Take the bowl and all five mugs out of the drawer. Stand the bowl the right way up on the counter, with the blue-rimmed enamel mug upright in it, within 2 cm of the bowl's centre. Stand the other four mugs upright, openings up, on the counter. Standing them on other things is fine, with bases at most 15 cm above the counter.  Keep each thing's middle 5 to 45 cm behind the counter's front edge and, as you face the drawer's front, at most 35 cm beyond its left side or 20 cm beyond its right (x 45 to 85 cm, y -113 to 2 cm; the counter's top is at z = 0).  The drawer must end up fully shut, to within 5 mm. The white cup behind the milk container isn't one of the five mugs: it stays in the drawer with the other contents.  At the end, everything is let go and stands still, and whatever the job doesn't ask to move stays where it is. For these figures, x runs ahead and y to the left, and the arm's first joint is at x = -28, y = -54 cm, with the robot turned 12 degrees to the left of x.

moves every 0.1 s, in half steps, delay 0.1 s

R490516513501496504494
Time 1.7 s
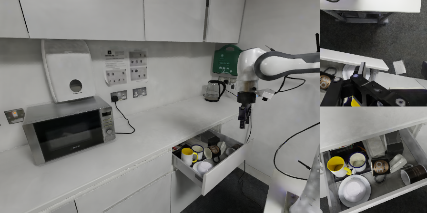C521 R599591410503598482438488422088e690524347

R480532525503490507494
R470550538505486511489
R465560545504482513494
R465564549504480513489
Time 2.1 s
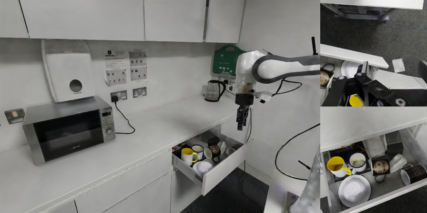C521 R597594412501599483441487420078e689523348

R463562549506480515494
R461560549506480515489
R461560547506478515494
R459560545506478515490
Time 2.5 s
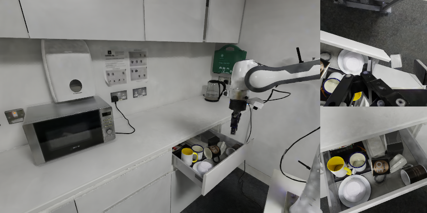C521 R592604420496599486449486415065e685522352

R459560545506478515494
R457560544506480515490
R457560544506480515494
R456558542504480517492
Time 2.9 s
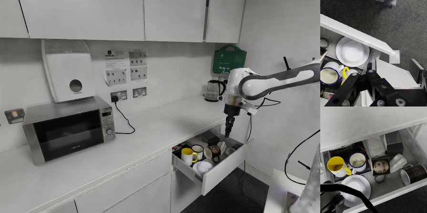C521 R587613426492599489458486410053e681520357

R456558542504480517500
R456558542504480517493
R453560544504480517500
R453560544504480517492
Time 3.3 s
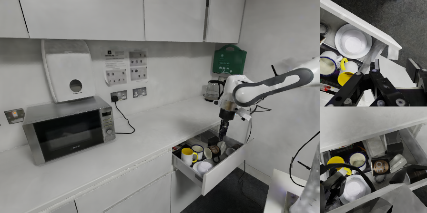C521 R583621433486599490468486406045e676519362

R453560544504480517500
R453560546506480517494
R453560548506480517500
R453558548506480517500
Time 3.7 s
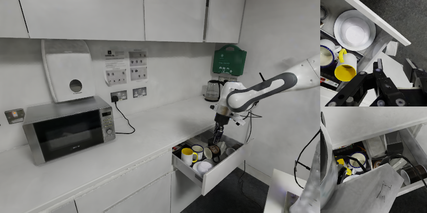C521 R577630439481598491478486403038e669519369

R452558550506480517500
R450556551506480517500
R448556555506480517500
R447556559508480515500
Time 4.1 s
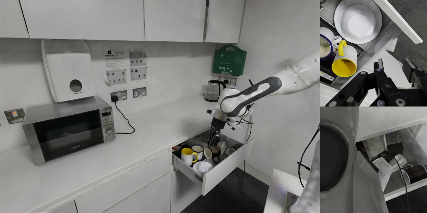C521 R573639444474596490488487402037e661519375

R447556561508480515500
R447558561508480515500
R447558561508480515500
R446558563508482515500
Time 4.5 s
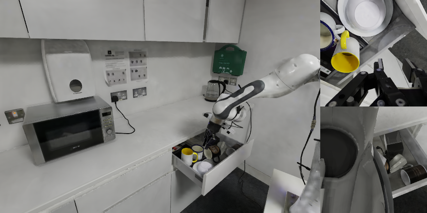C521 R568647450468594489498488401037e651522381

R448560565510482516500
R450560568510482516500
R450560566510482514500
R458542553508486511500
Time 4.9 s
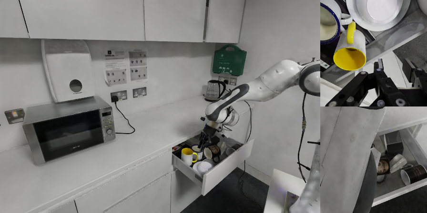C521 R563656456463592489508491401037e642526388

R459538549508488511500
R459532545508488511500
R461530543506490511500
R468522538507492509500
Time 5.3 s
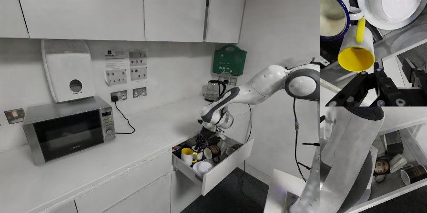C521 R559662461460591488514493401037e635530393

R471520534505492509500
R471516530505494509500
R472514528505494509500
R474514527505494509500
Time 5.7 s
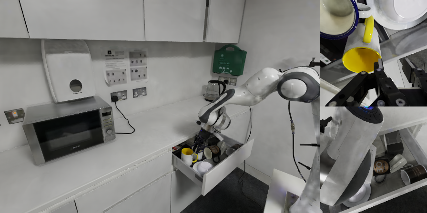C521 R557666464459590488518495402037e632533396

R474512525505494509500
R476512525505494509500
R476512525503496508500
R479506521503498507500
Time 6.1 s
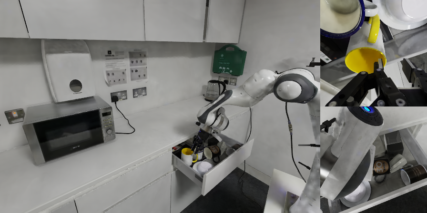C521 R556668466457590488521496402037e631535398

R481502518503498507500
R482498514
R484496512
R484496512
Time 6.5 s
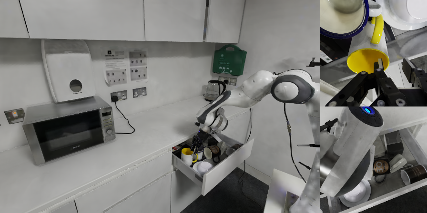C521 R555669467457589488521497402037e630536400

R486496512
R488498510
R493500509
R495502505
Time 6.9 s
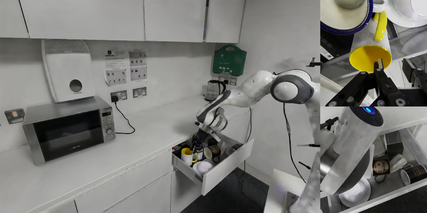C521 R554669468455588488522498402037e630536400

hold
hold
hold
hold
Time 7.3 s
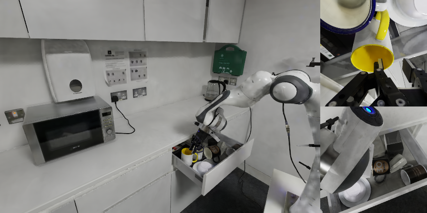C521 R553669468454588488522498402037e629537401

hold
R494512497
R489526494
R483540491
R479550491
R479548495500498502500
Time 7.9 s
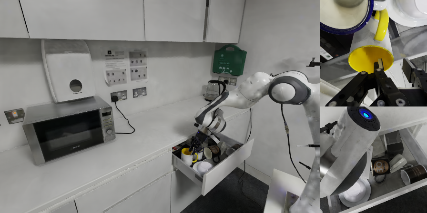C521 R551672467454588488522498402037e628538401

R480542497
R486530502
R489520505
R493510505502500500464
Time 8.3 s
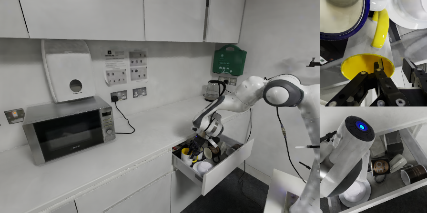C521 R549678466454588488522498403037e625541404

R495504503502500500464
R496500501502500500467
R498500502500500502476
R498500502500500500485
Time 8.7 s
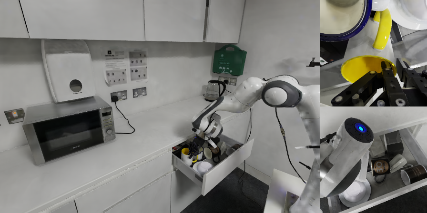C521 R548679466454588488522499403011e624542404

R500500502500500500493
R505476495500500500493
R512450486500500500493
R523412483
R533374481500502500493
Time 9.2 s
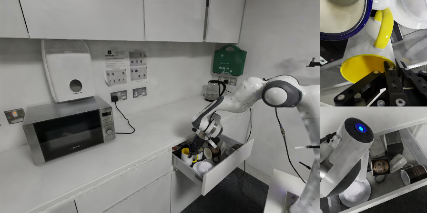C521 R548678466453588488522499403007e625541404

R547340481500504500493
R544364476
R552356473496506497493
R557354472494506497493
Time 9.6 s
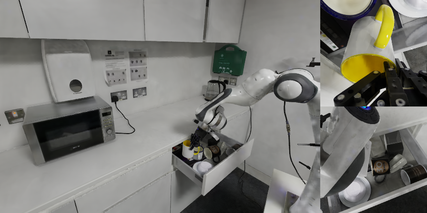C521 R551663468452587492521502402008e632534398

R559336482496508497493
R550368477496506497493
R549368483496506497493
R548370489494506497493
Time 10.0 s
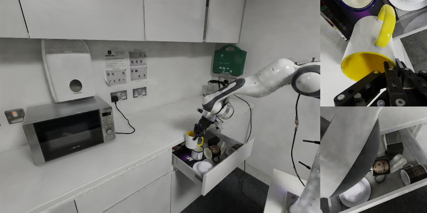C521 R555644470452587494518503402007e642527391

R541378508495508495493
R533386523495508495493
R521406539497508495493
R509428550497508495493
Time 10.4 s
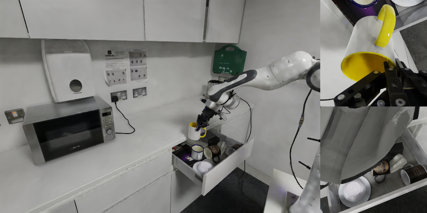C521 R559628474451587496515504401007e649523386

R500452559495508495493
R493468564495506495493
R486484571495506493493
R481494576495506493493
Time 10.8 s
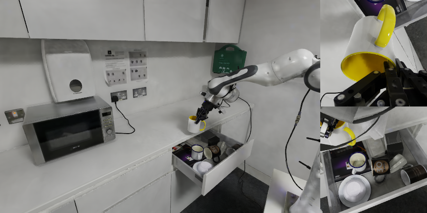C521 R558620482450587498512505401007e649524388

R477500577495506493493
R474502579495506493493
R474502579495506493493
R472500581495506493493
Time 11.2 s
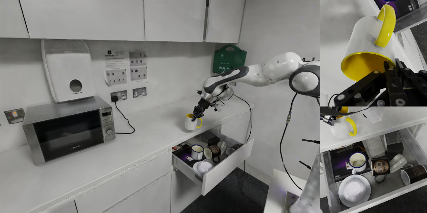C521 R555621493451587500509505401007e643528395

R472498581497506495493
R474496579497506495493
R482494558495504495493
R483496550495504495493
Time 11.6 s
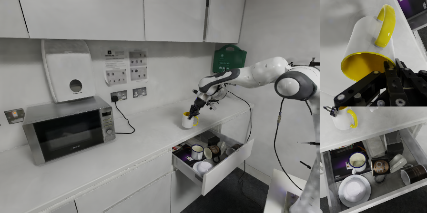C521 R551623504452587501508505400007e637534402

R486496542495504495493
R486496540494506497493
R489494535494504497493
R495498523494504497493
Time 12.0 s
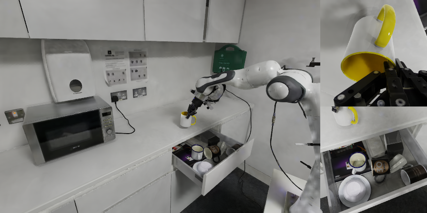C521 R548625510452588501507505400007e634538407

R498500514494504497493
R499502506494504497493
R500502502494504497493
R500502502
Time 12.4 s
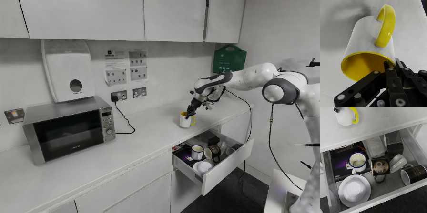C521 R548628513453588501507505400007e632541409

R498500502
R498494502
R497488504
R497484504
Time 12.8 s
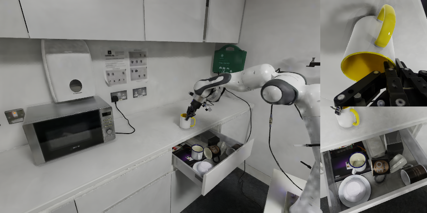C521 R548630513453589501507504400007e631541410

R498482502
R500482502
R500482502
R500484500
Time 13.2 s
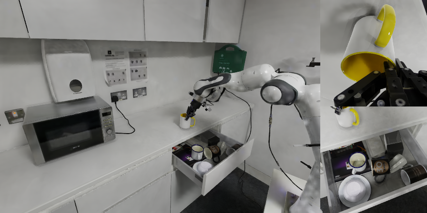C521 R547630513453588501506504400007e631542410

R502490498
R505494497
R505498497
R505500497
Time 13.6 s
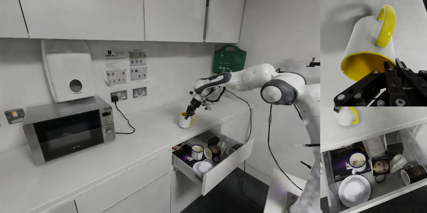C521 R547628513453588501505503400007e631542410

R504500499
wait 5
R500508498
R500516498
R500520498
R500524498
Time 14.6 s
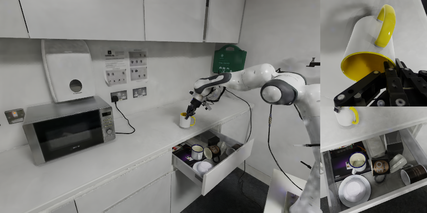C521 R547628513453588500504502400007e631542410

R500522498
R500518498
R500514498502498500522
R500510500504498501522
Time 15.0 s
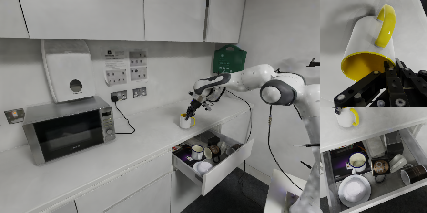C521 R547630513454589500505502400008e631542410

R500510500504498501521
R500510500504500501512
R506486499
R512462498
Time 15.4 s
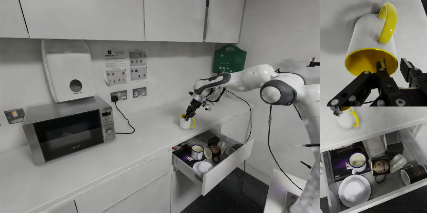C521 R547630513453589500505502400029e631542410

R524450485500504500500
R536444473498510498500
R543476454495520493500
R544510436493528491500
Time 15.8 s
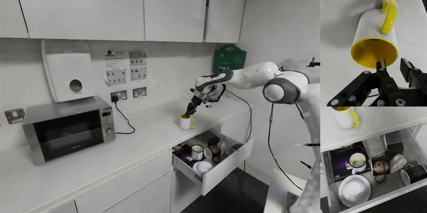C521 R549623514452588503503504400029e633539408

R541538425493532491500
R539552423495534491500
R541556423495534491500
R545554424495536491500
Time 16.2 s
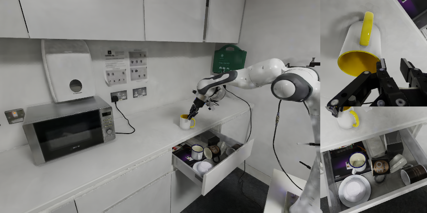C521 R552626506456589507489502401029e635534402

R547554428495536491500
R544554432495536491500
R542556435495536491500
R539560441495536491500
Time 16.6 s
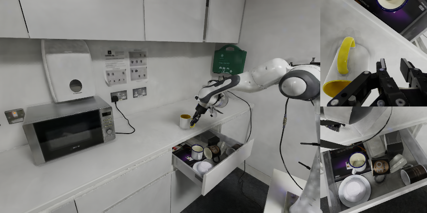C521 R556634498461591511473500404029e637531396

R534564446495536493500
R531566452497536493500
R528570458497536492500
R525572463497536492500
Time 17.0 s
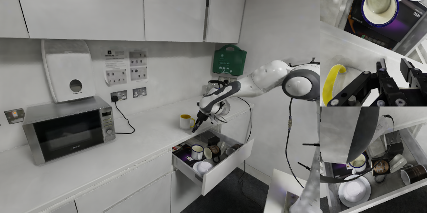C521 R559643491466593515458499409029e636530394

R522574471497536492500
R519580479497534492500
R516584486497534492500
R514588490499534492500
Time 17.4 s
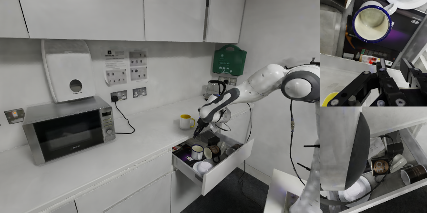C521 R561653486471594518444499417029e633531393

R511566495499526494500
R510562497501522494500
R510554497501522494500
R510550497501522494500
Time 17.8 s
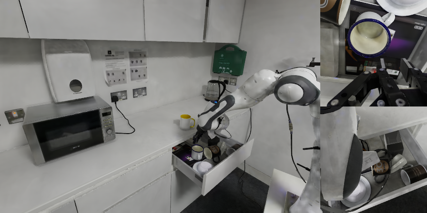C521 R562662484476595520434499425029e628534394

R508542497501518496500
R508538499501514496500
R508534499501514496500
R508532501501514496500
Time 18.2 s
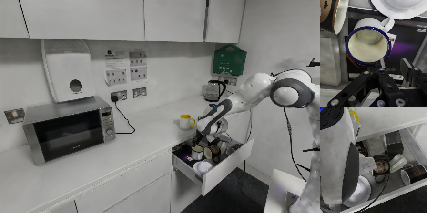C521 R562667483479595521429500429029e625536394

R508532501501512496500
R506532501501512496500
R506532501501512496500
R506530503500512498500
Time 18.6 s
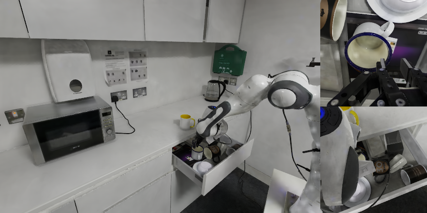C521 R563670482481596521426500432029e623538394

R503524505500510498500
R503518507502508498500
R501512506502506498500
R499510506
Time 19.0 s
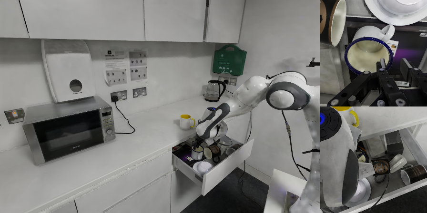C521 R563672482482596521425500434029e622539394

R501510506
R501510506
R501510506
R499508506
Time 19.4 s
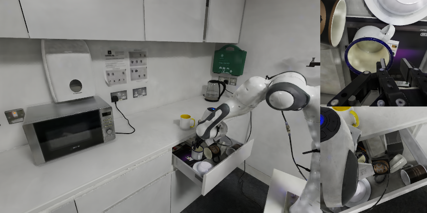C521 R563673482482596522424501435029e621539394

R499504504
hold
hold
hold
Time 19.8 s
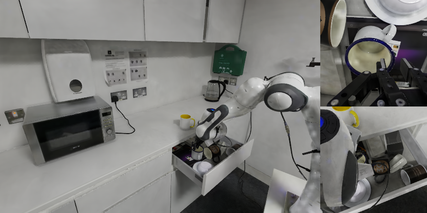C521 R563674483483596523423502436029e620540394

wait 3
R498514500
R495528503498498502500
R493544505
R488554510
R488552512
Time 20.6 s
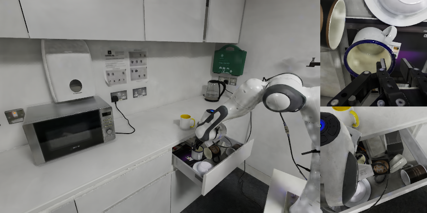C521 R563676483484596522423502436029e619541395

R486548512
R486536510
R487526508497496504500
R489514506497496506471
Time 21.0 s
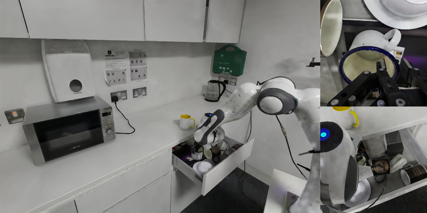C521 R563683484484596522423502436029e616545398

R491508505497496506471
R493504503499496506474
R494502501499498504483
R496504499499498504491
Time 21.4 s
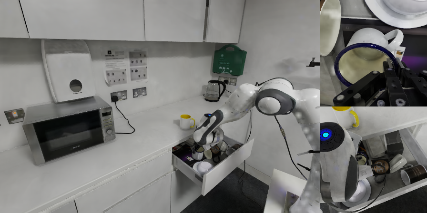C521 R562684485484596522424502435009e616546400

R494504499497498504491
R499480494497498504491
R501454490
R503418482498496502491
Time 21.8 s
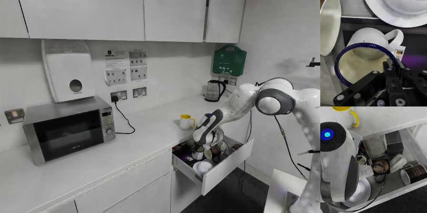C521 R562683485483596522424501435009e617546399

R504382472
R506352458496492499491
R510334443496492499491
R514330433494492497491
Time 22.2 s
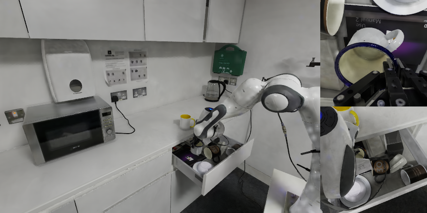C521 R559670486481595524426502433009e620540395

R516332428492494497491
R505330434494492499491
R496328443496490499492
R488356454494490499492
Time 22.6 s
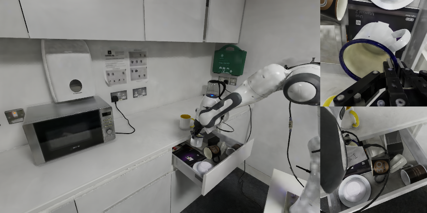C521 R557647480481595523429503429009e632530386

R481384467494490497492
R468416485497490495492
R460440498497490492492
R450462509499488490492
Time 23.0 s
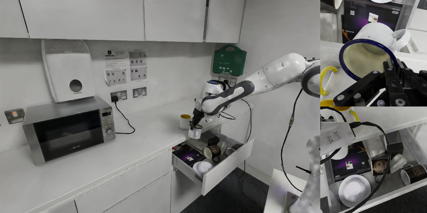C521 R552629476478595520434500425009e640525383

R443474518499488490492
R435488527499486490492
R433498533499486492492
R430506536499486492492
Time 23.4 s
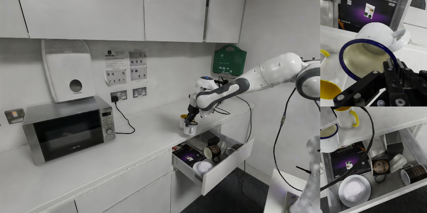C521 R543624478478596520438502421009e636527384

R430510540499488492492
R430510540497488493492
R428508540497488493492
R428506540497486493492
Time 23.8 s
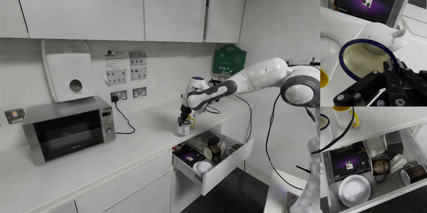C521 R533626482479596520443504418009e626533387

R430504538497486493492
R447500531497490495492
R456504528497492495492
R462504525497492495492
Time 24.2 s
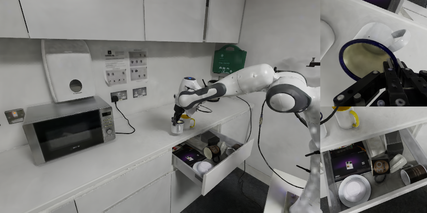C521 R523627487479596519448505415009e619540391

R465504521496492497492
R469502518498494498492
R480506513
R489508508
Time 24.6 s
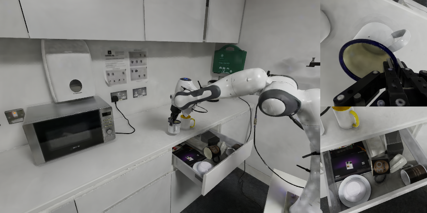C521 R518629489479596519450506414009e615544394

R495510505
R497510504
R499510504
R497508504
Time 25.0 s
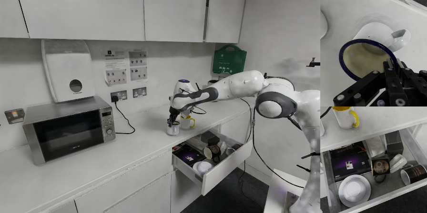C521 R517632490480596518450506413009e613546395

R497502504
R497496504
R499496504
R499496504
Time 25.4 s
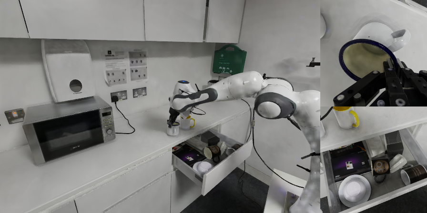C521 R517633490480596518450506413009e613547395

R499496504
R499496504
R499496504
R502496502
R502496500
R503496496
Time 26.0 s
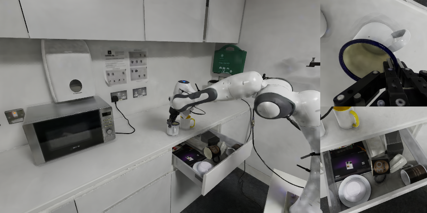C521 R517633491479596518451506413009e613547396

R501498496
R501498496
hold
hold
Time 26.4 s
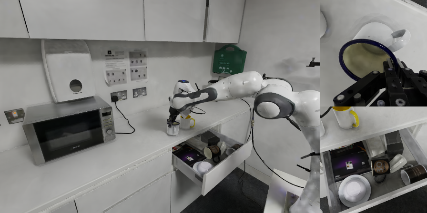C521 R517633490480596517451505413009e613547396

hold
R501502496507500497492
R499504492515500496492
R498508486523500493492
R500510486531500492492
R506516489527502494492
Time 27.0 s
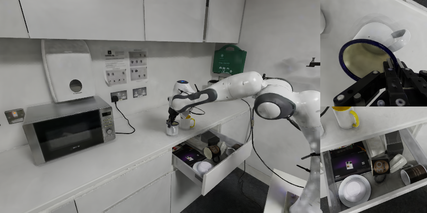C521 R515633489481596521453510412009e612547394

R509518491521504495492
R516512498514504498492
R520506505510504499492
R520504505508504499522
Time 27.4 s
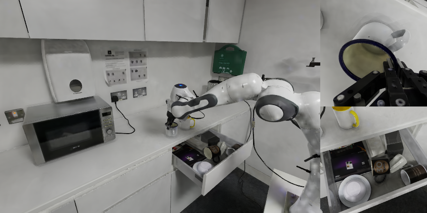C521 R514635487483595527454517413009e611547391

R520504503508504499522
R518502503506504499521
R516502500506504499512
R517476492504504499500
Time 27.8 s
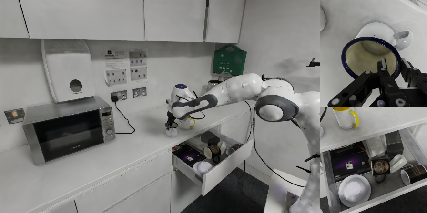C521 R515635488483594529453518414029e611547391

R516448484
R527428484500504500500
R539420483494506501500
R562448489488510498500
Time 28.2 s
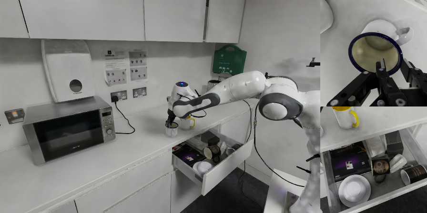C521 R516629488483593532452521415031e613544389

R579476495484512498500
R589504501480514497500
R589518503480516499500
R587522502478516501500
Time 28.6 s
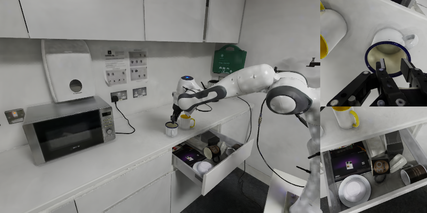C521 R525624490485594529447517417031e618539389

R581520500477516503500
R577518497475516503500
R575514497475514503500
R575514499475514504500
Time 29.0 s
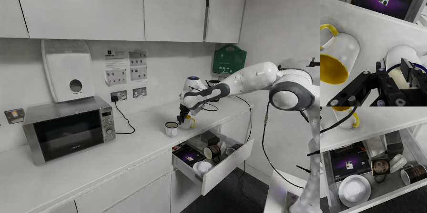C521 R538627493487596524440512421031e622537390

R575514499475514504500
R575514499475514504500
R573514498475512504500
R571514498475512506500
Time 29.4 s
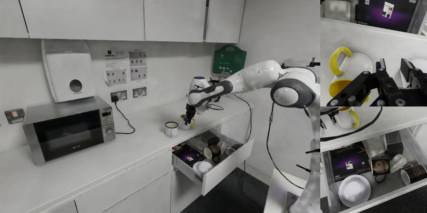C521 R550630496489598517432505427031e626535392

R569516500475512506500
R569516500475514506500
R567518500473514506500
R565518499473516506500
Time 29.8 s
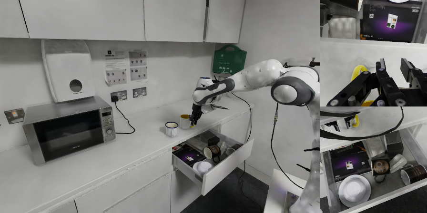C521 R561633498489599509425497433031e629534395

R564520501473516508500
R562520503471518508500
R562524505471518508500
R559526509471520508500
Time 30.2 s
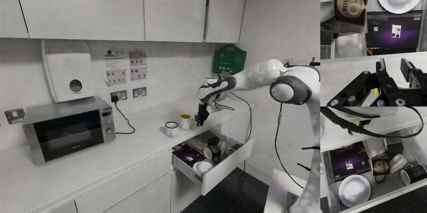C521 R573636499488599499419489443031e632534398

R555530512471520508500
R553534514471520508500
R550534517471522508500
R547534521469522508500
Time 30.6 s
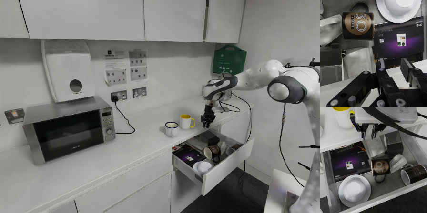C521 R584641500485598488412481456031e634535402

R547532525469524508500
R544534529469524508500
R542534528467526507500
R542536528467528507500
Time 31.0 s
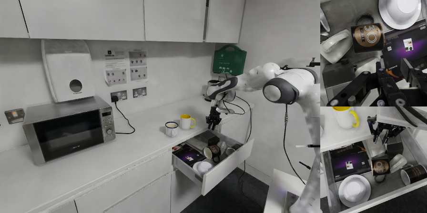C521 R595646502481595477408474470031e635539409

R540536530467530507500
R538538530467530507500
R538538530464532509500
R538538530464532509500
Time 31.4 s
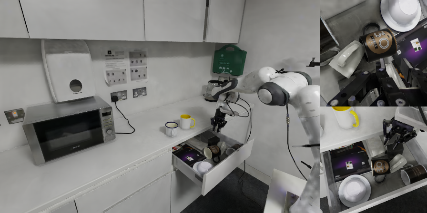C521 R605652504475591466405470489031e636544417

R538538532464532509500
R536538531464530509500
R536538531464530509500
R536538531464530509500
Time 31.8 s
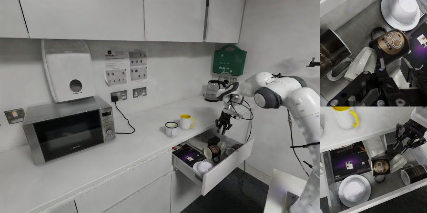C521 R615657506467584457406468510031e640552425

R536538531466530511500
R516526529474522510500
R514522528476520511500
R508518525477518509500
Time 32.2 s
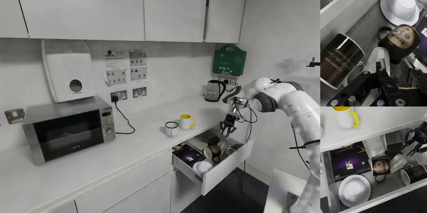C521 R624663508459577451409470528031e645560433

R507514523478518509500
R501512522482514510500
R499510520484512510500
R497506518486510510500
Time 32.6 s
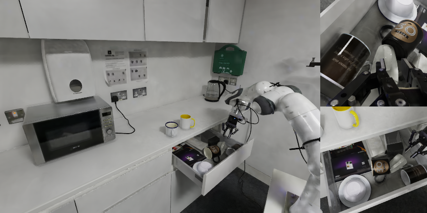C521 R628666509455573449412472538031e648565437

R495504518486510510500
R495504518486510510500
R495504518488508510500
R497504518488508510500
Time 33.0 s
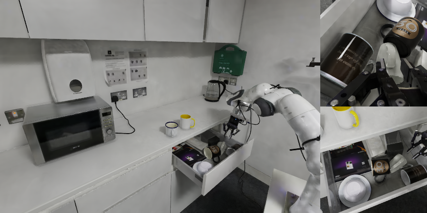C521 R630668510452571448414474543031e651568439

R496504516488508510500
R490500515490506511500
R486498512493504509500
R482494512495502509500
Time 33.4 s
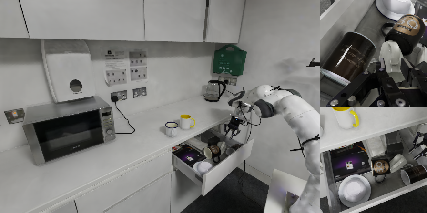C521 R632669511450569447415475547031e653571441

R480492511495502509500
R480492511497502510500
R482492510497502510500
R486494510497500508500
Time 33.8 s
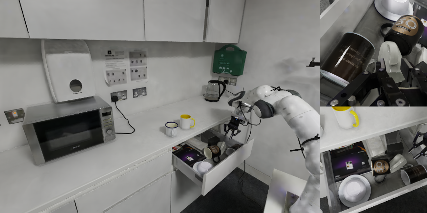C521 R631669511449568447416475548031e653572441

R493496509499500506500
R495496509
R497498506
R498498502
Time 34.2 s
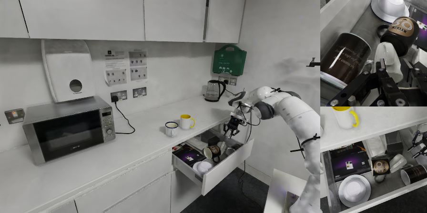C521 R630669512447565446417472548031e654574442

hold
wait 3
R492512489
R481524479
R472536468
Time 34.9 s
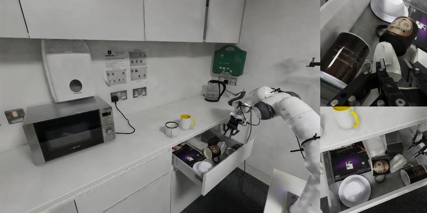C521 R630669512447565446417472548031e654574442

R465548461
R467548463503500496500
R471544465
R479532475
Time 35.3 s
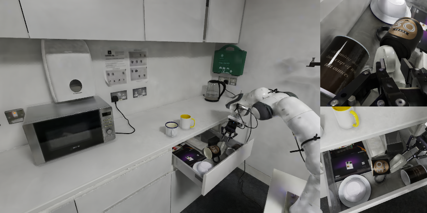C521 R625674508448564444416474548031e651575442

R489522480
R496512487506502501470
R499506492506502501470
R501504494508502503473
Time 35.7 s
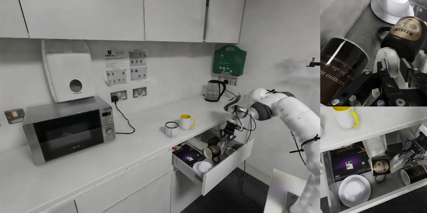C521 R623678506449564443416476548023e649575441

R501502496508502501482
R501502496508502501483
R501502496508502501483
R511478495506500501490
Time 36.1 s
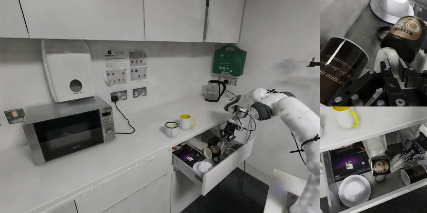C521 R623678506448565444416475549017e649574441

R519452497
R528422500
R538400501
R541380508503500496490
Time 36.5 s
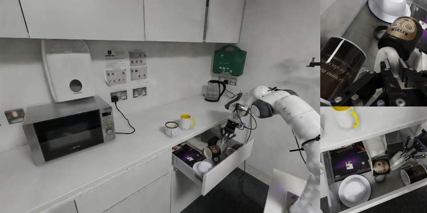C521 R623673508447567448417472548018e649570439

R540368514503500492490
R531358527508500485490
R521352537513502480490
R513350548516502474490
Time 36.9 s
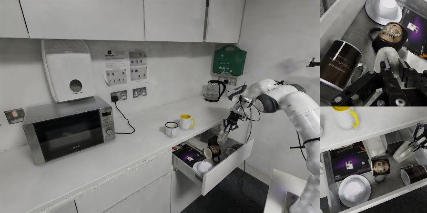C521 R627656514448571453417470547017e651561436

R508352560520502471490
R503370565523502467490
R502390571525504465490
R502418569525504465490
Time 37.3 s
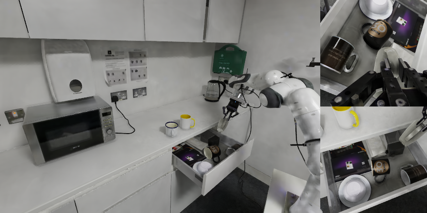C521 R627633523454581464415472545017e651553431

R504440567525504465490
R504458569527506464490
R504466571529506464490
R499474575534506460490
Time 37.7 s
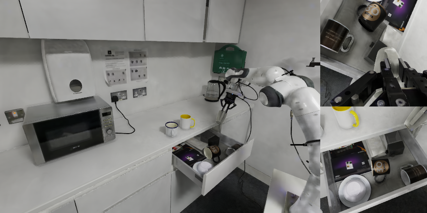C521 R625623533464591479413476543017e648551428

R497478576536506461490
R493486578538508459490
R493494578538508459490
R493506576540510457490
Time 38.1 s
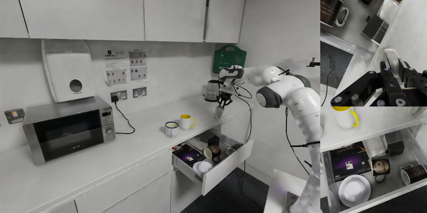C521 R622620545479598499411481541017e643550426

R495516576540510457490
R495524576540510457490
R495528578542510458490
R497528580543508456490
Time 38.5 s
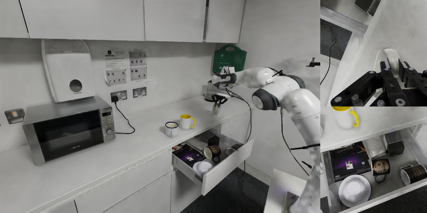C521 R619621556496598521410487541017e635552423

R497524580542508458490
R501518561531506466490
R502516555527506469490
R505514551524506471490
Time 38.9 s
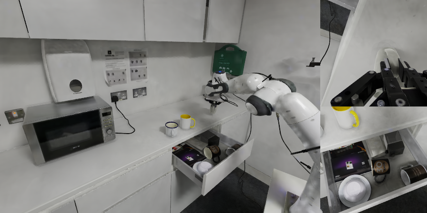C521 R616625565511591539410493542017e628556422

R507510550524506473490
R504508545522506475490
R503512535515504480490
R502512529510502483490
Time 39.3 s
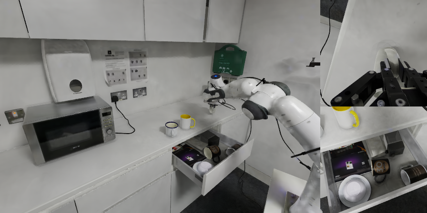C521 R616627570519586547410496544017e624561423

R503512525508502485490
R505510523508502487490
R505510521508502487490
R503510521506500487490
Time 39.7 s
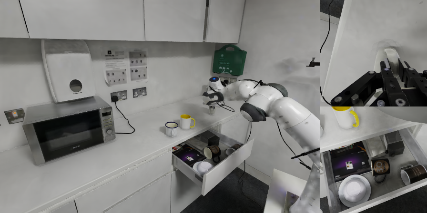C521 R616630571521585549410496544017e623563423

R504506517506500487490
R502502516504500488490
R502498514504500488490
R504496515504502488490
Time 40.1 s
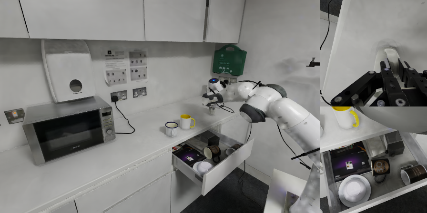C521 R616632572521584550410497544017e622564423

R504496515504502488490
R502496514504500488490
R500498512503500490490
R501500508501500494490
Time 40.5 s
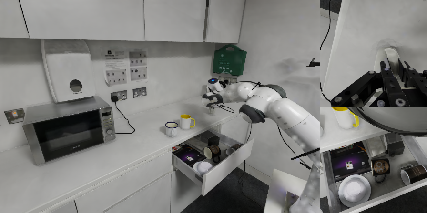C521 R616631573524583551410498544017e622565424

R501500504
hold
R504498499
R503498496
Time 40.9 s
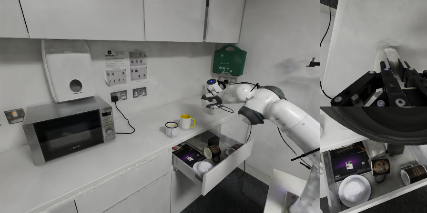C521 R616631574526581552410500544017e621567424

R503498496
hold
hold
hold
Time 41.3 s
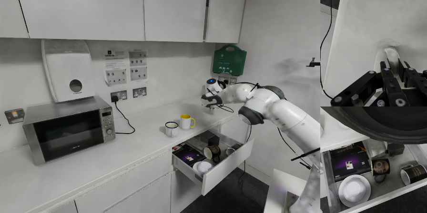C521 R616631574526582551410501544017e621567424

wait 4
R496508497
R496516497
R498520498
R500522500
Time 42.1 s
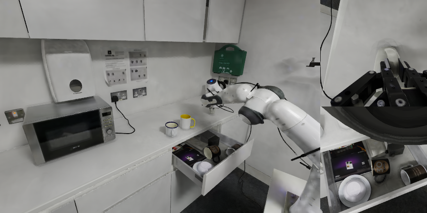C521 R616632574526582551410501544017e621567425

R502518500
R504514501
R504510501502500498522
R504510501502500498522
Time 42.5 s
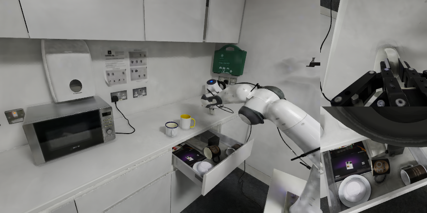C521 R616633573525583550410500544017e622567425

R504510501502500498522
R502510500502500498514
R499484494502500498505
R496460487
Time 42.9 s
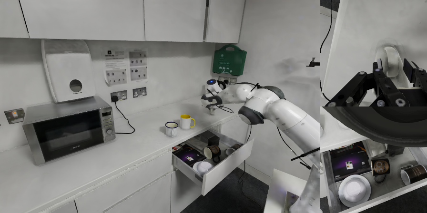C521 R616633573525583550410500544039e622567425

R490448468501494494500
R483442449497488490500
R482466429490480482500
R482494413487474476500
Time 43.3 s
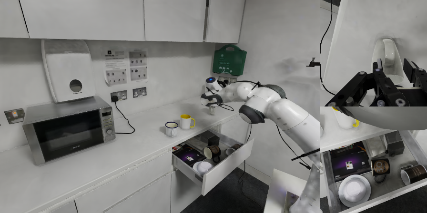C521 R614626572527580553409503542039e620564422

R487518405484468471500
R490528404484466467500
R494530404484464467500
R494528404484462467500
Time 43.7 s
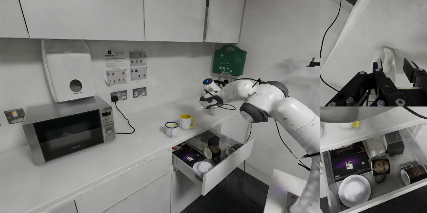C521 R610627562532579552406519529039e616558414

R495526406482462469500
R495524406482462469500
R495524406482462469500
R493524408484462469500
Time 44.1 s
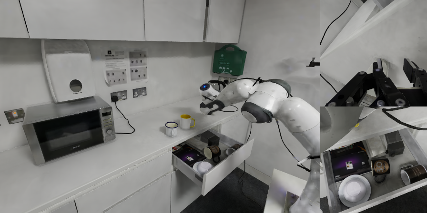C521 R607632551537576553408537511039e612554405

R491526408484462469495
R491526410484462469495
R490528412484462469500
R492528414482462469500
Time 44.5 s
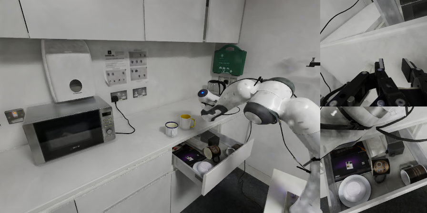C521 R604636539541573555415553493034e610551397

R492528418482462469500
R489528420482462469500
R489528422484462469500
R487530423484462469500
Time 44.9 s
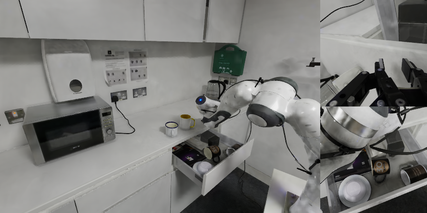C521 R601641529543569558428565475034e608550390

R487532423484462469500
R487534425484464469500
R486534429484464469500
R488534432484464467500
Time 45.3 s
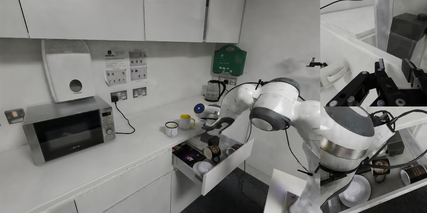C521 R597647519544566561446574459034e606550383

R487534435484464467500
R485536439484464467500
R484538441486464468500
R482542443486464468500
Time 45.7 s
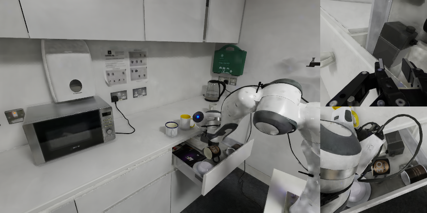C521 R593652509543563564467577446034e604550377

R480544445487464466500
R480546445487464466500
R479546447487466466500
R479546448487466466500
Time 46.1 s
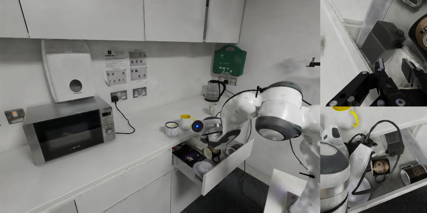C521 R589659500542560568490578438034e602552372

R487532464491476477500
R488530468491478478500
R492526473493478479500
R492526473491478480500
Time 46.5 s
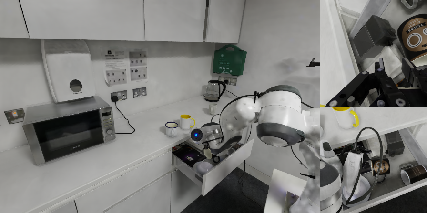C521 R585664494541558571508575434034e600554368

R495520477492484485500
R497518479494486487500
R496514483494488487500
R498514484495488489500
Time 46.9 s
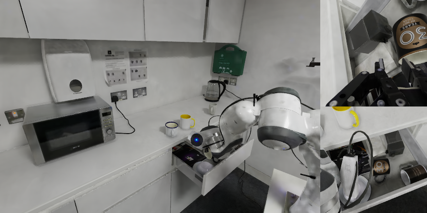C521 R584667490539557572519572433034e599555366

R498514486495488489500
R498512486495490489500
R498512486495490489500
R500512486495490489500
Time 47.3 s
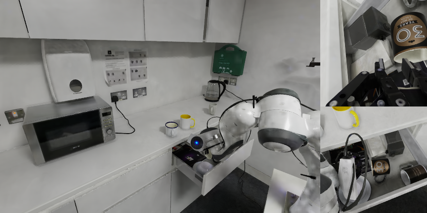C521 R582669488538556573525570433034e599556365

R501508490497494492500
R505504495497496495500
R507502497
R508500499
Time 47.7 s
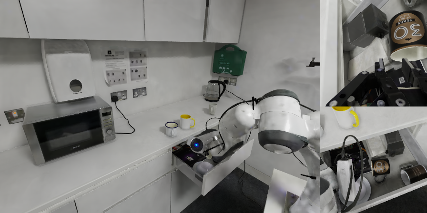C521 R581671487538556574529569434034e598557364

R506500499
R506500499
R506500499
R504498499
R504498501
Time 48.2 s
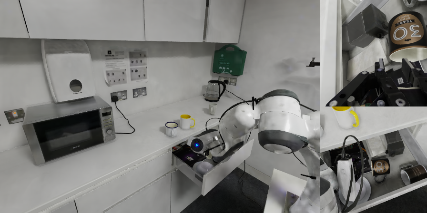C521 R582671487538556574530568433034e598557364

R502496500
hold
hold
hold
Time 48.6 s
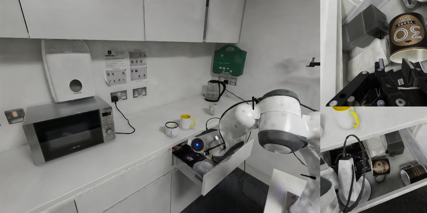C521 R582671487538556574530568433034e598557364

hold
hold
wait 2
R505516509
R510532518502502502500
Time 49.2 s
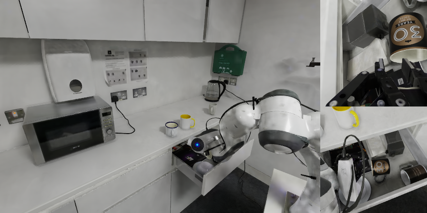C521 R582671487538556574530568433034e598557364

R517546533
R521558548
R526564558
R521564564
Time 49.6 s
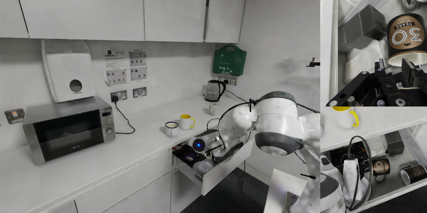C521 R586674490538557573530567432034e597560366

R513558563506502503500
R510552558506502503500
R503544547
R499536538
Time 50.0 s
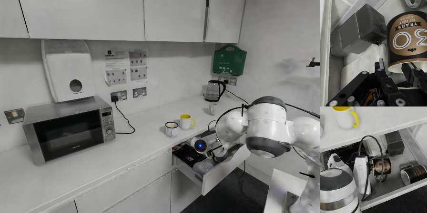C521 R590680496538557573529568432034e594566371

R494528527504500501466
R489524519504500503466
R488522514504500503469
R490520513504500503479
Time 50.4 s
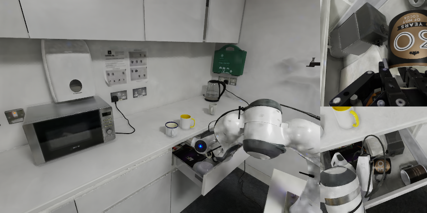C521 R591682499538556574530568433017e592569372

R492518511504500503488
R494518511502502502494
R494492511502502502494
R495466509502502502494
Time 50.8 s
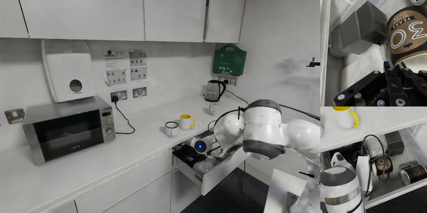C521 R590682500538556574530569433007e592569373

R504430515501504508494
R511394522500506514494
R527360538500512526494
R542344546497514536494
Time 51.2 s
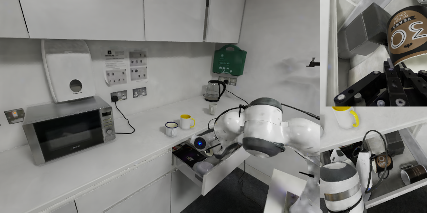C521 R589676504537556575524572435007e594566374

R558342547494518544494
R564348544491518547494
R565354542489516547494
R559360539489514549494
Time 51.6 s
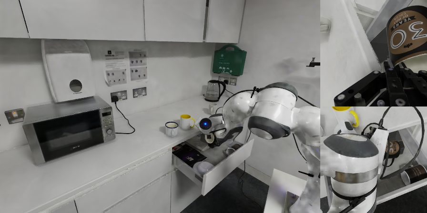C521 R595654515532560573502577436007e603552379

R551368538489514549494
R543374537491514549494
R535388539491514549494
R524396544491512549494
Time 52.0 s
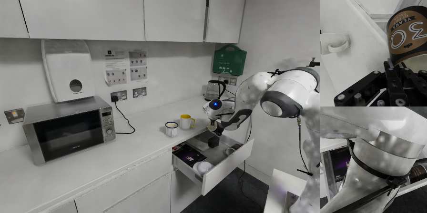C521 R604635524524567570476574437007e619538386

R512412546493510546494
R505422547494508542494
R499432550496508540494
R494440554498508540494
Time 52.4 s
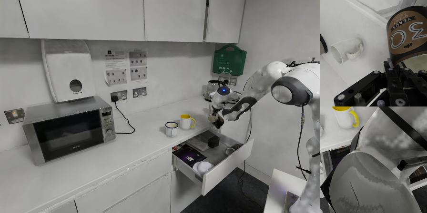C521 R608624533514573567454565439007e632531392

R489448559500508540494
R489454565500508540494
R484464568500510540494
R481470574502510541494
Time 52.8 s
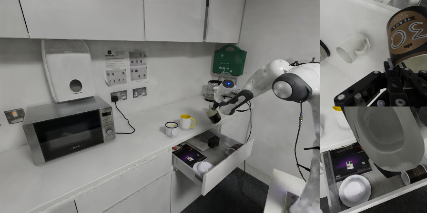C521 R608619542503575566435552444007e637532398

R475480577502510539494
R472492581505510537494
R468502584505510535494
R463508586505510533494
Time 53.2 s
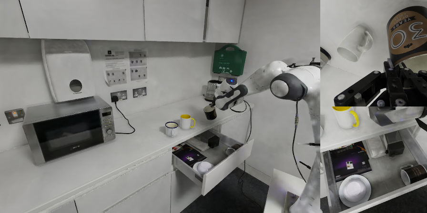C521 R606618551492575566421535450007e640535406

R461510585505510533494
R461508587505510535494
R461504587505510535494
R463502588507510533494
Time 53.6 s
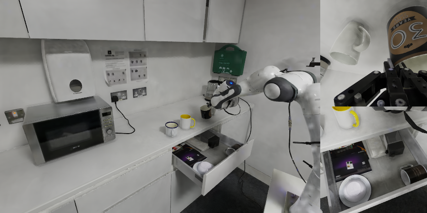C521 R603622562484573567412519458007e641541416

R468494568507504523494
R467496560507504521494
R466496552507502519494
R467496548508502517494
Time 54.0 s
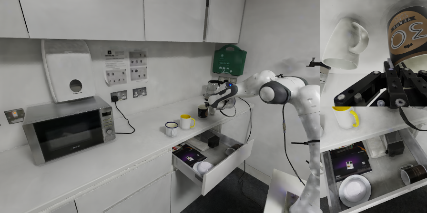C521 R601625570478570568407507464007e642548424

R470494542508500513494
R475496533507498509494
R476496523507498505494
R480496515508496503494
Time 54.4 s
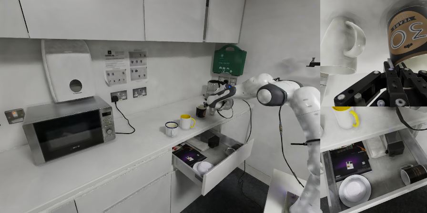C521 R600628575475568569406500466007e643553428

R478496511508496501494
R478498509506496501494
R480496509506494501494
R481494507506494499494
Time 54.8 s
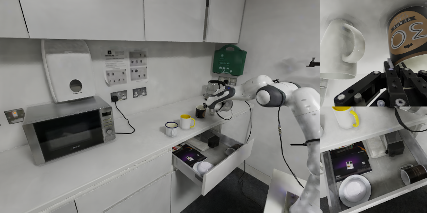C521 R600630576475567570406499467007e643555429

R481494505506494499494
R481492503505494497494
R481494503505494497494
R481494503505494497494
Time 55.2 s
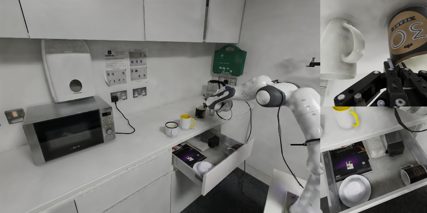C521 R599630576475567570405498468007e643555429

R481494503505494497494
R484494502505494497494
R486494502
R490496501
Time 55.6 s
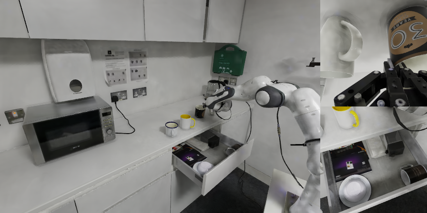C521 R598630577474566570406500466007e643556430

R496496499
hold
R504496501
R504496501
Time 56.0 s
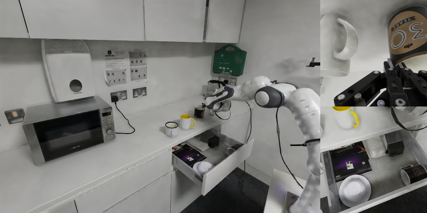C521 R597629577473566571406500465007e642556430

R504496501
R504496501
R504496501
R504496501
R504498501
R504498501
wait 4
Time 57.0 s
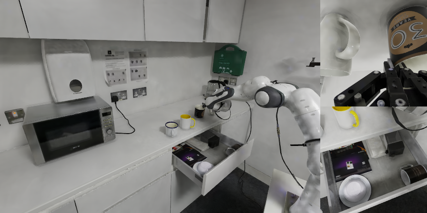C521 R597629577474566571406500465007e642556430

hold
R497502504490500499494
R497504510480500497494
R496508516470500496494
R491508523466502495494
R491516523472502496494
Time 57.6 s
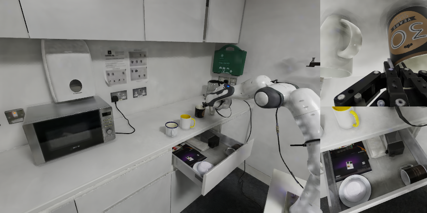C521 R598629578474572564407498464007e642557430

R491524523480502495494
R493528517486504496494
R496528512490504497494
R499522508495504495522
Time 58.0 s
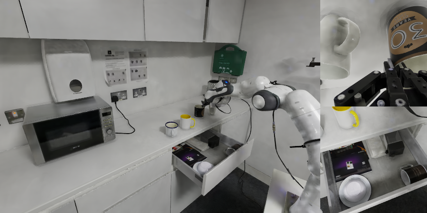C521 R597630580474577558407495464007e641560432

R501514504495504495522
R504510503495504495521
R504518499495504495512
R508498489495502495500
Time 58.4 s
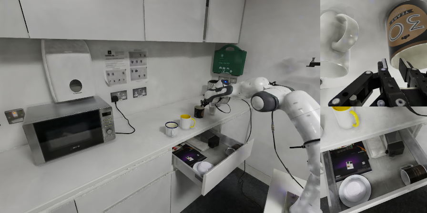C521 R596629581474577558407495464027e641561433

R511472481
R515456464495496491500
R518448444492490483500
R523468423490482472500
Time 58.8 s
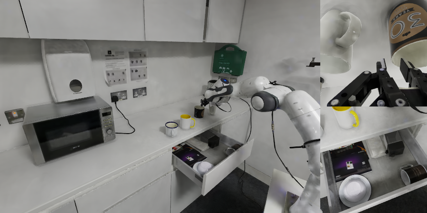C521 R597626581477578558407498464029e641560432

R526494403487476464500
R528518393488470458500
R530530387486466456500
R531534385486466456500
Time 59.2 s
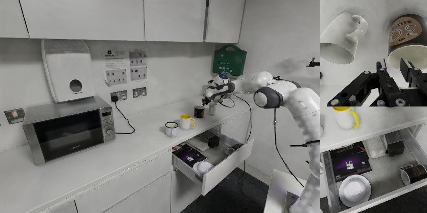C521 R599624573485583553412513455029e640553427

R533532384486464456500
R533530384486464456500
R533530384484464455500
R533530384484464455500
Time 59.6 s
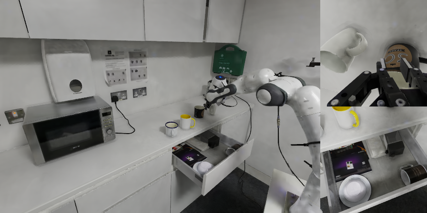C521 R602628562497588548424530442029e638548421

R531530383484464455500
R531532385486464458500
R529534385486466458500
R528538387486466460500
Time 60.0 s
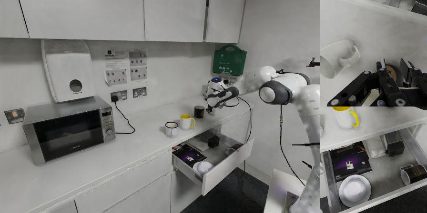C521 R605632551511589545442543430029e636543415

R528538387484466459500
R528540389484466459500
R528542391483466461500
R528544391483466461500
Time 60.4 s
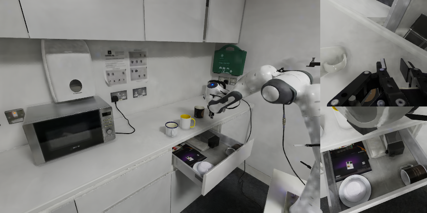C521 R608637540525587543463550422029e634540410

R526544391483466461500
R526546393483466463500
R525546395483468463500
R525548395483468463500
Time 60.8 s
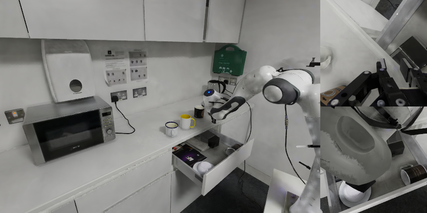C521 R610644531536582544486552416029e632538406

R525548397485470463500
R523550396485470465500
R523552396485472465500
R525552398484474467500
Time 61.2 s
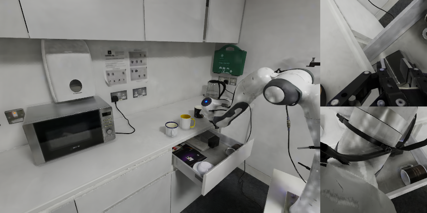C521 R613650521546576547508549413029e630538403

R525554398484474467500
R524554400486474468500
R524556402487474466500
R524558404487476466500
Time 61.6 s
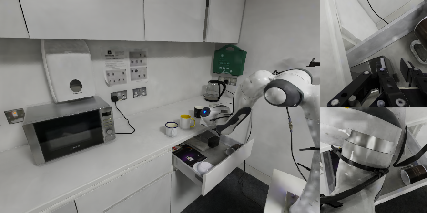C521 R615657512553569550528541413029e627538400

R524560406487476466500
R519548426489482476500
R518546430489484478500
R520542434489484478500
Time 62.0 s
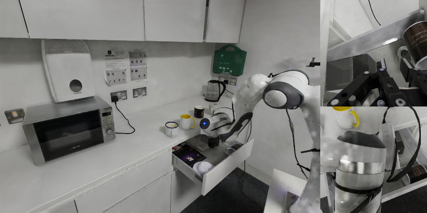C521 R617663503558561554543533416029e624539398

R521540436491486478500
R518534442490488484500
R516532446492490487500
R516528448492492489500
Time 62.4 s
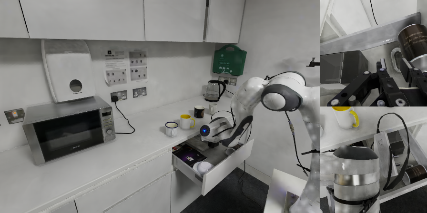C521 R618667499560557557551527419029e621540397

R515528450492492489500
R516528448492492489500
R513528449492492489500
R514528447492492489500
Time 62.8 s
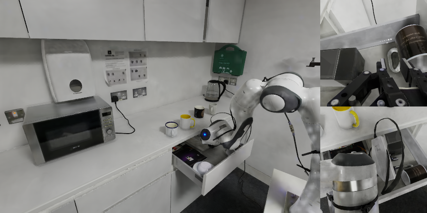C521 R619669497561554558556523420029e619541396

R513526449491494491500
R513522453493496493500
R512520457493498495500
R512516461492498497500
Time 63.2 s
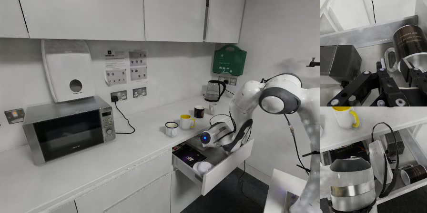C521 R619670495561552559558521421029e618542395

R511516463494498499500
R511516463494498499500
R511516463492498499500
R509514465494500499500
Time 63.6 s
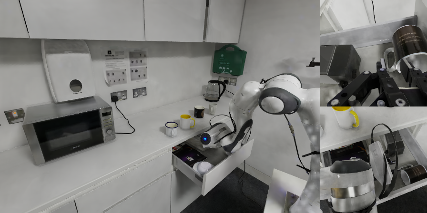C521 R620671494562552559559520422029e618543395

R506506475
R502498486
R501494494
R500492498
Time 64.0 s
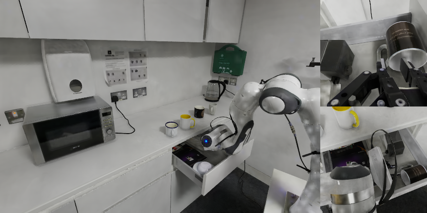C521 R621673490562552559559518421029e618542395

R500494500
hold
hold
hold
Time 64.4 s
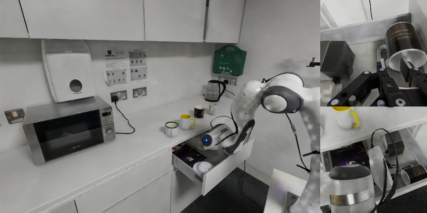C521 R620672490561553558559518421029e619541395

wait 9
R507520509500500502500
R514536516
R521554523503500505500
R522568531505500507500
R525572540507500507500
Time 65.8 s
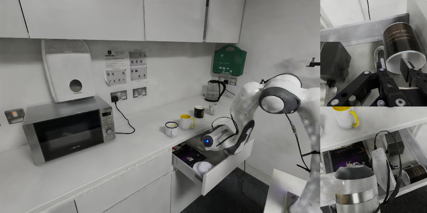C521 R624675490563553558558517421029e618543397

R525570548507500507500
R525560552505500507500
R525552552505500507500
R518538545505498507500
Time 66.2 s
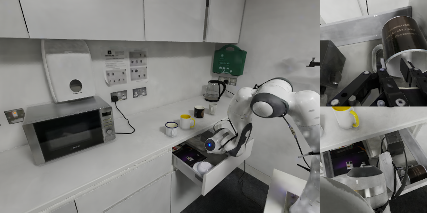C521 R629684495563552558558519420029e615549401

R508528540505498507500
R500518528503498507472
R493512521503498507472
R491508517503498507475
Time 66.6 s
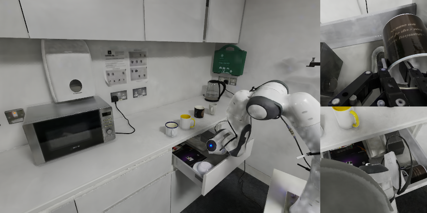C521 R632687498563552558557519420021e614553405

R494508513503498507484
R499510506501498504492
R501510504501500504493
R496486512501498504493
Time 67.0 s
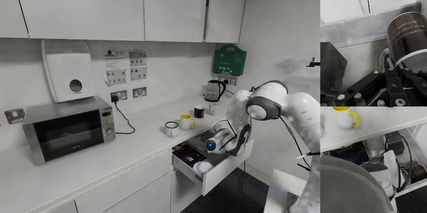C521 R631687500562553558557521421007e613553405

R489462519502498502493
R478428525501504508493
R467392532504510515493
R459364534504518527493
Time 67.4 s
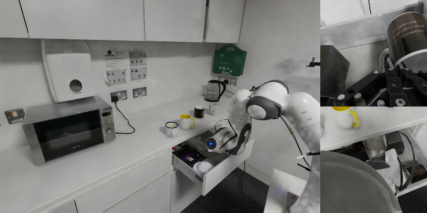C521 R630685502561554559556523421007e615551405

R459348532503526535493
R464344527502530539493
R468346524502532541493
R471350520502534541493
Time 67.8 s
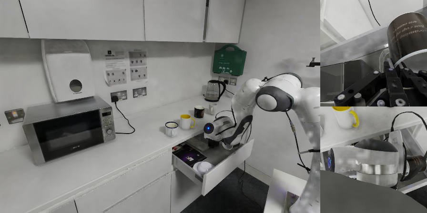C521 R624669508557562554541535416007e623542402

R467356516500534540493
R466360513500534540493
R464364513501532538493
R463372515501532538493
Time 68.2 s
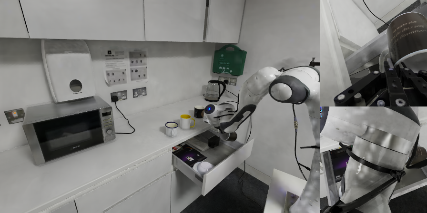C521 R619651513549573547517545412007e633534399

R463380515501530538493
R461390517499530538493
R461396519498530540493
R459406520498530540493
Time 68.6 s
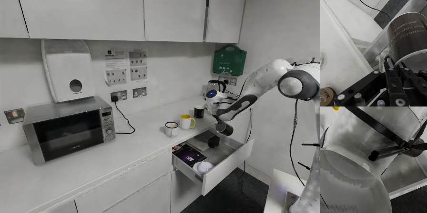C521 R614637517540581542492549413007e639530397

R456412522500530540493
R454420524500530540493
R450426525500530542493
R448436527500532542493
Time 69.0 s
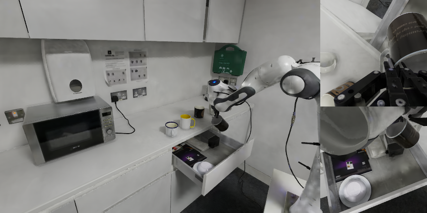C521 R609628522528588539469547417007e642529397

R445442530502532545493
R442454536502532545493
R439464542504532545493
R436476549505532547493
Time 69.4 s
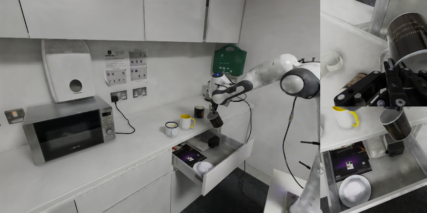C521 R604622526515592537447539425007e642530399

R434484553505532547493
R431488555505532547493
R431488557505532547493
R429486556507532548493
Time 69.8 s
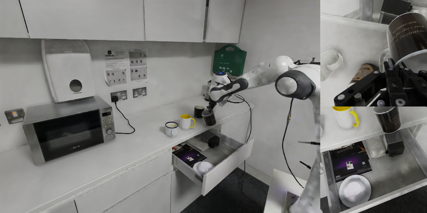C521 R598622533501593538427527437007e641532402

R429484556507532548493
R443482542505522535494
R446484539505520533493
R448484535504518531493
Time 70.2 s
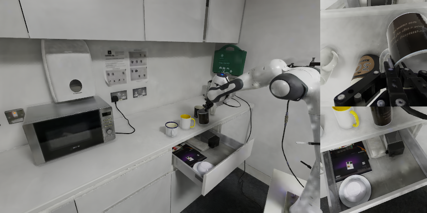C521 R592623540490590541415514449007e639535407

R448484535504518531494
R454482528504514527494
R460486523503508521493
R465490515502504514493
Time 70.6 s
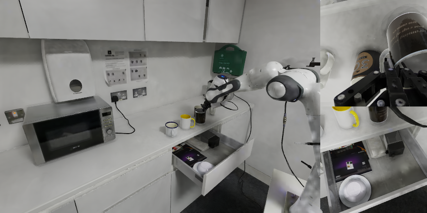C521 R589625543485588544410506457007e638537409

R470492512502502512493
R470492510503502510494
R470492510503500510494
R471490508503500510494
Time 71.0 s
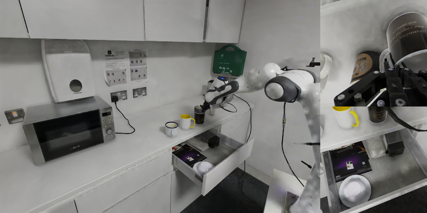C521 R588628544484588545409504459007e637539410

R471484506501500510494
R473478504501500510494
R473474504501498510494
R473472504501498510494
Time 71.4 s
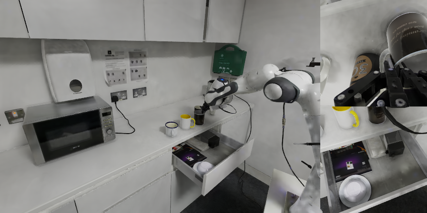C521 R588630545483588545409503459007e637539411

R473472504503498508494
R479476503501498506494
R486482502
R494490499
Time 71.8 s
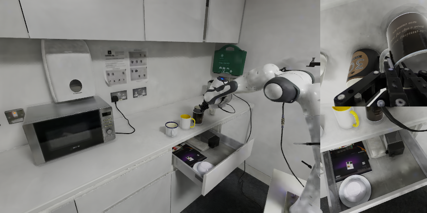C521 R585627545480587546408500460007e637539411

R501498496
R505502495
R505502495
R503502494
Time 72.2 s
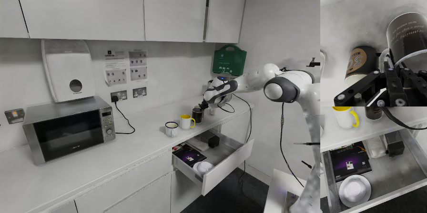C521 R585626546479586546409500459007e637539411

R501502494
R501502494
R501502494
hold
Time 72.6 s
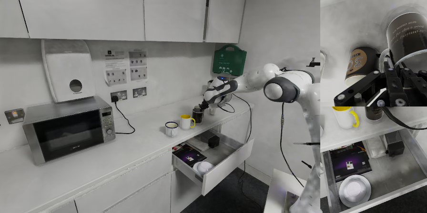C521 R585626546480587545409500459007e637539411

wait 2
R500506498
R500512498
R500516498
R502520498
R502518500
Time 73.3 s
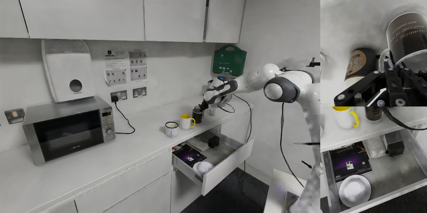C521 R585627545480587545409500459007e637539411

R502514502
R501512504502500500522
R501510504502500500522
R501510504502500500520
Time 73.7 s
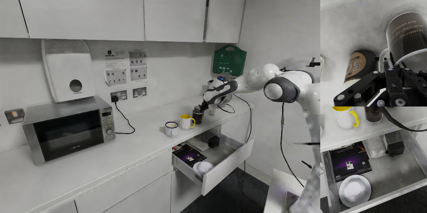C521 R585628545480587544409499459012e637539411

R501510504504500501512
R503484496
R508462489
R511454469496498497500
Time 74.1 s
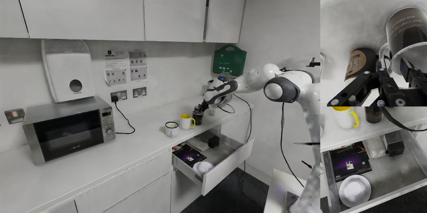C521 R585627545479587545409499459029e637539411

R513450449493496493500
R517480426486492488512
R519508412480490483512
R522532406478488483517
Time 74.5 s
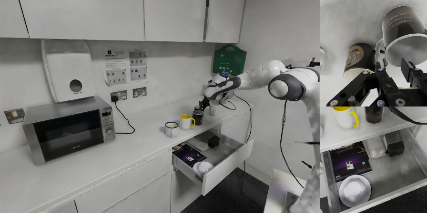C521 R584620541478587543410499457036e639536408

R523542408479488481508
R525546411479488481514
R525544411479488481506
R523542410481488481510
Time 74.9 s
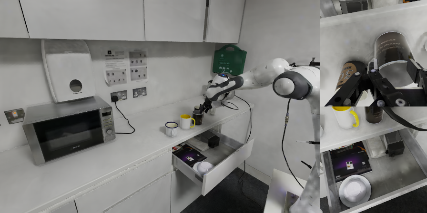C521 R585626530481592533413499451053e641533405

R523542410482488481505
R521542412484490484509
R521542412484490484500
R521544412484492484506
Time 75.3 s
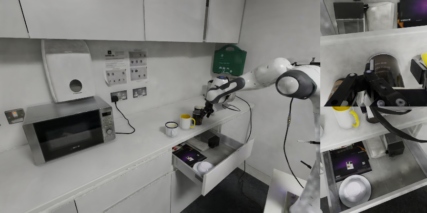C521 R585632520484596525416500447062e641532402

R520544414484492486500
R520544414486492486500
R520544416486492486500
R520544416488492486500
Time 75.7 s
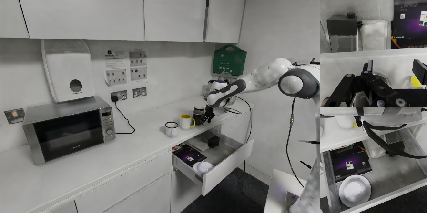C521 R585639510487598518418500443066e641531400

R520542418488492486500
R520542418488492486505
R520542420490494486505
R520544420490494486500
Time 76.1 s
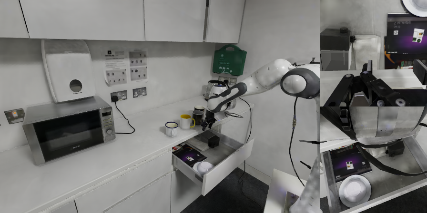C521 R585646500490599512420499440070e641530399

R519544422490494486500
R519544424492496487500
R519544426492496489500
R519544426494496489500
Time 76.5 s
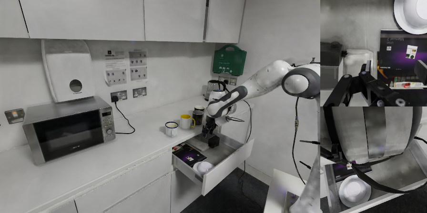C521 R585654490494600506423499437071e641530397

R516544428494496489500
R514544429495496489500
R514544431495498489500
R514544433497498490500
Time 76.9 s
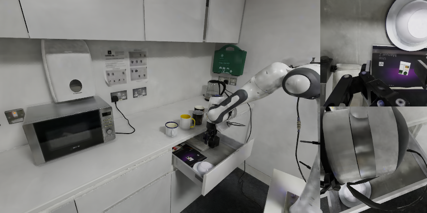C521 R586661480497600500425498434071e640530397

R513546435497498490500
R511548435497498490500
R511548435497500490500
R511550437497500490500
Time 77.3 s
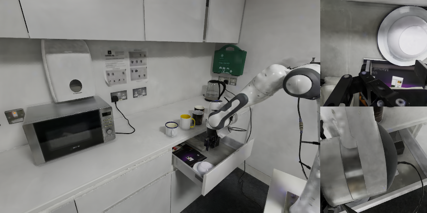C521 R586667470500600496427497432071e639530396

R511554439495500489500
R509556441495500489500
R508558443495500489500
R508544459499502492500
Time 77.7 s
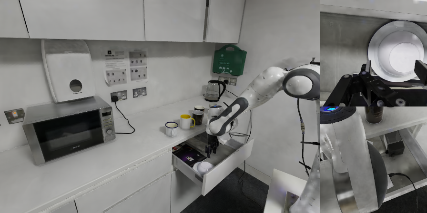C521 R586674460503600492429497430071e637530395

R507540463499502492500
R507536465499502494500
R505534464499502494500
R506530473501504494500
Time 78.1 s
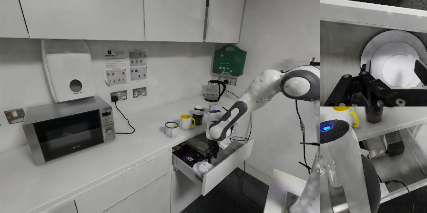C521 R586679454505599490430497428071e635531396

R503528476501504494500
R505524479501504494500
R505524480501504496500
R505522480501504496500
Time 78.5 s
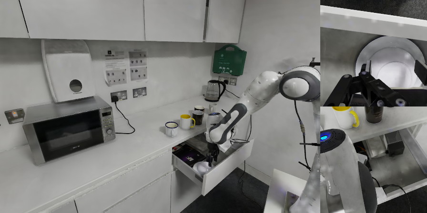C521 R586682451506599489431497427071e634532396

R505522480501506496500
R505522480501506496500
R505520482501506496500
R504518486501506496500
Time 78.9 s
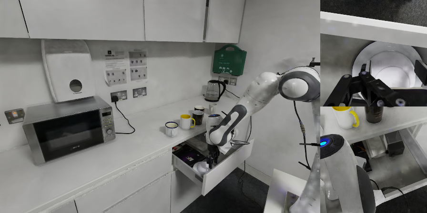C521 R586683449507599489432496427071e633533396

R503514490501506496500
R503512492503506496500
R503510494503506496500
R503510494503506496500
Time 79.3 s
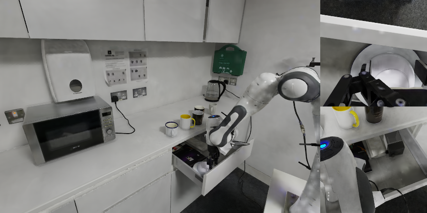C521 R586684448507599488432496427071e632533396

R503510494503506496500
R505508497503506496500
R506506501
R506502503
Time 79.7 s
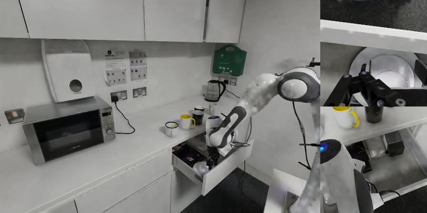C521 R586685447508599488430497428071e632533396

R505500505
R503498505
R504498503
hold
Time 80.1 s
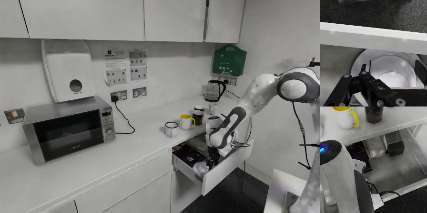C521 R587686447508599489429498429071e631533396

hold
hold
hold
R505516493
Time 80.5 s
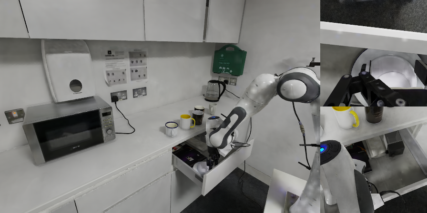C521 R587686447509599489430498429071e631533396

R510534485
R510548483
R508558485
R502552488
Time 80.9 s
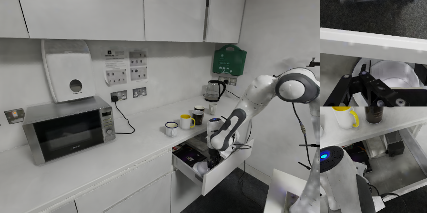C521 R589689446509599490430499429071e630534397

R495542491
R493528495
R490514497
R480506511
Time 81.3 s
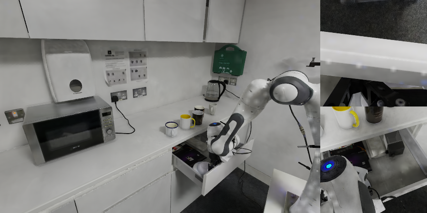C521 R590695445510599490430500428071e627537399

R473502522
R462500539
R459502549
R458504555494502501500
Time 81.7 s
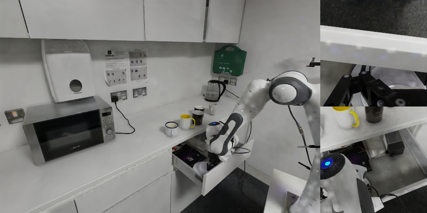C521 R587694448509599492430500428071e627538399

R459506557492502501500
R459506559492500501500
R459508561492500499500
R462508553492498499500
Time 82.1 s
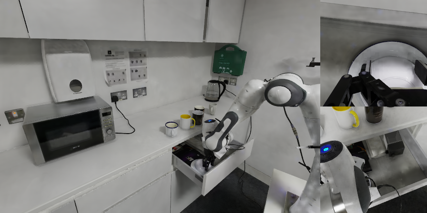C521 R582693455508599492429500429071e625540402

R465508545492498499500
R475508533492498499500
R485510522492498499500
R490510515494496501500
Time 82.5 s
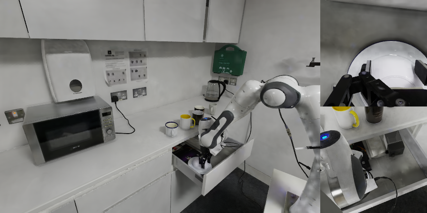C521 R578693460509599491429500430071e623543404

R494512511494496501500
R495512509494496501500
R495512509494496501500
R495512507494498501500
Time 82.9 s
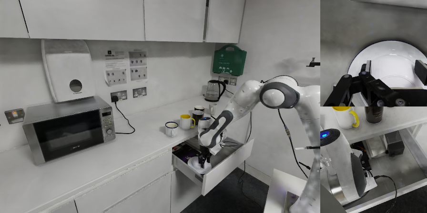C521 R578693461509599491430500429071e623543405

R495512503
R496512501
R496512501
R503486494
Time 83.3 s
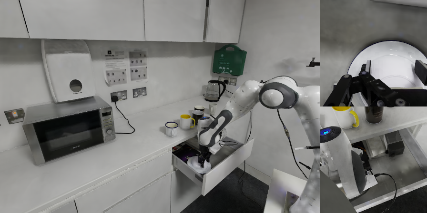C521 R578693462509599490430499428071e623544405

R510460487
R520446491498488502500
R529432494497474504500
R536438499499460506500
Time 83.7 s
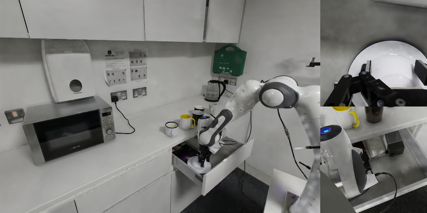C521 R578692463509599490432498427071e624543405

R544450502499452506500
R546466501499446504500
R542478502499444506500
R536486503501444506500
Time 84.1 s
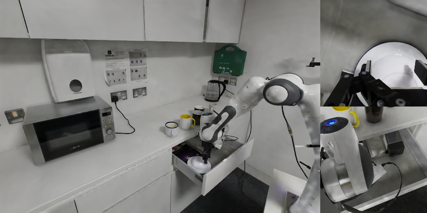C521 R583688466509599491451496413071e628541405

R532488505503444508500
R531488509503444508505
R529488508503444508505
R529488510505442509500
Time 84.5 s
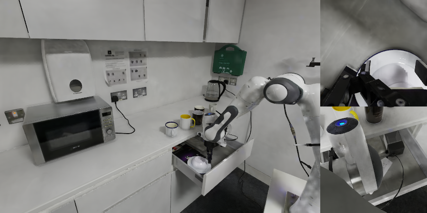C521 R587689469509599492476494403074e631541408

R529490512505442509500
R527490512505442509500
R527492512505444509500
R527492512505444509500
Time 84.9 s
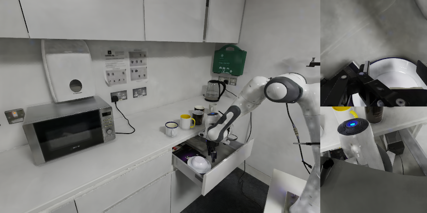C521 R591689473507600494505494400076e634541410

R525494512503444508500
R518492505503458508500
R516492504503462507500
R512494504505464507500
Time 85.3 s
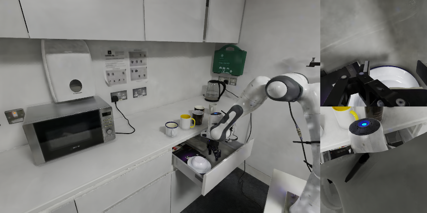C521 R595690476505600495529494404076e637541413

R512494504505464507500
R508494499505474507500
R510494499503474505500
R510494501503472505500
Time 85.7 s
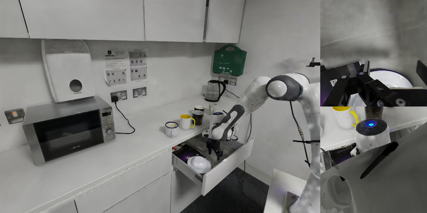C521 R597690478504600496543495410076e639541414

R510494501505470505500
R508494503505474507500
R504494499505482505500
R503492494503488505500
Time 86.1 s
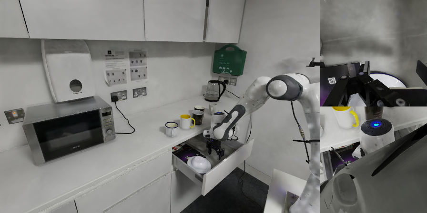C521 R598691480503600497553496416076e641541416

R499492492504492503500
R497490490504494503500
R497490492504496503500
R497490492
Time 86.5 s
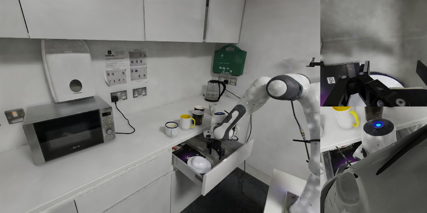C521 R598691480502600497556496417076e641541416

R499490492
R503490492
R505488495
R505488497
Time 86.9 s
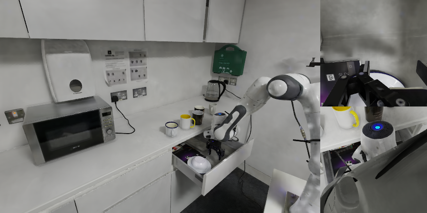C521 R598691479501600498557497418076e642541416

R502490498
R500494498
hold
hold
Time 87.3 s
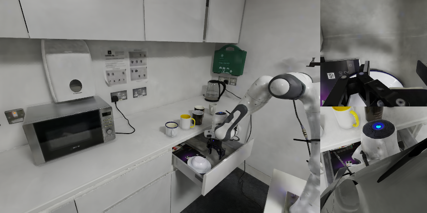C521 R598690479501600498557498418076e642540415

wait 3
R492520497
R489534494
R485542494
R484548496
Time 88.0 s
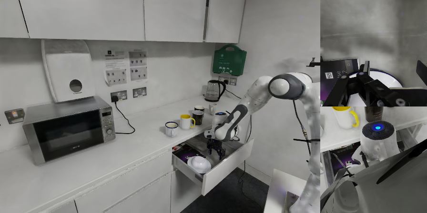C521 R598691478501600498557498418076e642540415

R486548500
R487544504
R487538508
R488532510
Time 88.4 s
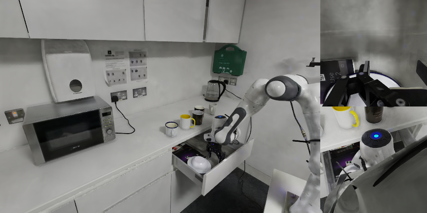C521 R598696476501600497558497419076e641543417

R488528514
R488528516
R490526517
R490526517
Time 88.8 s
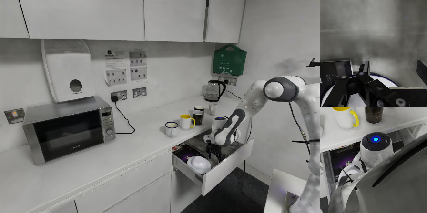C521 R597698475501600497558497419076e640544419

R490524517
R490522517
R491518517
R491516517
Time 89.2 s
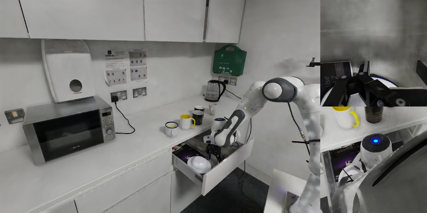C521 R597700475500600497558497419076e639545419

R491514517
R491514517
R492514513
R495512509
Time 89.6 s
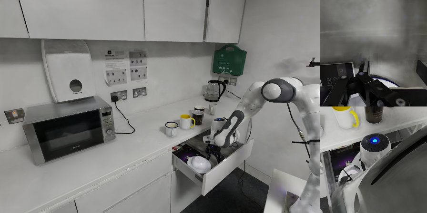C521 R597700477501600498557498418076e639546420

R497508506
R502502502
hold
hold
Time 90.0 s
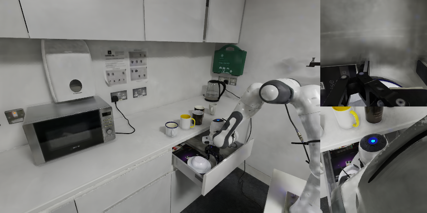C521 R596702478501600498557498418076e637547421

hold
hold
hold
hold
hold
hold
hold
R502500498
R503502496
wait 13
R497498493
R492496489
R486496486
R481496481
R475496476
R468496471
R464496469
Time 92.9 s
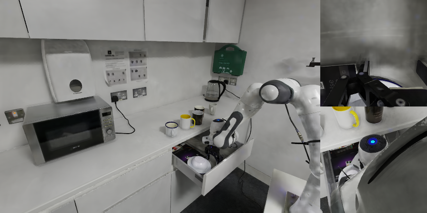C521 R596702477501600499557498418076e637547420

R500500500
hold
hold
hold
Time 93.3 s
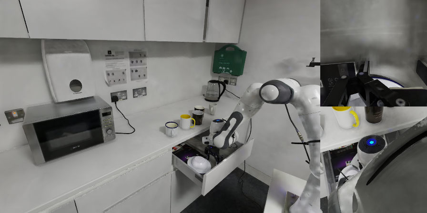C521 R595702477501600499557498418076e637547420

R496496499
R491492495
R483492490
R478492485
R471492480
R465492475
R467492477
R467492477
R467492479
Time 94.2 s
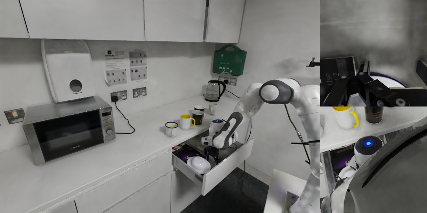C521 R593702475501600498557498418076e636547420

R469492479
R467492479
R467492479
R466492481
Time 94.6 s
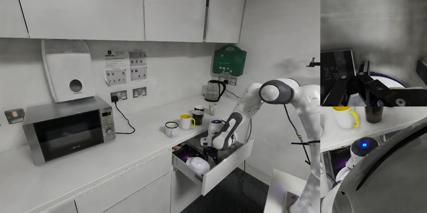C521 R591702473501600498557498418076e635547419

R470494484
R473494488
R477492491
R477492491
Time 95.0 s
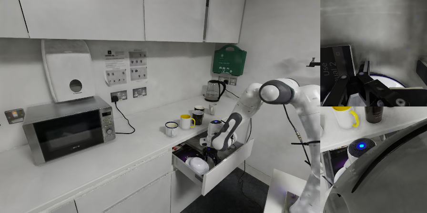C521 R590702472501600498557498418076e635547419

R477494491
R477494491
R479494493
R481494493
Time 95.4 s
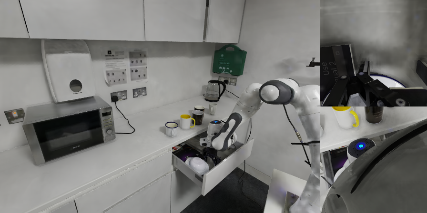C521 R590702472501600498556498417076e635547418

R481494493
R481494493
R481494493
R481494493
R481494493
R481494493
R481494493
R481494493
R477486493
R473480490497498504500
R471460490493498509500
R467440487490500515500
R464424487485500520500
R462414484485498522500
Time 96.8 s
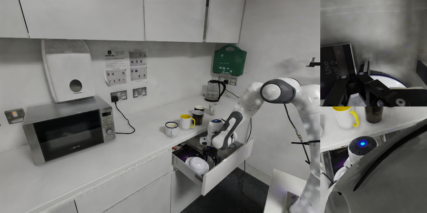C521 R589699472499600496554498416076e637546419

R459412476480498527500
R458418470475498531500
R457424461473500534500
R455430459471500536500
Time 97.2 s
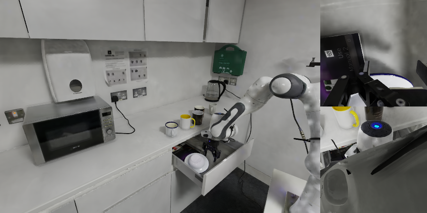C521 R586689473487599489552497415076e646541418

R454440457468504538500
R452446457468508540500
R453458461469518530500
R455468463469528518500
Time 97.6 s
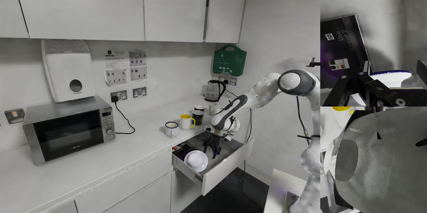C521 R582680470471593478547494412076e654539418

R456474467470534510500
R454476469469540504500
R452474471467542501500
R452474471466542499500
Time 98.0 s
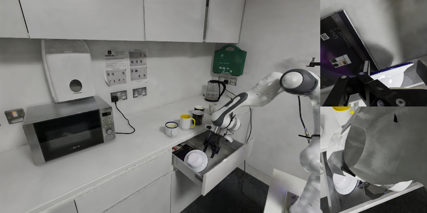C521 R580678468463589474530485406076e656538418

R451474473464542499500
R455474488466544497500
R463470505468546497500
R471470516470548496500
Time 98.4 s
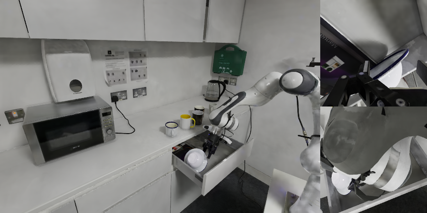C521 R574676462460586467510468406076e654538418

R475472523470548496500
R476472525471548494500
R474472527469548493500
R474472529469548493500
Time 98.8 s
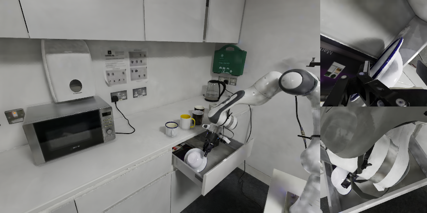C521 R571673461457583464487455412076e653538417

R474472529468546495500
R475474531466546495500
R478480539466546497495
R483486548465546501495
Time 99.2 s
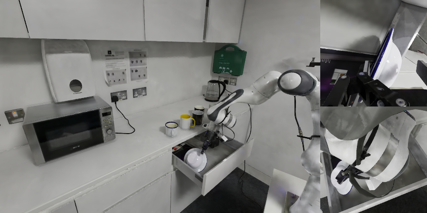C521 R568671462453580462466444424076e652539418

R486492555463546503489
R488498555463546505493
R491498549471534506495
R494496544476526515488
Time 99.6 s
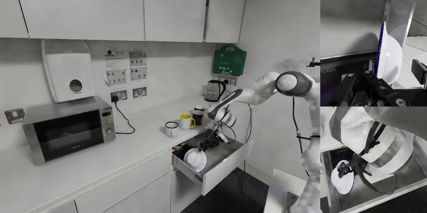C521 R567671465447575460450434443064e653541420

R496490542480520525487
R498490542479518531478
R500490542481516536487
R500492544482516540476
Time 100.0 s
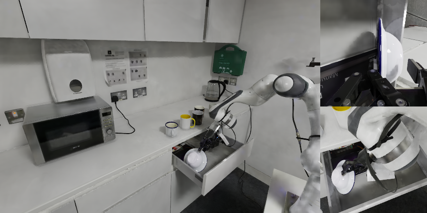C521 R568671467439567457450426456047e655545424

R496494542482516542484
R492492539489512533476
R491490537494508525482
R487484533499506518491
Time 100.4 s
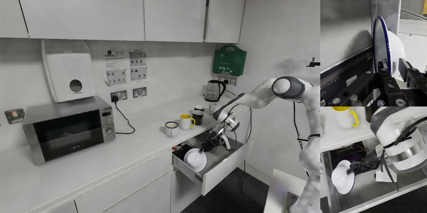C521 R569673469429555455457416466020e659549429

R486480530502504514500
R488478529502504512500
R490480529502504512500
R496486526503504510500
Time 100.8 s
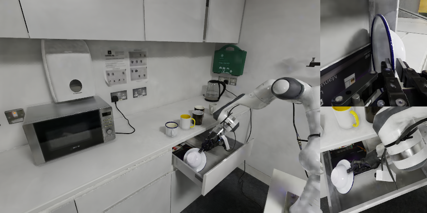C521 R568672470427552456460415467015e660551431

R501494518501504506500
R503498510
hold
R498502498500500500486
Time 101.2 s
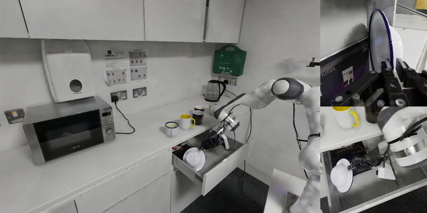C521 R568671473424549457462414467015e661551431

R497500495500498500486
R499500496500498500488
R498502498500500498493
R500504498502500498493
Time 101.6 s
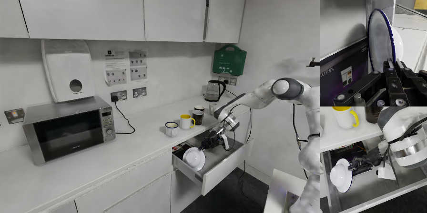C521 R567670473424549457463413467008e661552431

R500504498502500498493
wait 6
R502504498
R502504498
R502504498
hold
R502504498
R510478499
R520452501
R530418500
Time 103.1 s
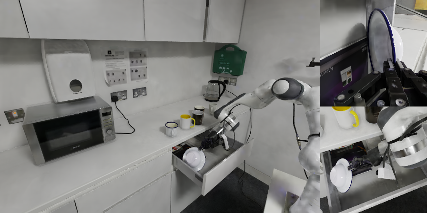C521 R567670473424549457463413466007e661551431

R538384499
R528356486505500495493
R511338467507498493493
R480336441514496490493
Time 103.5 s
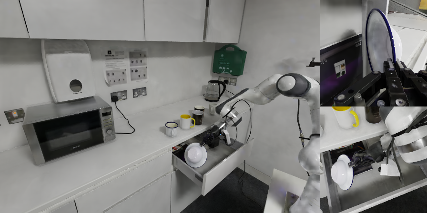C521 R570660475425553460461416461007e661543424

R478374440507496491493
R464384430512496488493
R454392429516496484493
R440386427523496483493
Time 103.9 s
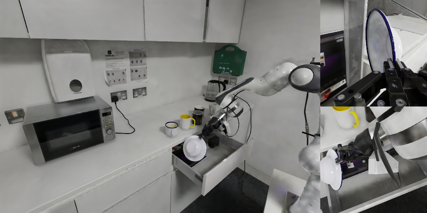C521 R564642467429560463459422452007e658531408

R438386428525498481493
R441388431525498483493
R454402441522500485493
R466418453518500486493
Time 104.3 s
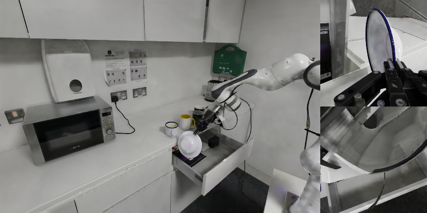C521 R552627457435570470456433440007e654524392

R471432461516500484493
R472442468516498484493
R468446471519498482493
R462446470521498483493
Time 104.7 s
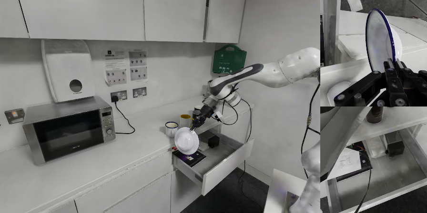C521 R545618451439576477454443432007e653521381

R453446473525496481493
R447446474527496480493
R440448479531496478493
R436452485533496479493
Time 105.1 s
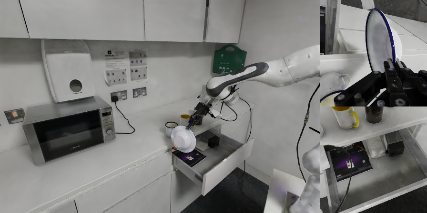C521 R538613445447584487452458423007e652520374

R433460490538496477493
R432468496540494477493
R429480504540494475493
R426488510540494477493
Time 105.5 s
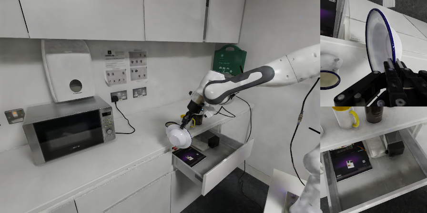C521 R529608441457590506453483413007e650521373

R424500519540496477493
R423506527539496479493
R426514536539498479493
R429520544540500477493
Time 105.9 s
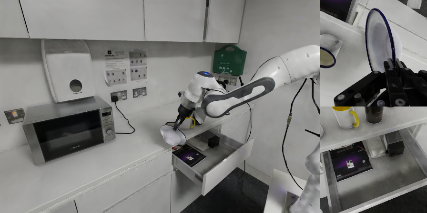C521 R519608438467591526459511409007e646522379

R438526554542502474493
R441526562544502472493
R442528568546504474493
R441528572548506475493
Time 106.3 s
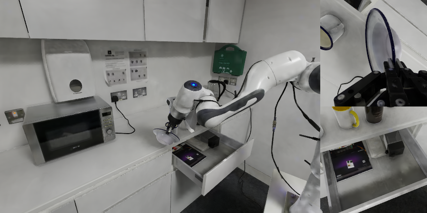C521 R509613437474586543469534411007e638527387

R442528577550506475493
R442528579552506475493
R442526581554506477493
R442524581556506478493
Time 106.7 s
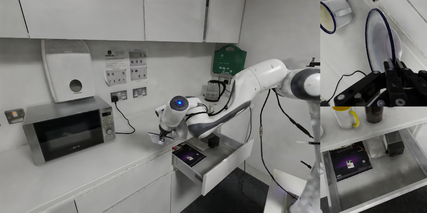C521 R500620439480577560480557420007e626535391

R442522583558506478493
R442518581557508480493
R442516581559508480493
R442514581559508482493
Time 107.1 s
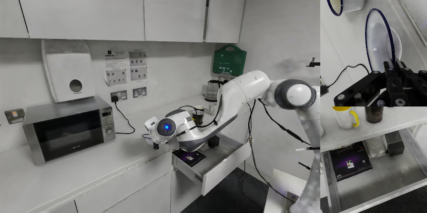C521 R492627442484563576493576436007e614544391

R459502575546510488493
R465500574542510490493
R473494575538510491493
R475488575538510491493
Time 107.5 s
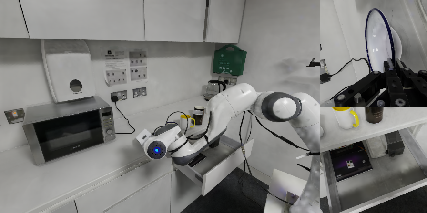C521 R484634443485549586501587451007e604554389

R482486570533510493493
R489486563527512496493
R497484560522514499493
R502480559520514501493
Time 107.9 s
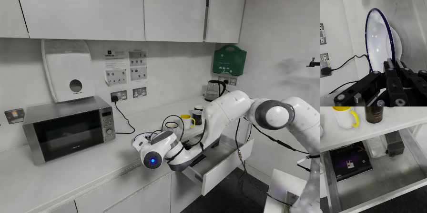C521 R481638445485542590506591458007e599561388

R506482559518514501493
R508486558518514501493
R508490558516514502493
R510488556516514502493
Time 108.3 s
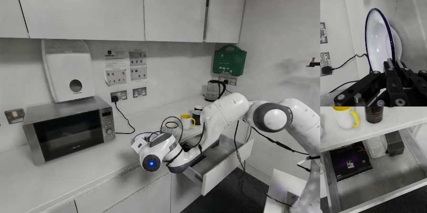C521 R480639446485540591506592461007e598563387

R510486554514514502493
R512486554514514502493
R512484554514514502493
R512484554514514502493
R512484554512514502493
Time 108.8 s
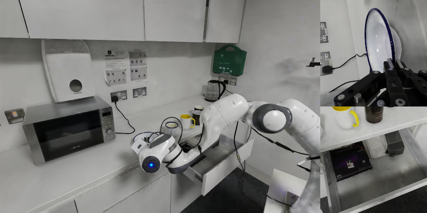C521 R480639446486539591506592462007e598564387

R509484548512512504493
R505482535510510503493
R501482518505506505493
R499484506
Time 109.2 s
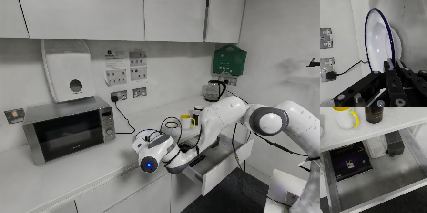C521 R481639452490534593505594466007e596566388

R500488498
R501494496
R503498494
R503500492
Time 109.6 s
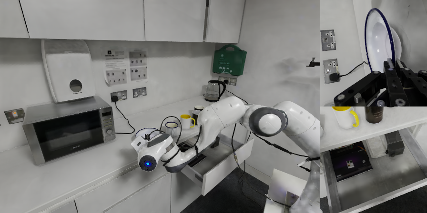C521 R481637453491533594503594467007e596567388

R503500494
R505500497
R504500499
R506500499
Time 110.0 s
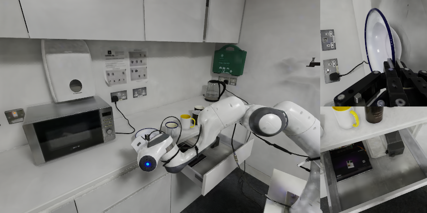C521 R480637453491534594502594467007e596567388

R506500499
R506500499
R504498499
R504496501
R504496501
R502496500
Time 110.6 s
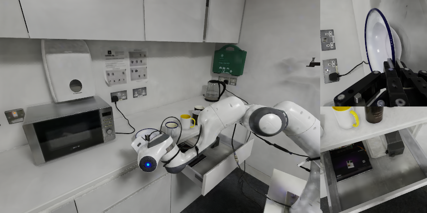C521 R481637452491534594503594467007e596567388

R502498502
R502498502
hold
hold
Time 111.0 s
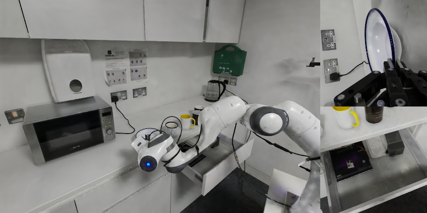C521 R481637452491533594503594467007e597566388

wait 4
R498510500
R498518500
R498522500
R496522501
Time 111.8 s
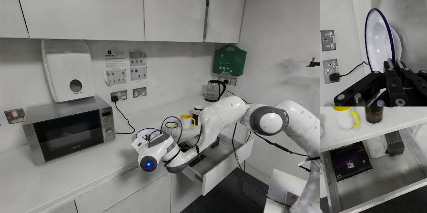C521 R482637452491534594503594467007e597566388

R496518501
R493516503
R492512503500500500522
R492512503500500500522
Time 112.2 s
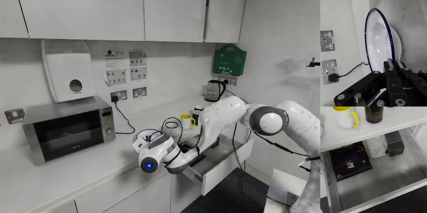C521 R482639452491534594503594466008e597566388

R492510503500500500521
R492512503500500500512
R495504481
R496496459
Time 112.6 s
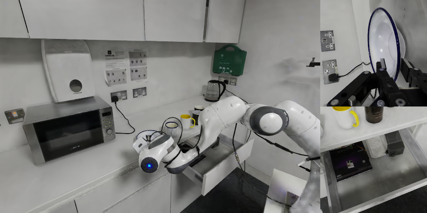C521 R482639452491533594503594467029e597566388

R502482442498500502500
R514468433495502503500
R541442466484508512500
R567422500473514518500
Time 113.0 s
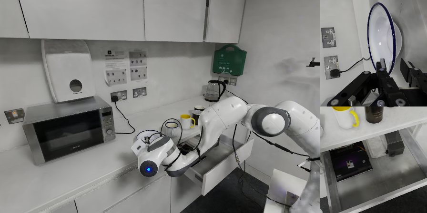C521 R480637446489533594501594467029e597564386

R581416528467516519500
R583422540465514521500
R579442540465512521500
R576460533467510521500
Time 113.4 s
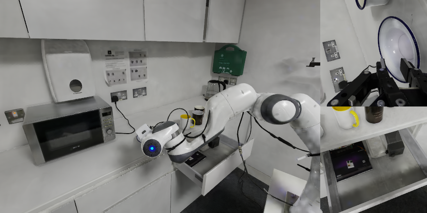C521 R488624451493543590489589456029e604554388

R573476529467510521500
R569484528467510521500
R568490530464510523500
R566492534464512523500
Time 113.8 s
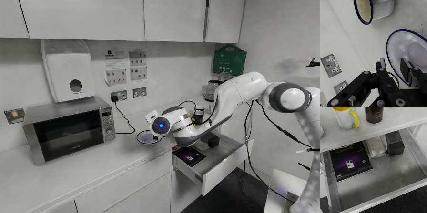C521 R496619459492554584476580446029e614545392

R566498536464512525500
R563500537464512525500
R561506537464512525500
R559508537464512525500
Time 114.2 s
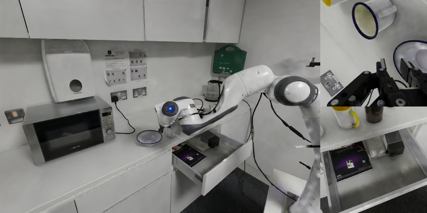C521 R504618469491565575463568436029e621540396

R558510535466512525500
R556510534466510525500
R554512534466510525500
R551512536466510523500
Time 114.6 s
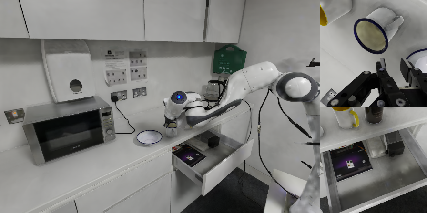C521 R512619478487575565450552431029e628537399

R549512537466508523500
R547510537468508524500
R545510539468508524500
R545510539468508524500
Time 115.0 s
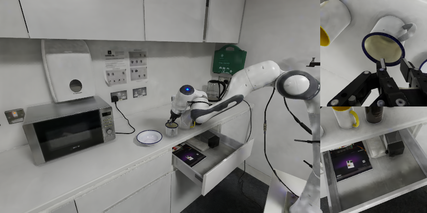C521 R520622487482582554439534428029e633536403

R529504520477504519500
R524504518479502517500
R519504511479502517500
R517506510480502515500
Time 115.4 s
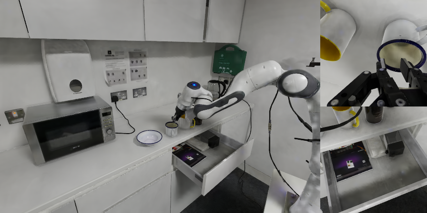C521 R526623494477585546433520429029e638536406

R511504508484500514500
R507504509486498512500
R501504504486498512500
R499504504488498512500
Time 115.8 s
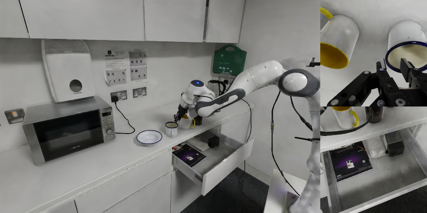C521 R530624497474587541430512430029e640536408

R499504506488498510500
R499504506488498510500
R499504506488498510500
R497502506490498511500
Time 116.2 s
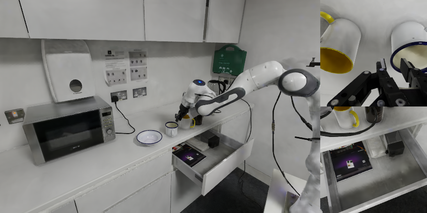C521 R532625499472588538428507431029e641536410

R493500503493496509500
R490498499495494509500
R486498496495494507500
R487498494495494507500
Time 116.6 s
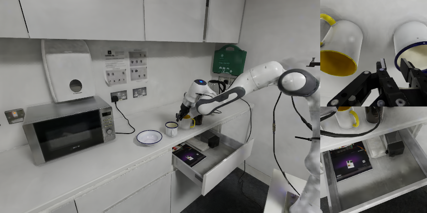C521 R533625501471588537427504431029e642537411

R487498492497496506500
R487496494497496506500
R491498495497496504500
R494498497
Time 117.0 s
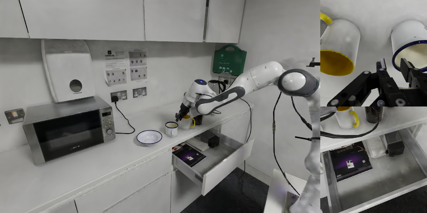C521 R532625500469588535428502431029e642537411

hold
hold
hold
hold
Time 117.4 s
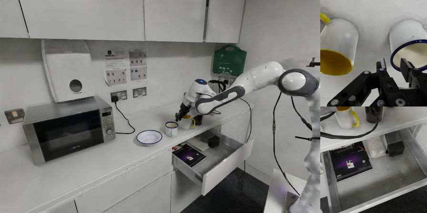C521 R531625500468588534429501430029e643537412

hold
R493516505500498500500
R486530510502498502500
R479544517502496502500
R476554523504494501500
R478552527504494499500
R476544529506496499500
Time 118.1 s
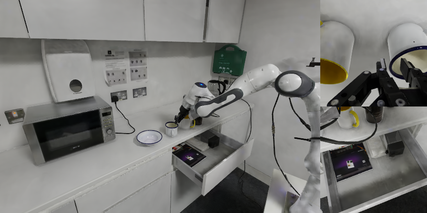C521 R530631500465588532430499428029e642540414

R478530527506496499500
R482520524508498499500
R487510520508498497471
R491502519508500497471
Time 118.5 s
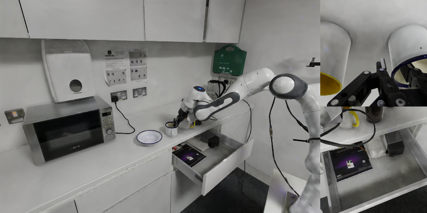C521 R527636502464588532432498427028e640543418

R494498515507500497474
R496496516507500497483
R496498514507500497490
R496498514507500497490
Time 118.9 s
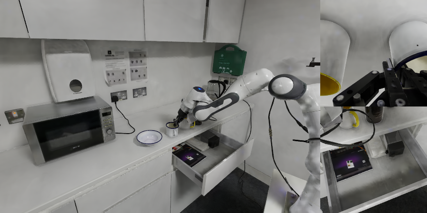C521 R527637502464587532432499427011e639544418

R496472512505500497490
R497448508
R485416494
R473392478496502497490
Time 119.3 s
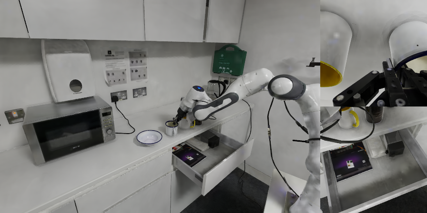C521 R526634505463586534432501426011e639544417

R461392460494502497490
R453400449492500499490
R449424444492500499490
R447446444490500499490
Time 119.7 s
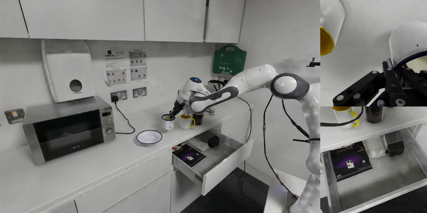C521 R519620502463586535432501426011e637542415

R447466446490502499490
R443478447490504499490
R439488449490504501490
R436496452490504501490
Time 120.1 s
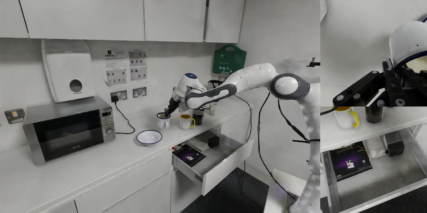C521 R510614494463587533434500425011e634542412

R436504456490506501490
R435506458492506499490
R435508460492506499490
R437506463494506499490
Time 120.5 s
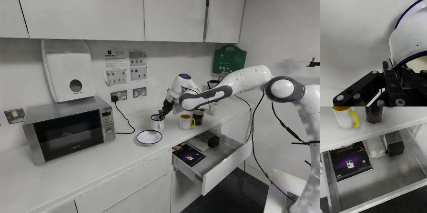C521 R500615487462587530434497425011e628545411

R455502475496506499490
R462504480496506499490
R470506486496506497490
R471506488496506497490
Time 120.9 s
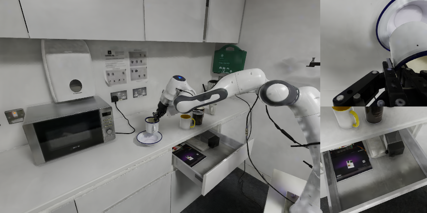C521 R492617481461587529434495425011e623549411

R475504488498506498490
R483508493
R492510497
R500512502
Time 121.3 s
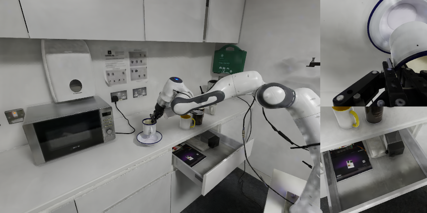C521 R488619479461588529434495425011e620551411

R502512502
R502512502
R498510502
R498504500
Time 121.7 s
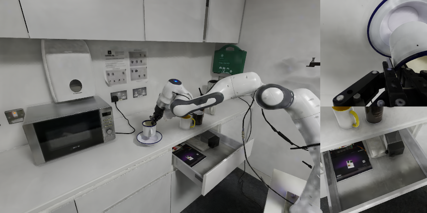C521 R488622479462588529433496426011e619552411

hold
R498494502
R497492504
R497492504
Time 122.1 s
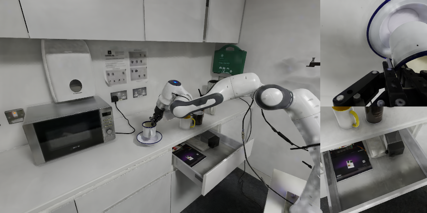C521 R488623479463588528433496426011e619553411

R498492502
R500496500
hold
hold
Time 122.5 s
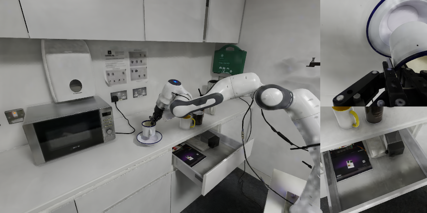C521 R487622479462588529432495427011e619553411

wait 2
R502512500
R502522500
R502534498
R500544498
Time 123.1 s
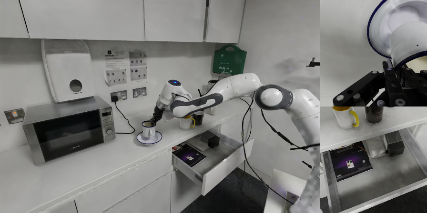C521 R488623479463588529432495427010e618553411

R498546498
R499546496
R501538496
R503530496
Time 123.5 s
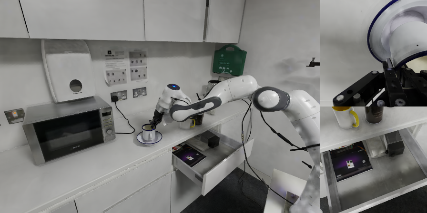C521 R487629480464588529431496427010e617555412

R503518494
R505508495
R505504495
R505502495
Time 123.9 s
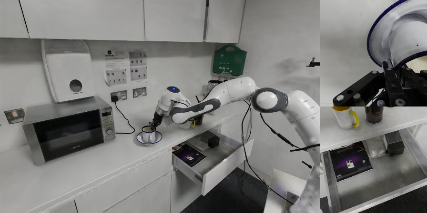C521 R487632480464588529431496427010e616557412

R505502495
R505502495
R507502495500498502522
R507500495500498500522
R508496497500500500522
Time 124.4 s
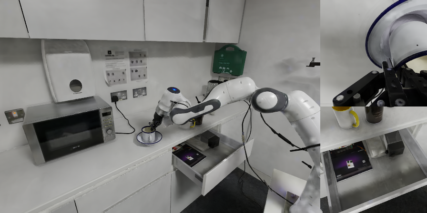C521 R486633479462588529432495427015e617556412

R510496497498500498513
R515470494
R520444491
R531432478
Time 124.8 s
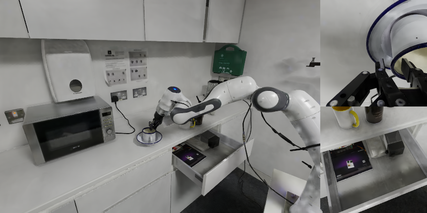C521 R487631480462587530432495427033e618555412

R543430466495500495500
R561462452491502493495
R573494444487502490495
R584522437486502488490
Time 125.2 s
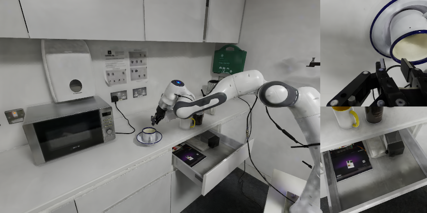C521 R491621478462587531431496427029e622548409

R588536434486502488493
R588538434486504488495
R569528443489502492500
R562522446491502495500
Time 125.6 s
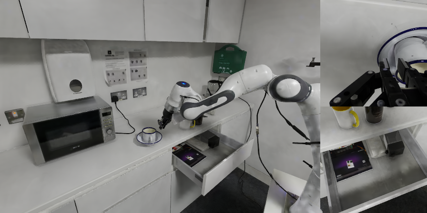C521 R504626471468591528430497429021e628540405

R558520446490502497500
R565524443488502496491
R572526438488502496491
R576526436489502494493
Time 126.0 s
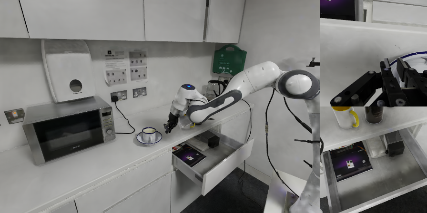C521 R513630465472593525429497430015e633535401

R558518446490502497500
R554514447490502497500
R550514449490500497500
R552516447490500497495
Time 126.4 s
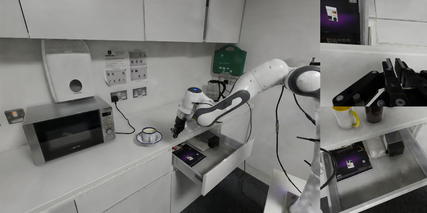C521 R524635459476594523427498432012e638530397

R554518445490500497495
R556518445492498497495
R556516445492498497500
R561518444493496495500
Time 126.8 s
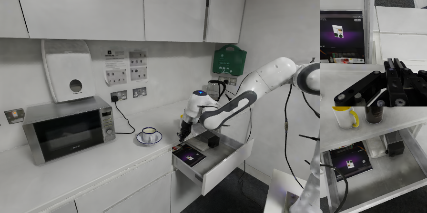C521 R534639453480596520425498434005e641527392

R563518440491496495500
R565520439491496495500
R548512450492496497500
R543510454494496497490
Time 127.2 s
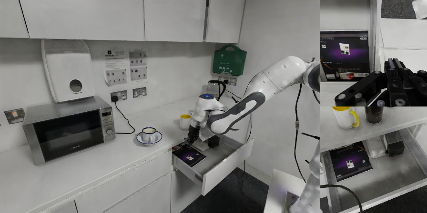C521 R545644446484597517424498436005e645524386

R541510453494496497496
R543512452492496497500
R546514450492496497500
R548514450492496499500
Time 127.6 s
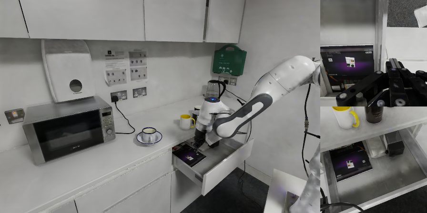C521 R554647440488598514422499437000e648522380

R548514450492496499500
R548514450492496497500
R546514450494494497500
R546514450494494497500
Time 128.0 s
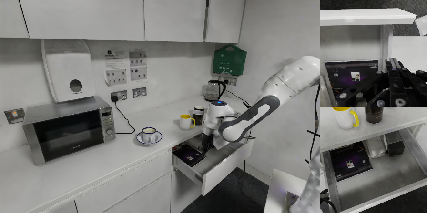C521 R565651434491599511421499439000e651521375

R544516450494494497500
R542516447494496497500
R540514447492496499500
R538516447492494499500
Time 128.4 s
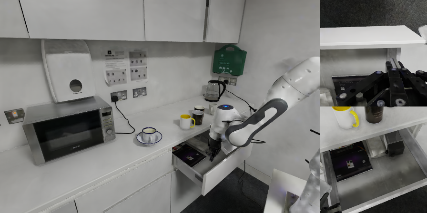C521 R575656428495600508420501440000e653520369

R538516447492494499500
R535522451494494499500
R533528454494494499500
R520542462496494499500
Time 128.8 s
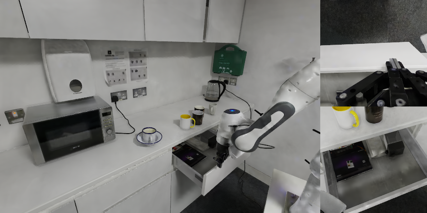C521 R585660422498600505419501441000e656519365

R507552469496494501500
R491540477495492503500
R476544486495492503500
R465546493495492503500
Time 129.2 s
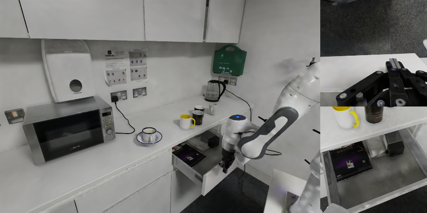C521 R591666418499600505419502441000e655519366

R460548498496494501500
R462542499496496501500
R457536502493496503500
R453528505493496503500
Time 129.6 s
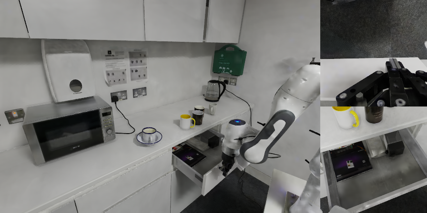C521 R591672418499600505420503440000e652520372

R450524509495496503500
R450522513495496503500
R450522513495496503500
R452522513495498503500
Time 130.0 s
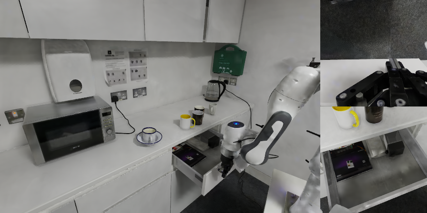C521 R590675419499600505420503440000e650521377

R452520513495498503500
R454516510495498503500
R456512508495496503500
R459508506495496503500
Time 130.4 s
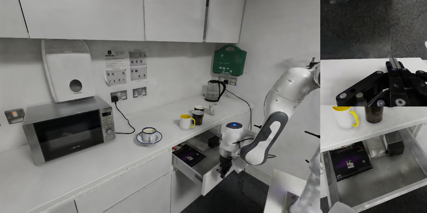C521 R589677420499600505420502440000e649522381

R459504504497496504500
R461504506
R461504504
R465504503
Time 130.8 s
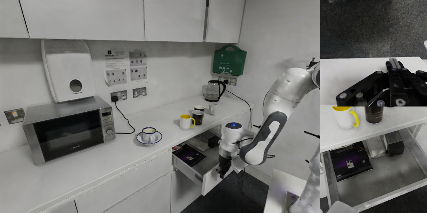C521 R588677420498600504420501440000e648522382

R474504500
R484504498
R494502497
hold
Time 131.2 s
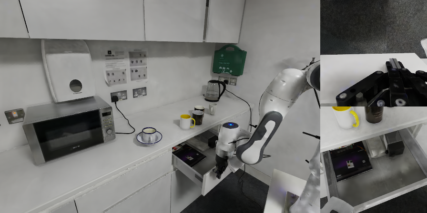C521 R584678421497600503421499439000e647524385

R504496499
R506494501
R506494501
R506494501
R506494501
R506494501
R506496501
R506496499
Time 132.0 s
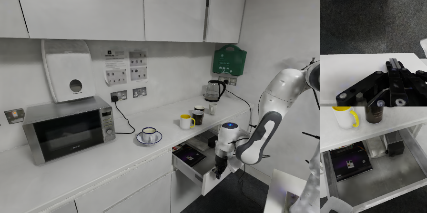C521 R583678421497600503421499439000e646524386

R506498499
R507500497
R507500497
R505500497
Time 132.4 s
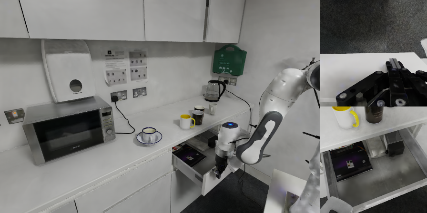C521 R584678421497600503421500439000e647523385

hold
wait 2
R491500509
R483502518502500502500
R478502525
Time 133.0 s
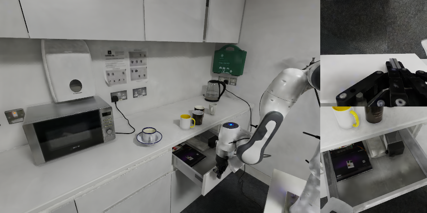C521 R584678420497600504421500439000e647523385

R475502531
R473504531
R471508530
R469512532502498502500
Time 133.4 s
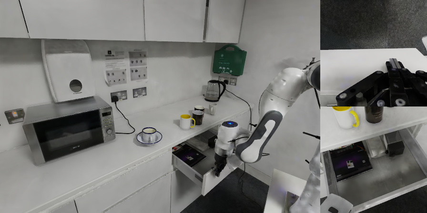C521 R583676423497600505421501439000e647523385

R465514535
R457514546505500507500
R447514559507500509500
R435514571510500514500
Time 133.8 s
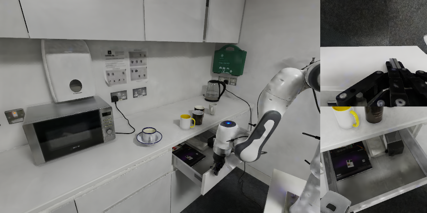C521 R581676426497600507421502439000e646524387

R427514583512500516500
R420514590513500520500
R418516593513500520500
R418516595515498520500
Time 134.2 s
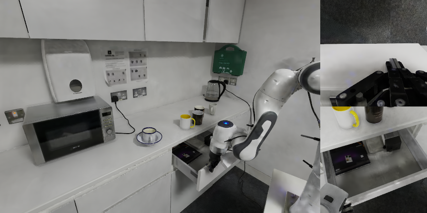C521 R576676433493599514421503439000e643526390

R420516594516498518500
R420516592516498518500
R422516590516498518500
R422516590516498518500
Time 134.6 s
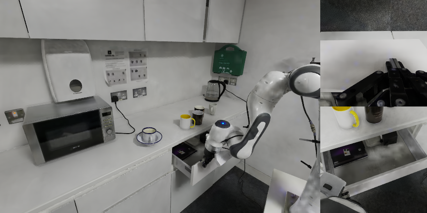C521 R568677443487597521420502439000e638529394

R422516590516498518500
R422516590516496516500
R422516590516496516500
R422518590518496517500
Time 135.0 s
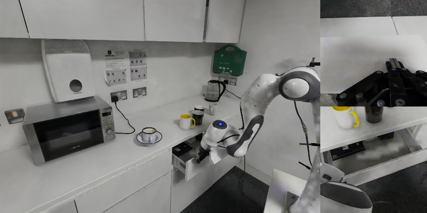C521 R561677452481594528420501440000e631533396

R424518590518496517500
R424518590518494517500
R424520590518494515500
R424520590518492515500
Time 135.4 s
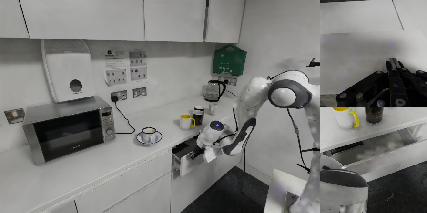C521 R553677462475590535419500441000e623538395

R427520586518492513500
R441520570515492510500
R446520565513494510500
R451520558511494508500
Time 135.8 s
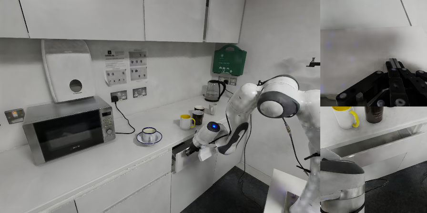C521 R546677470470586541419500441000e614545393

R458520553509494507500
R461520547507494505500
R465520544505494505500
R468520540504494503500
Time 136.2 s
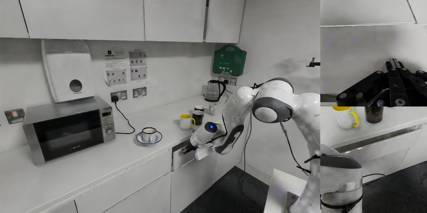C521 R542677475468584544420501441000e610549393

R475522535502494502500
R477522533
R479522533
R479522533502494498500
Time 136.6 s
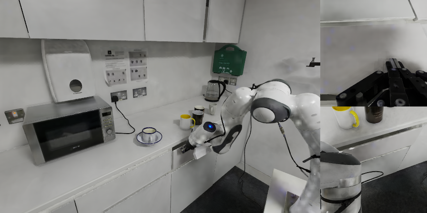C521 R540677477467583544419499441000e610550395

R479522533504494499500
R484522530505492497500
R486522526505492497500
R488522525505492497500
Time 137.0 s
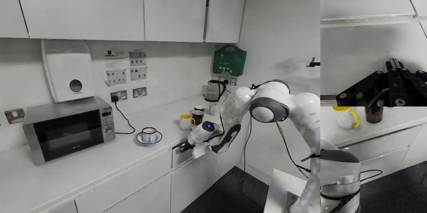C521 R538677479466583544419498441000e610550396

R491522523503492496500
R493522521503492496500
R493522521503492496500
R495520520503494496500
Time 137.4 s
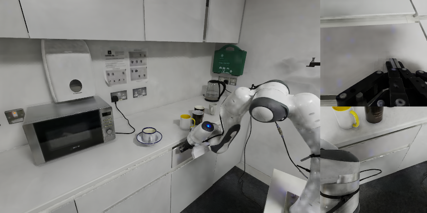C521 R537677479466583544420499441000e610551397

R498518516
R498512512
R496504512
R500500500
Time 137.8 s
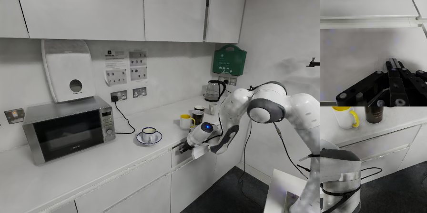C521 R537680480466584543421500439000e610553399

R500500500500500500500
hold
hold
R512486486
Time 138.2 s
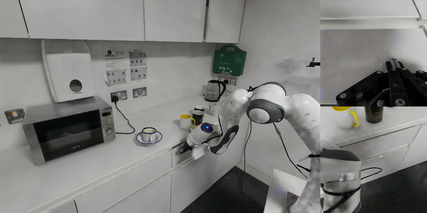C521 R538681480467584543421500438000e609553399

R522476471
R535464456500500500528
R545454440500502502528
R555450425495502503540
R563446412493506503540
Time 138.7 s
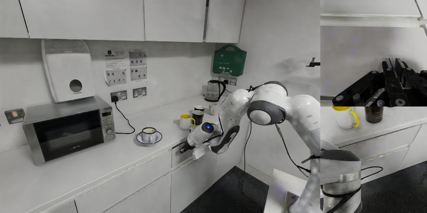C521 R539678479467583545423504437016e608552395

R568446409491508505540
R570446407491508505540
R560458420489508505540
R550472434489506505540
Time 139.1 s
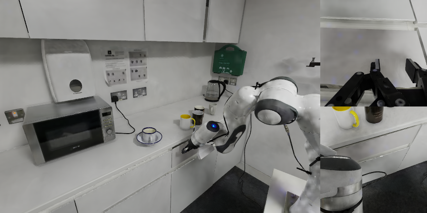C521 R543672473467582546423505437050e610547387

R540484449489506505534
R536490461491506505525
R533492464493504503517
R529494464493504503508
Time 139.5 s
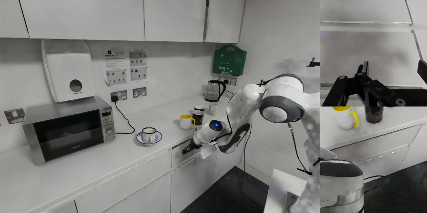C521 R545670470467583546422503437084e612543384

R527496464493504503500
R529504468494502501500
R527510478494502499500
R522512489
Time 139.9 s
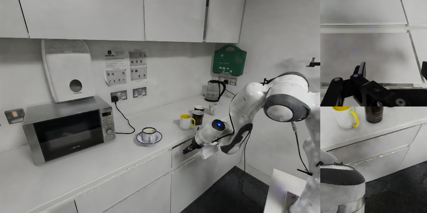C521 R547668466466583544421500438088e613541382

R512508498
R503504505
R497502508
R495502507
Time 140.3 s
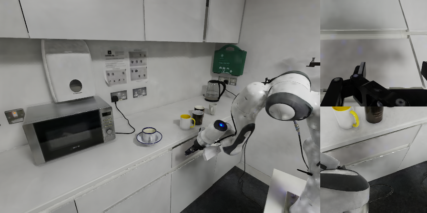C521 R550669465467584543421500439088e614540382

R495502507
R493502505
R492502503
R492502503
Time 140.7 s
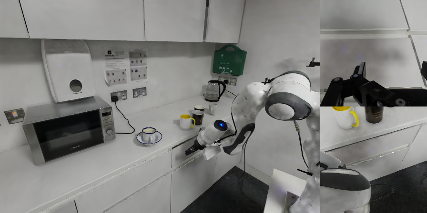C521 R550669465467584543421500439088e614540382

R492502501
R493502503
R498502502
R500504502
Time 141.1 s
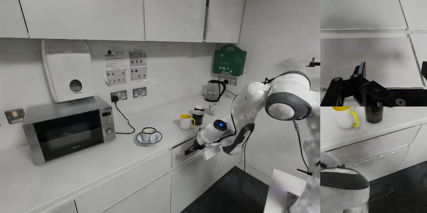C521 R549668465466583543421500439088e614540382

R502504502
R502504502
R502504502
hold
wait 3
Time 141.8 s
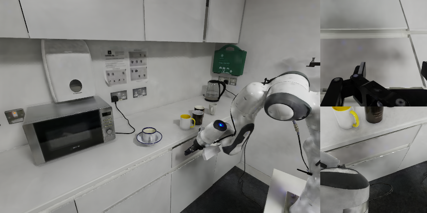C521 R549669465466584543421500438088e614541382

hold
hold
hold
hold
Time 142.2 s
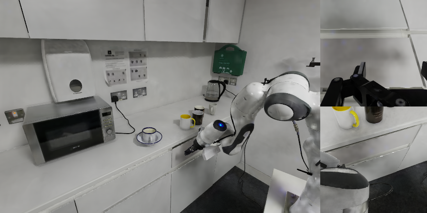C521 R549669466466584543421500438088e614541382

hold
hold
hold
hold
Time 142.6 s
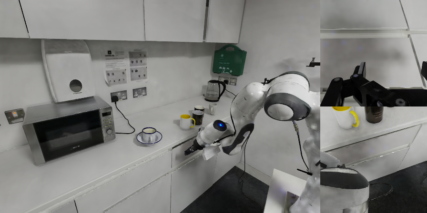C521 R549669466466584543421500438088e614541382

hold
hold
hold
hold
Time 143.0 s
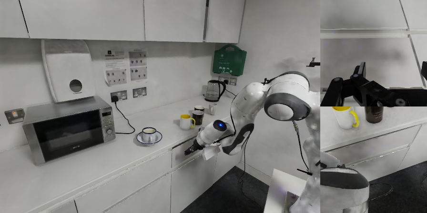C521 R549669466466584543421500438088e614541382

done
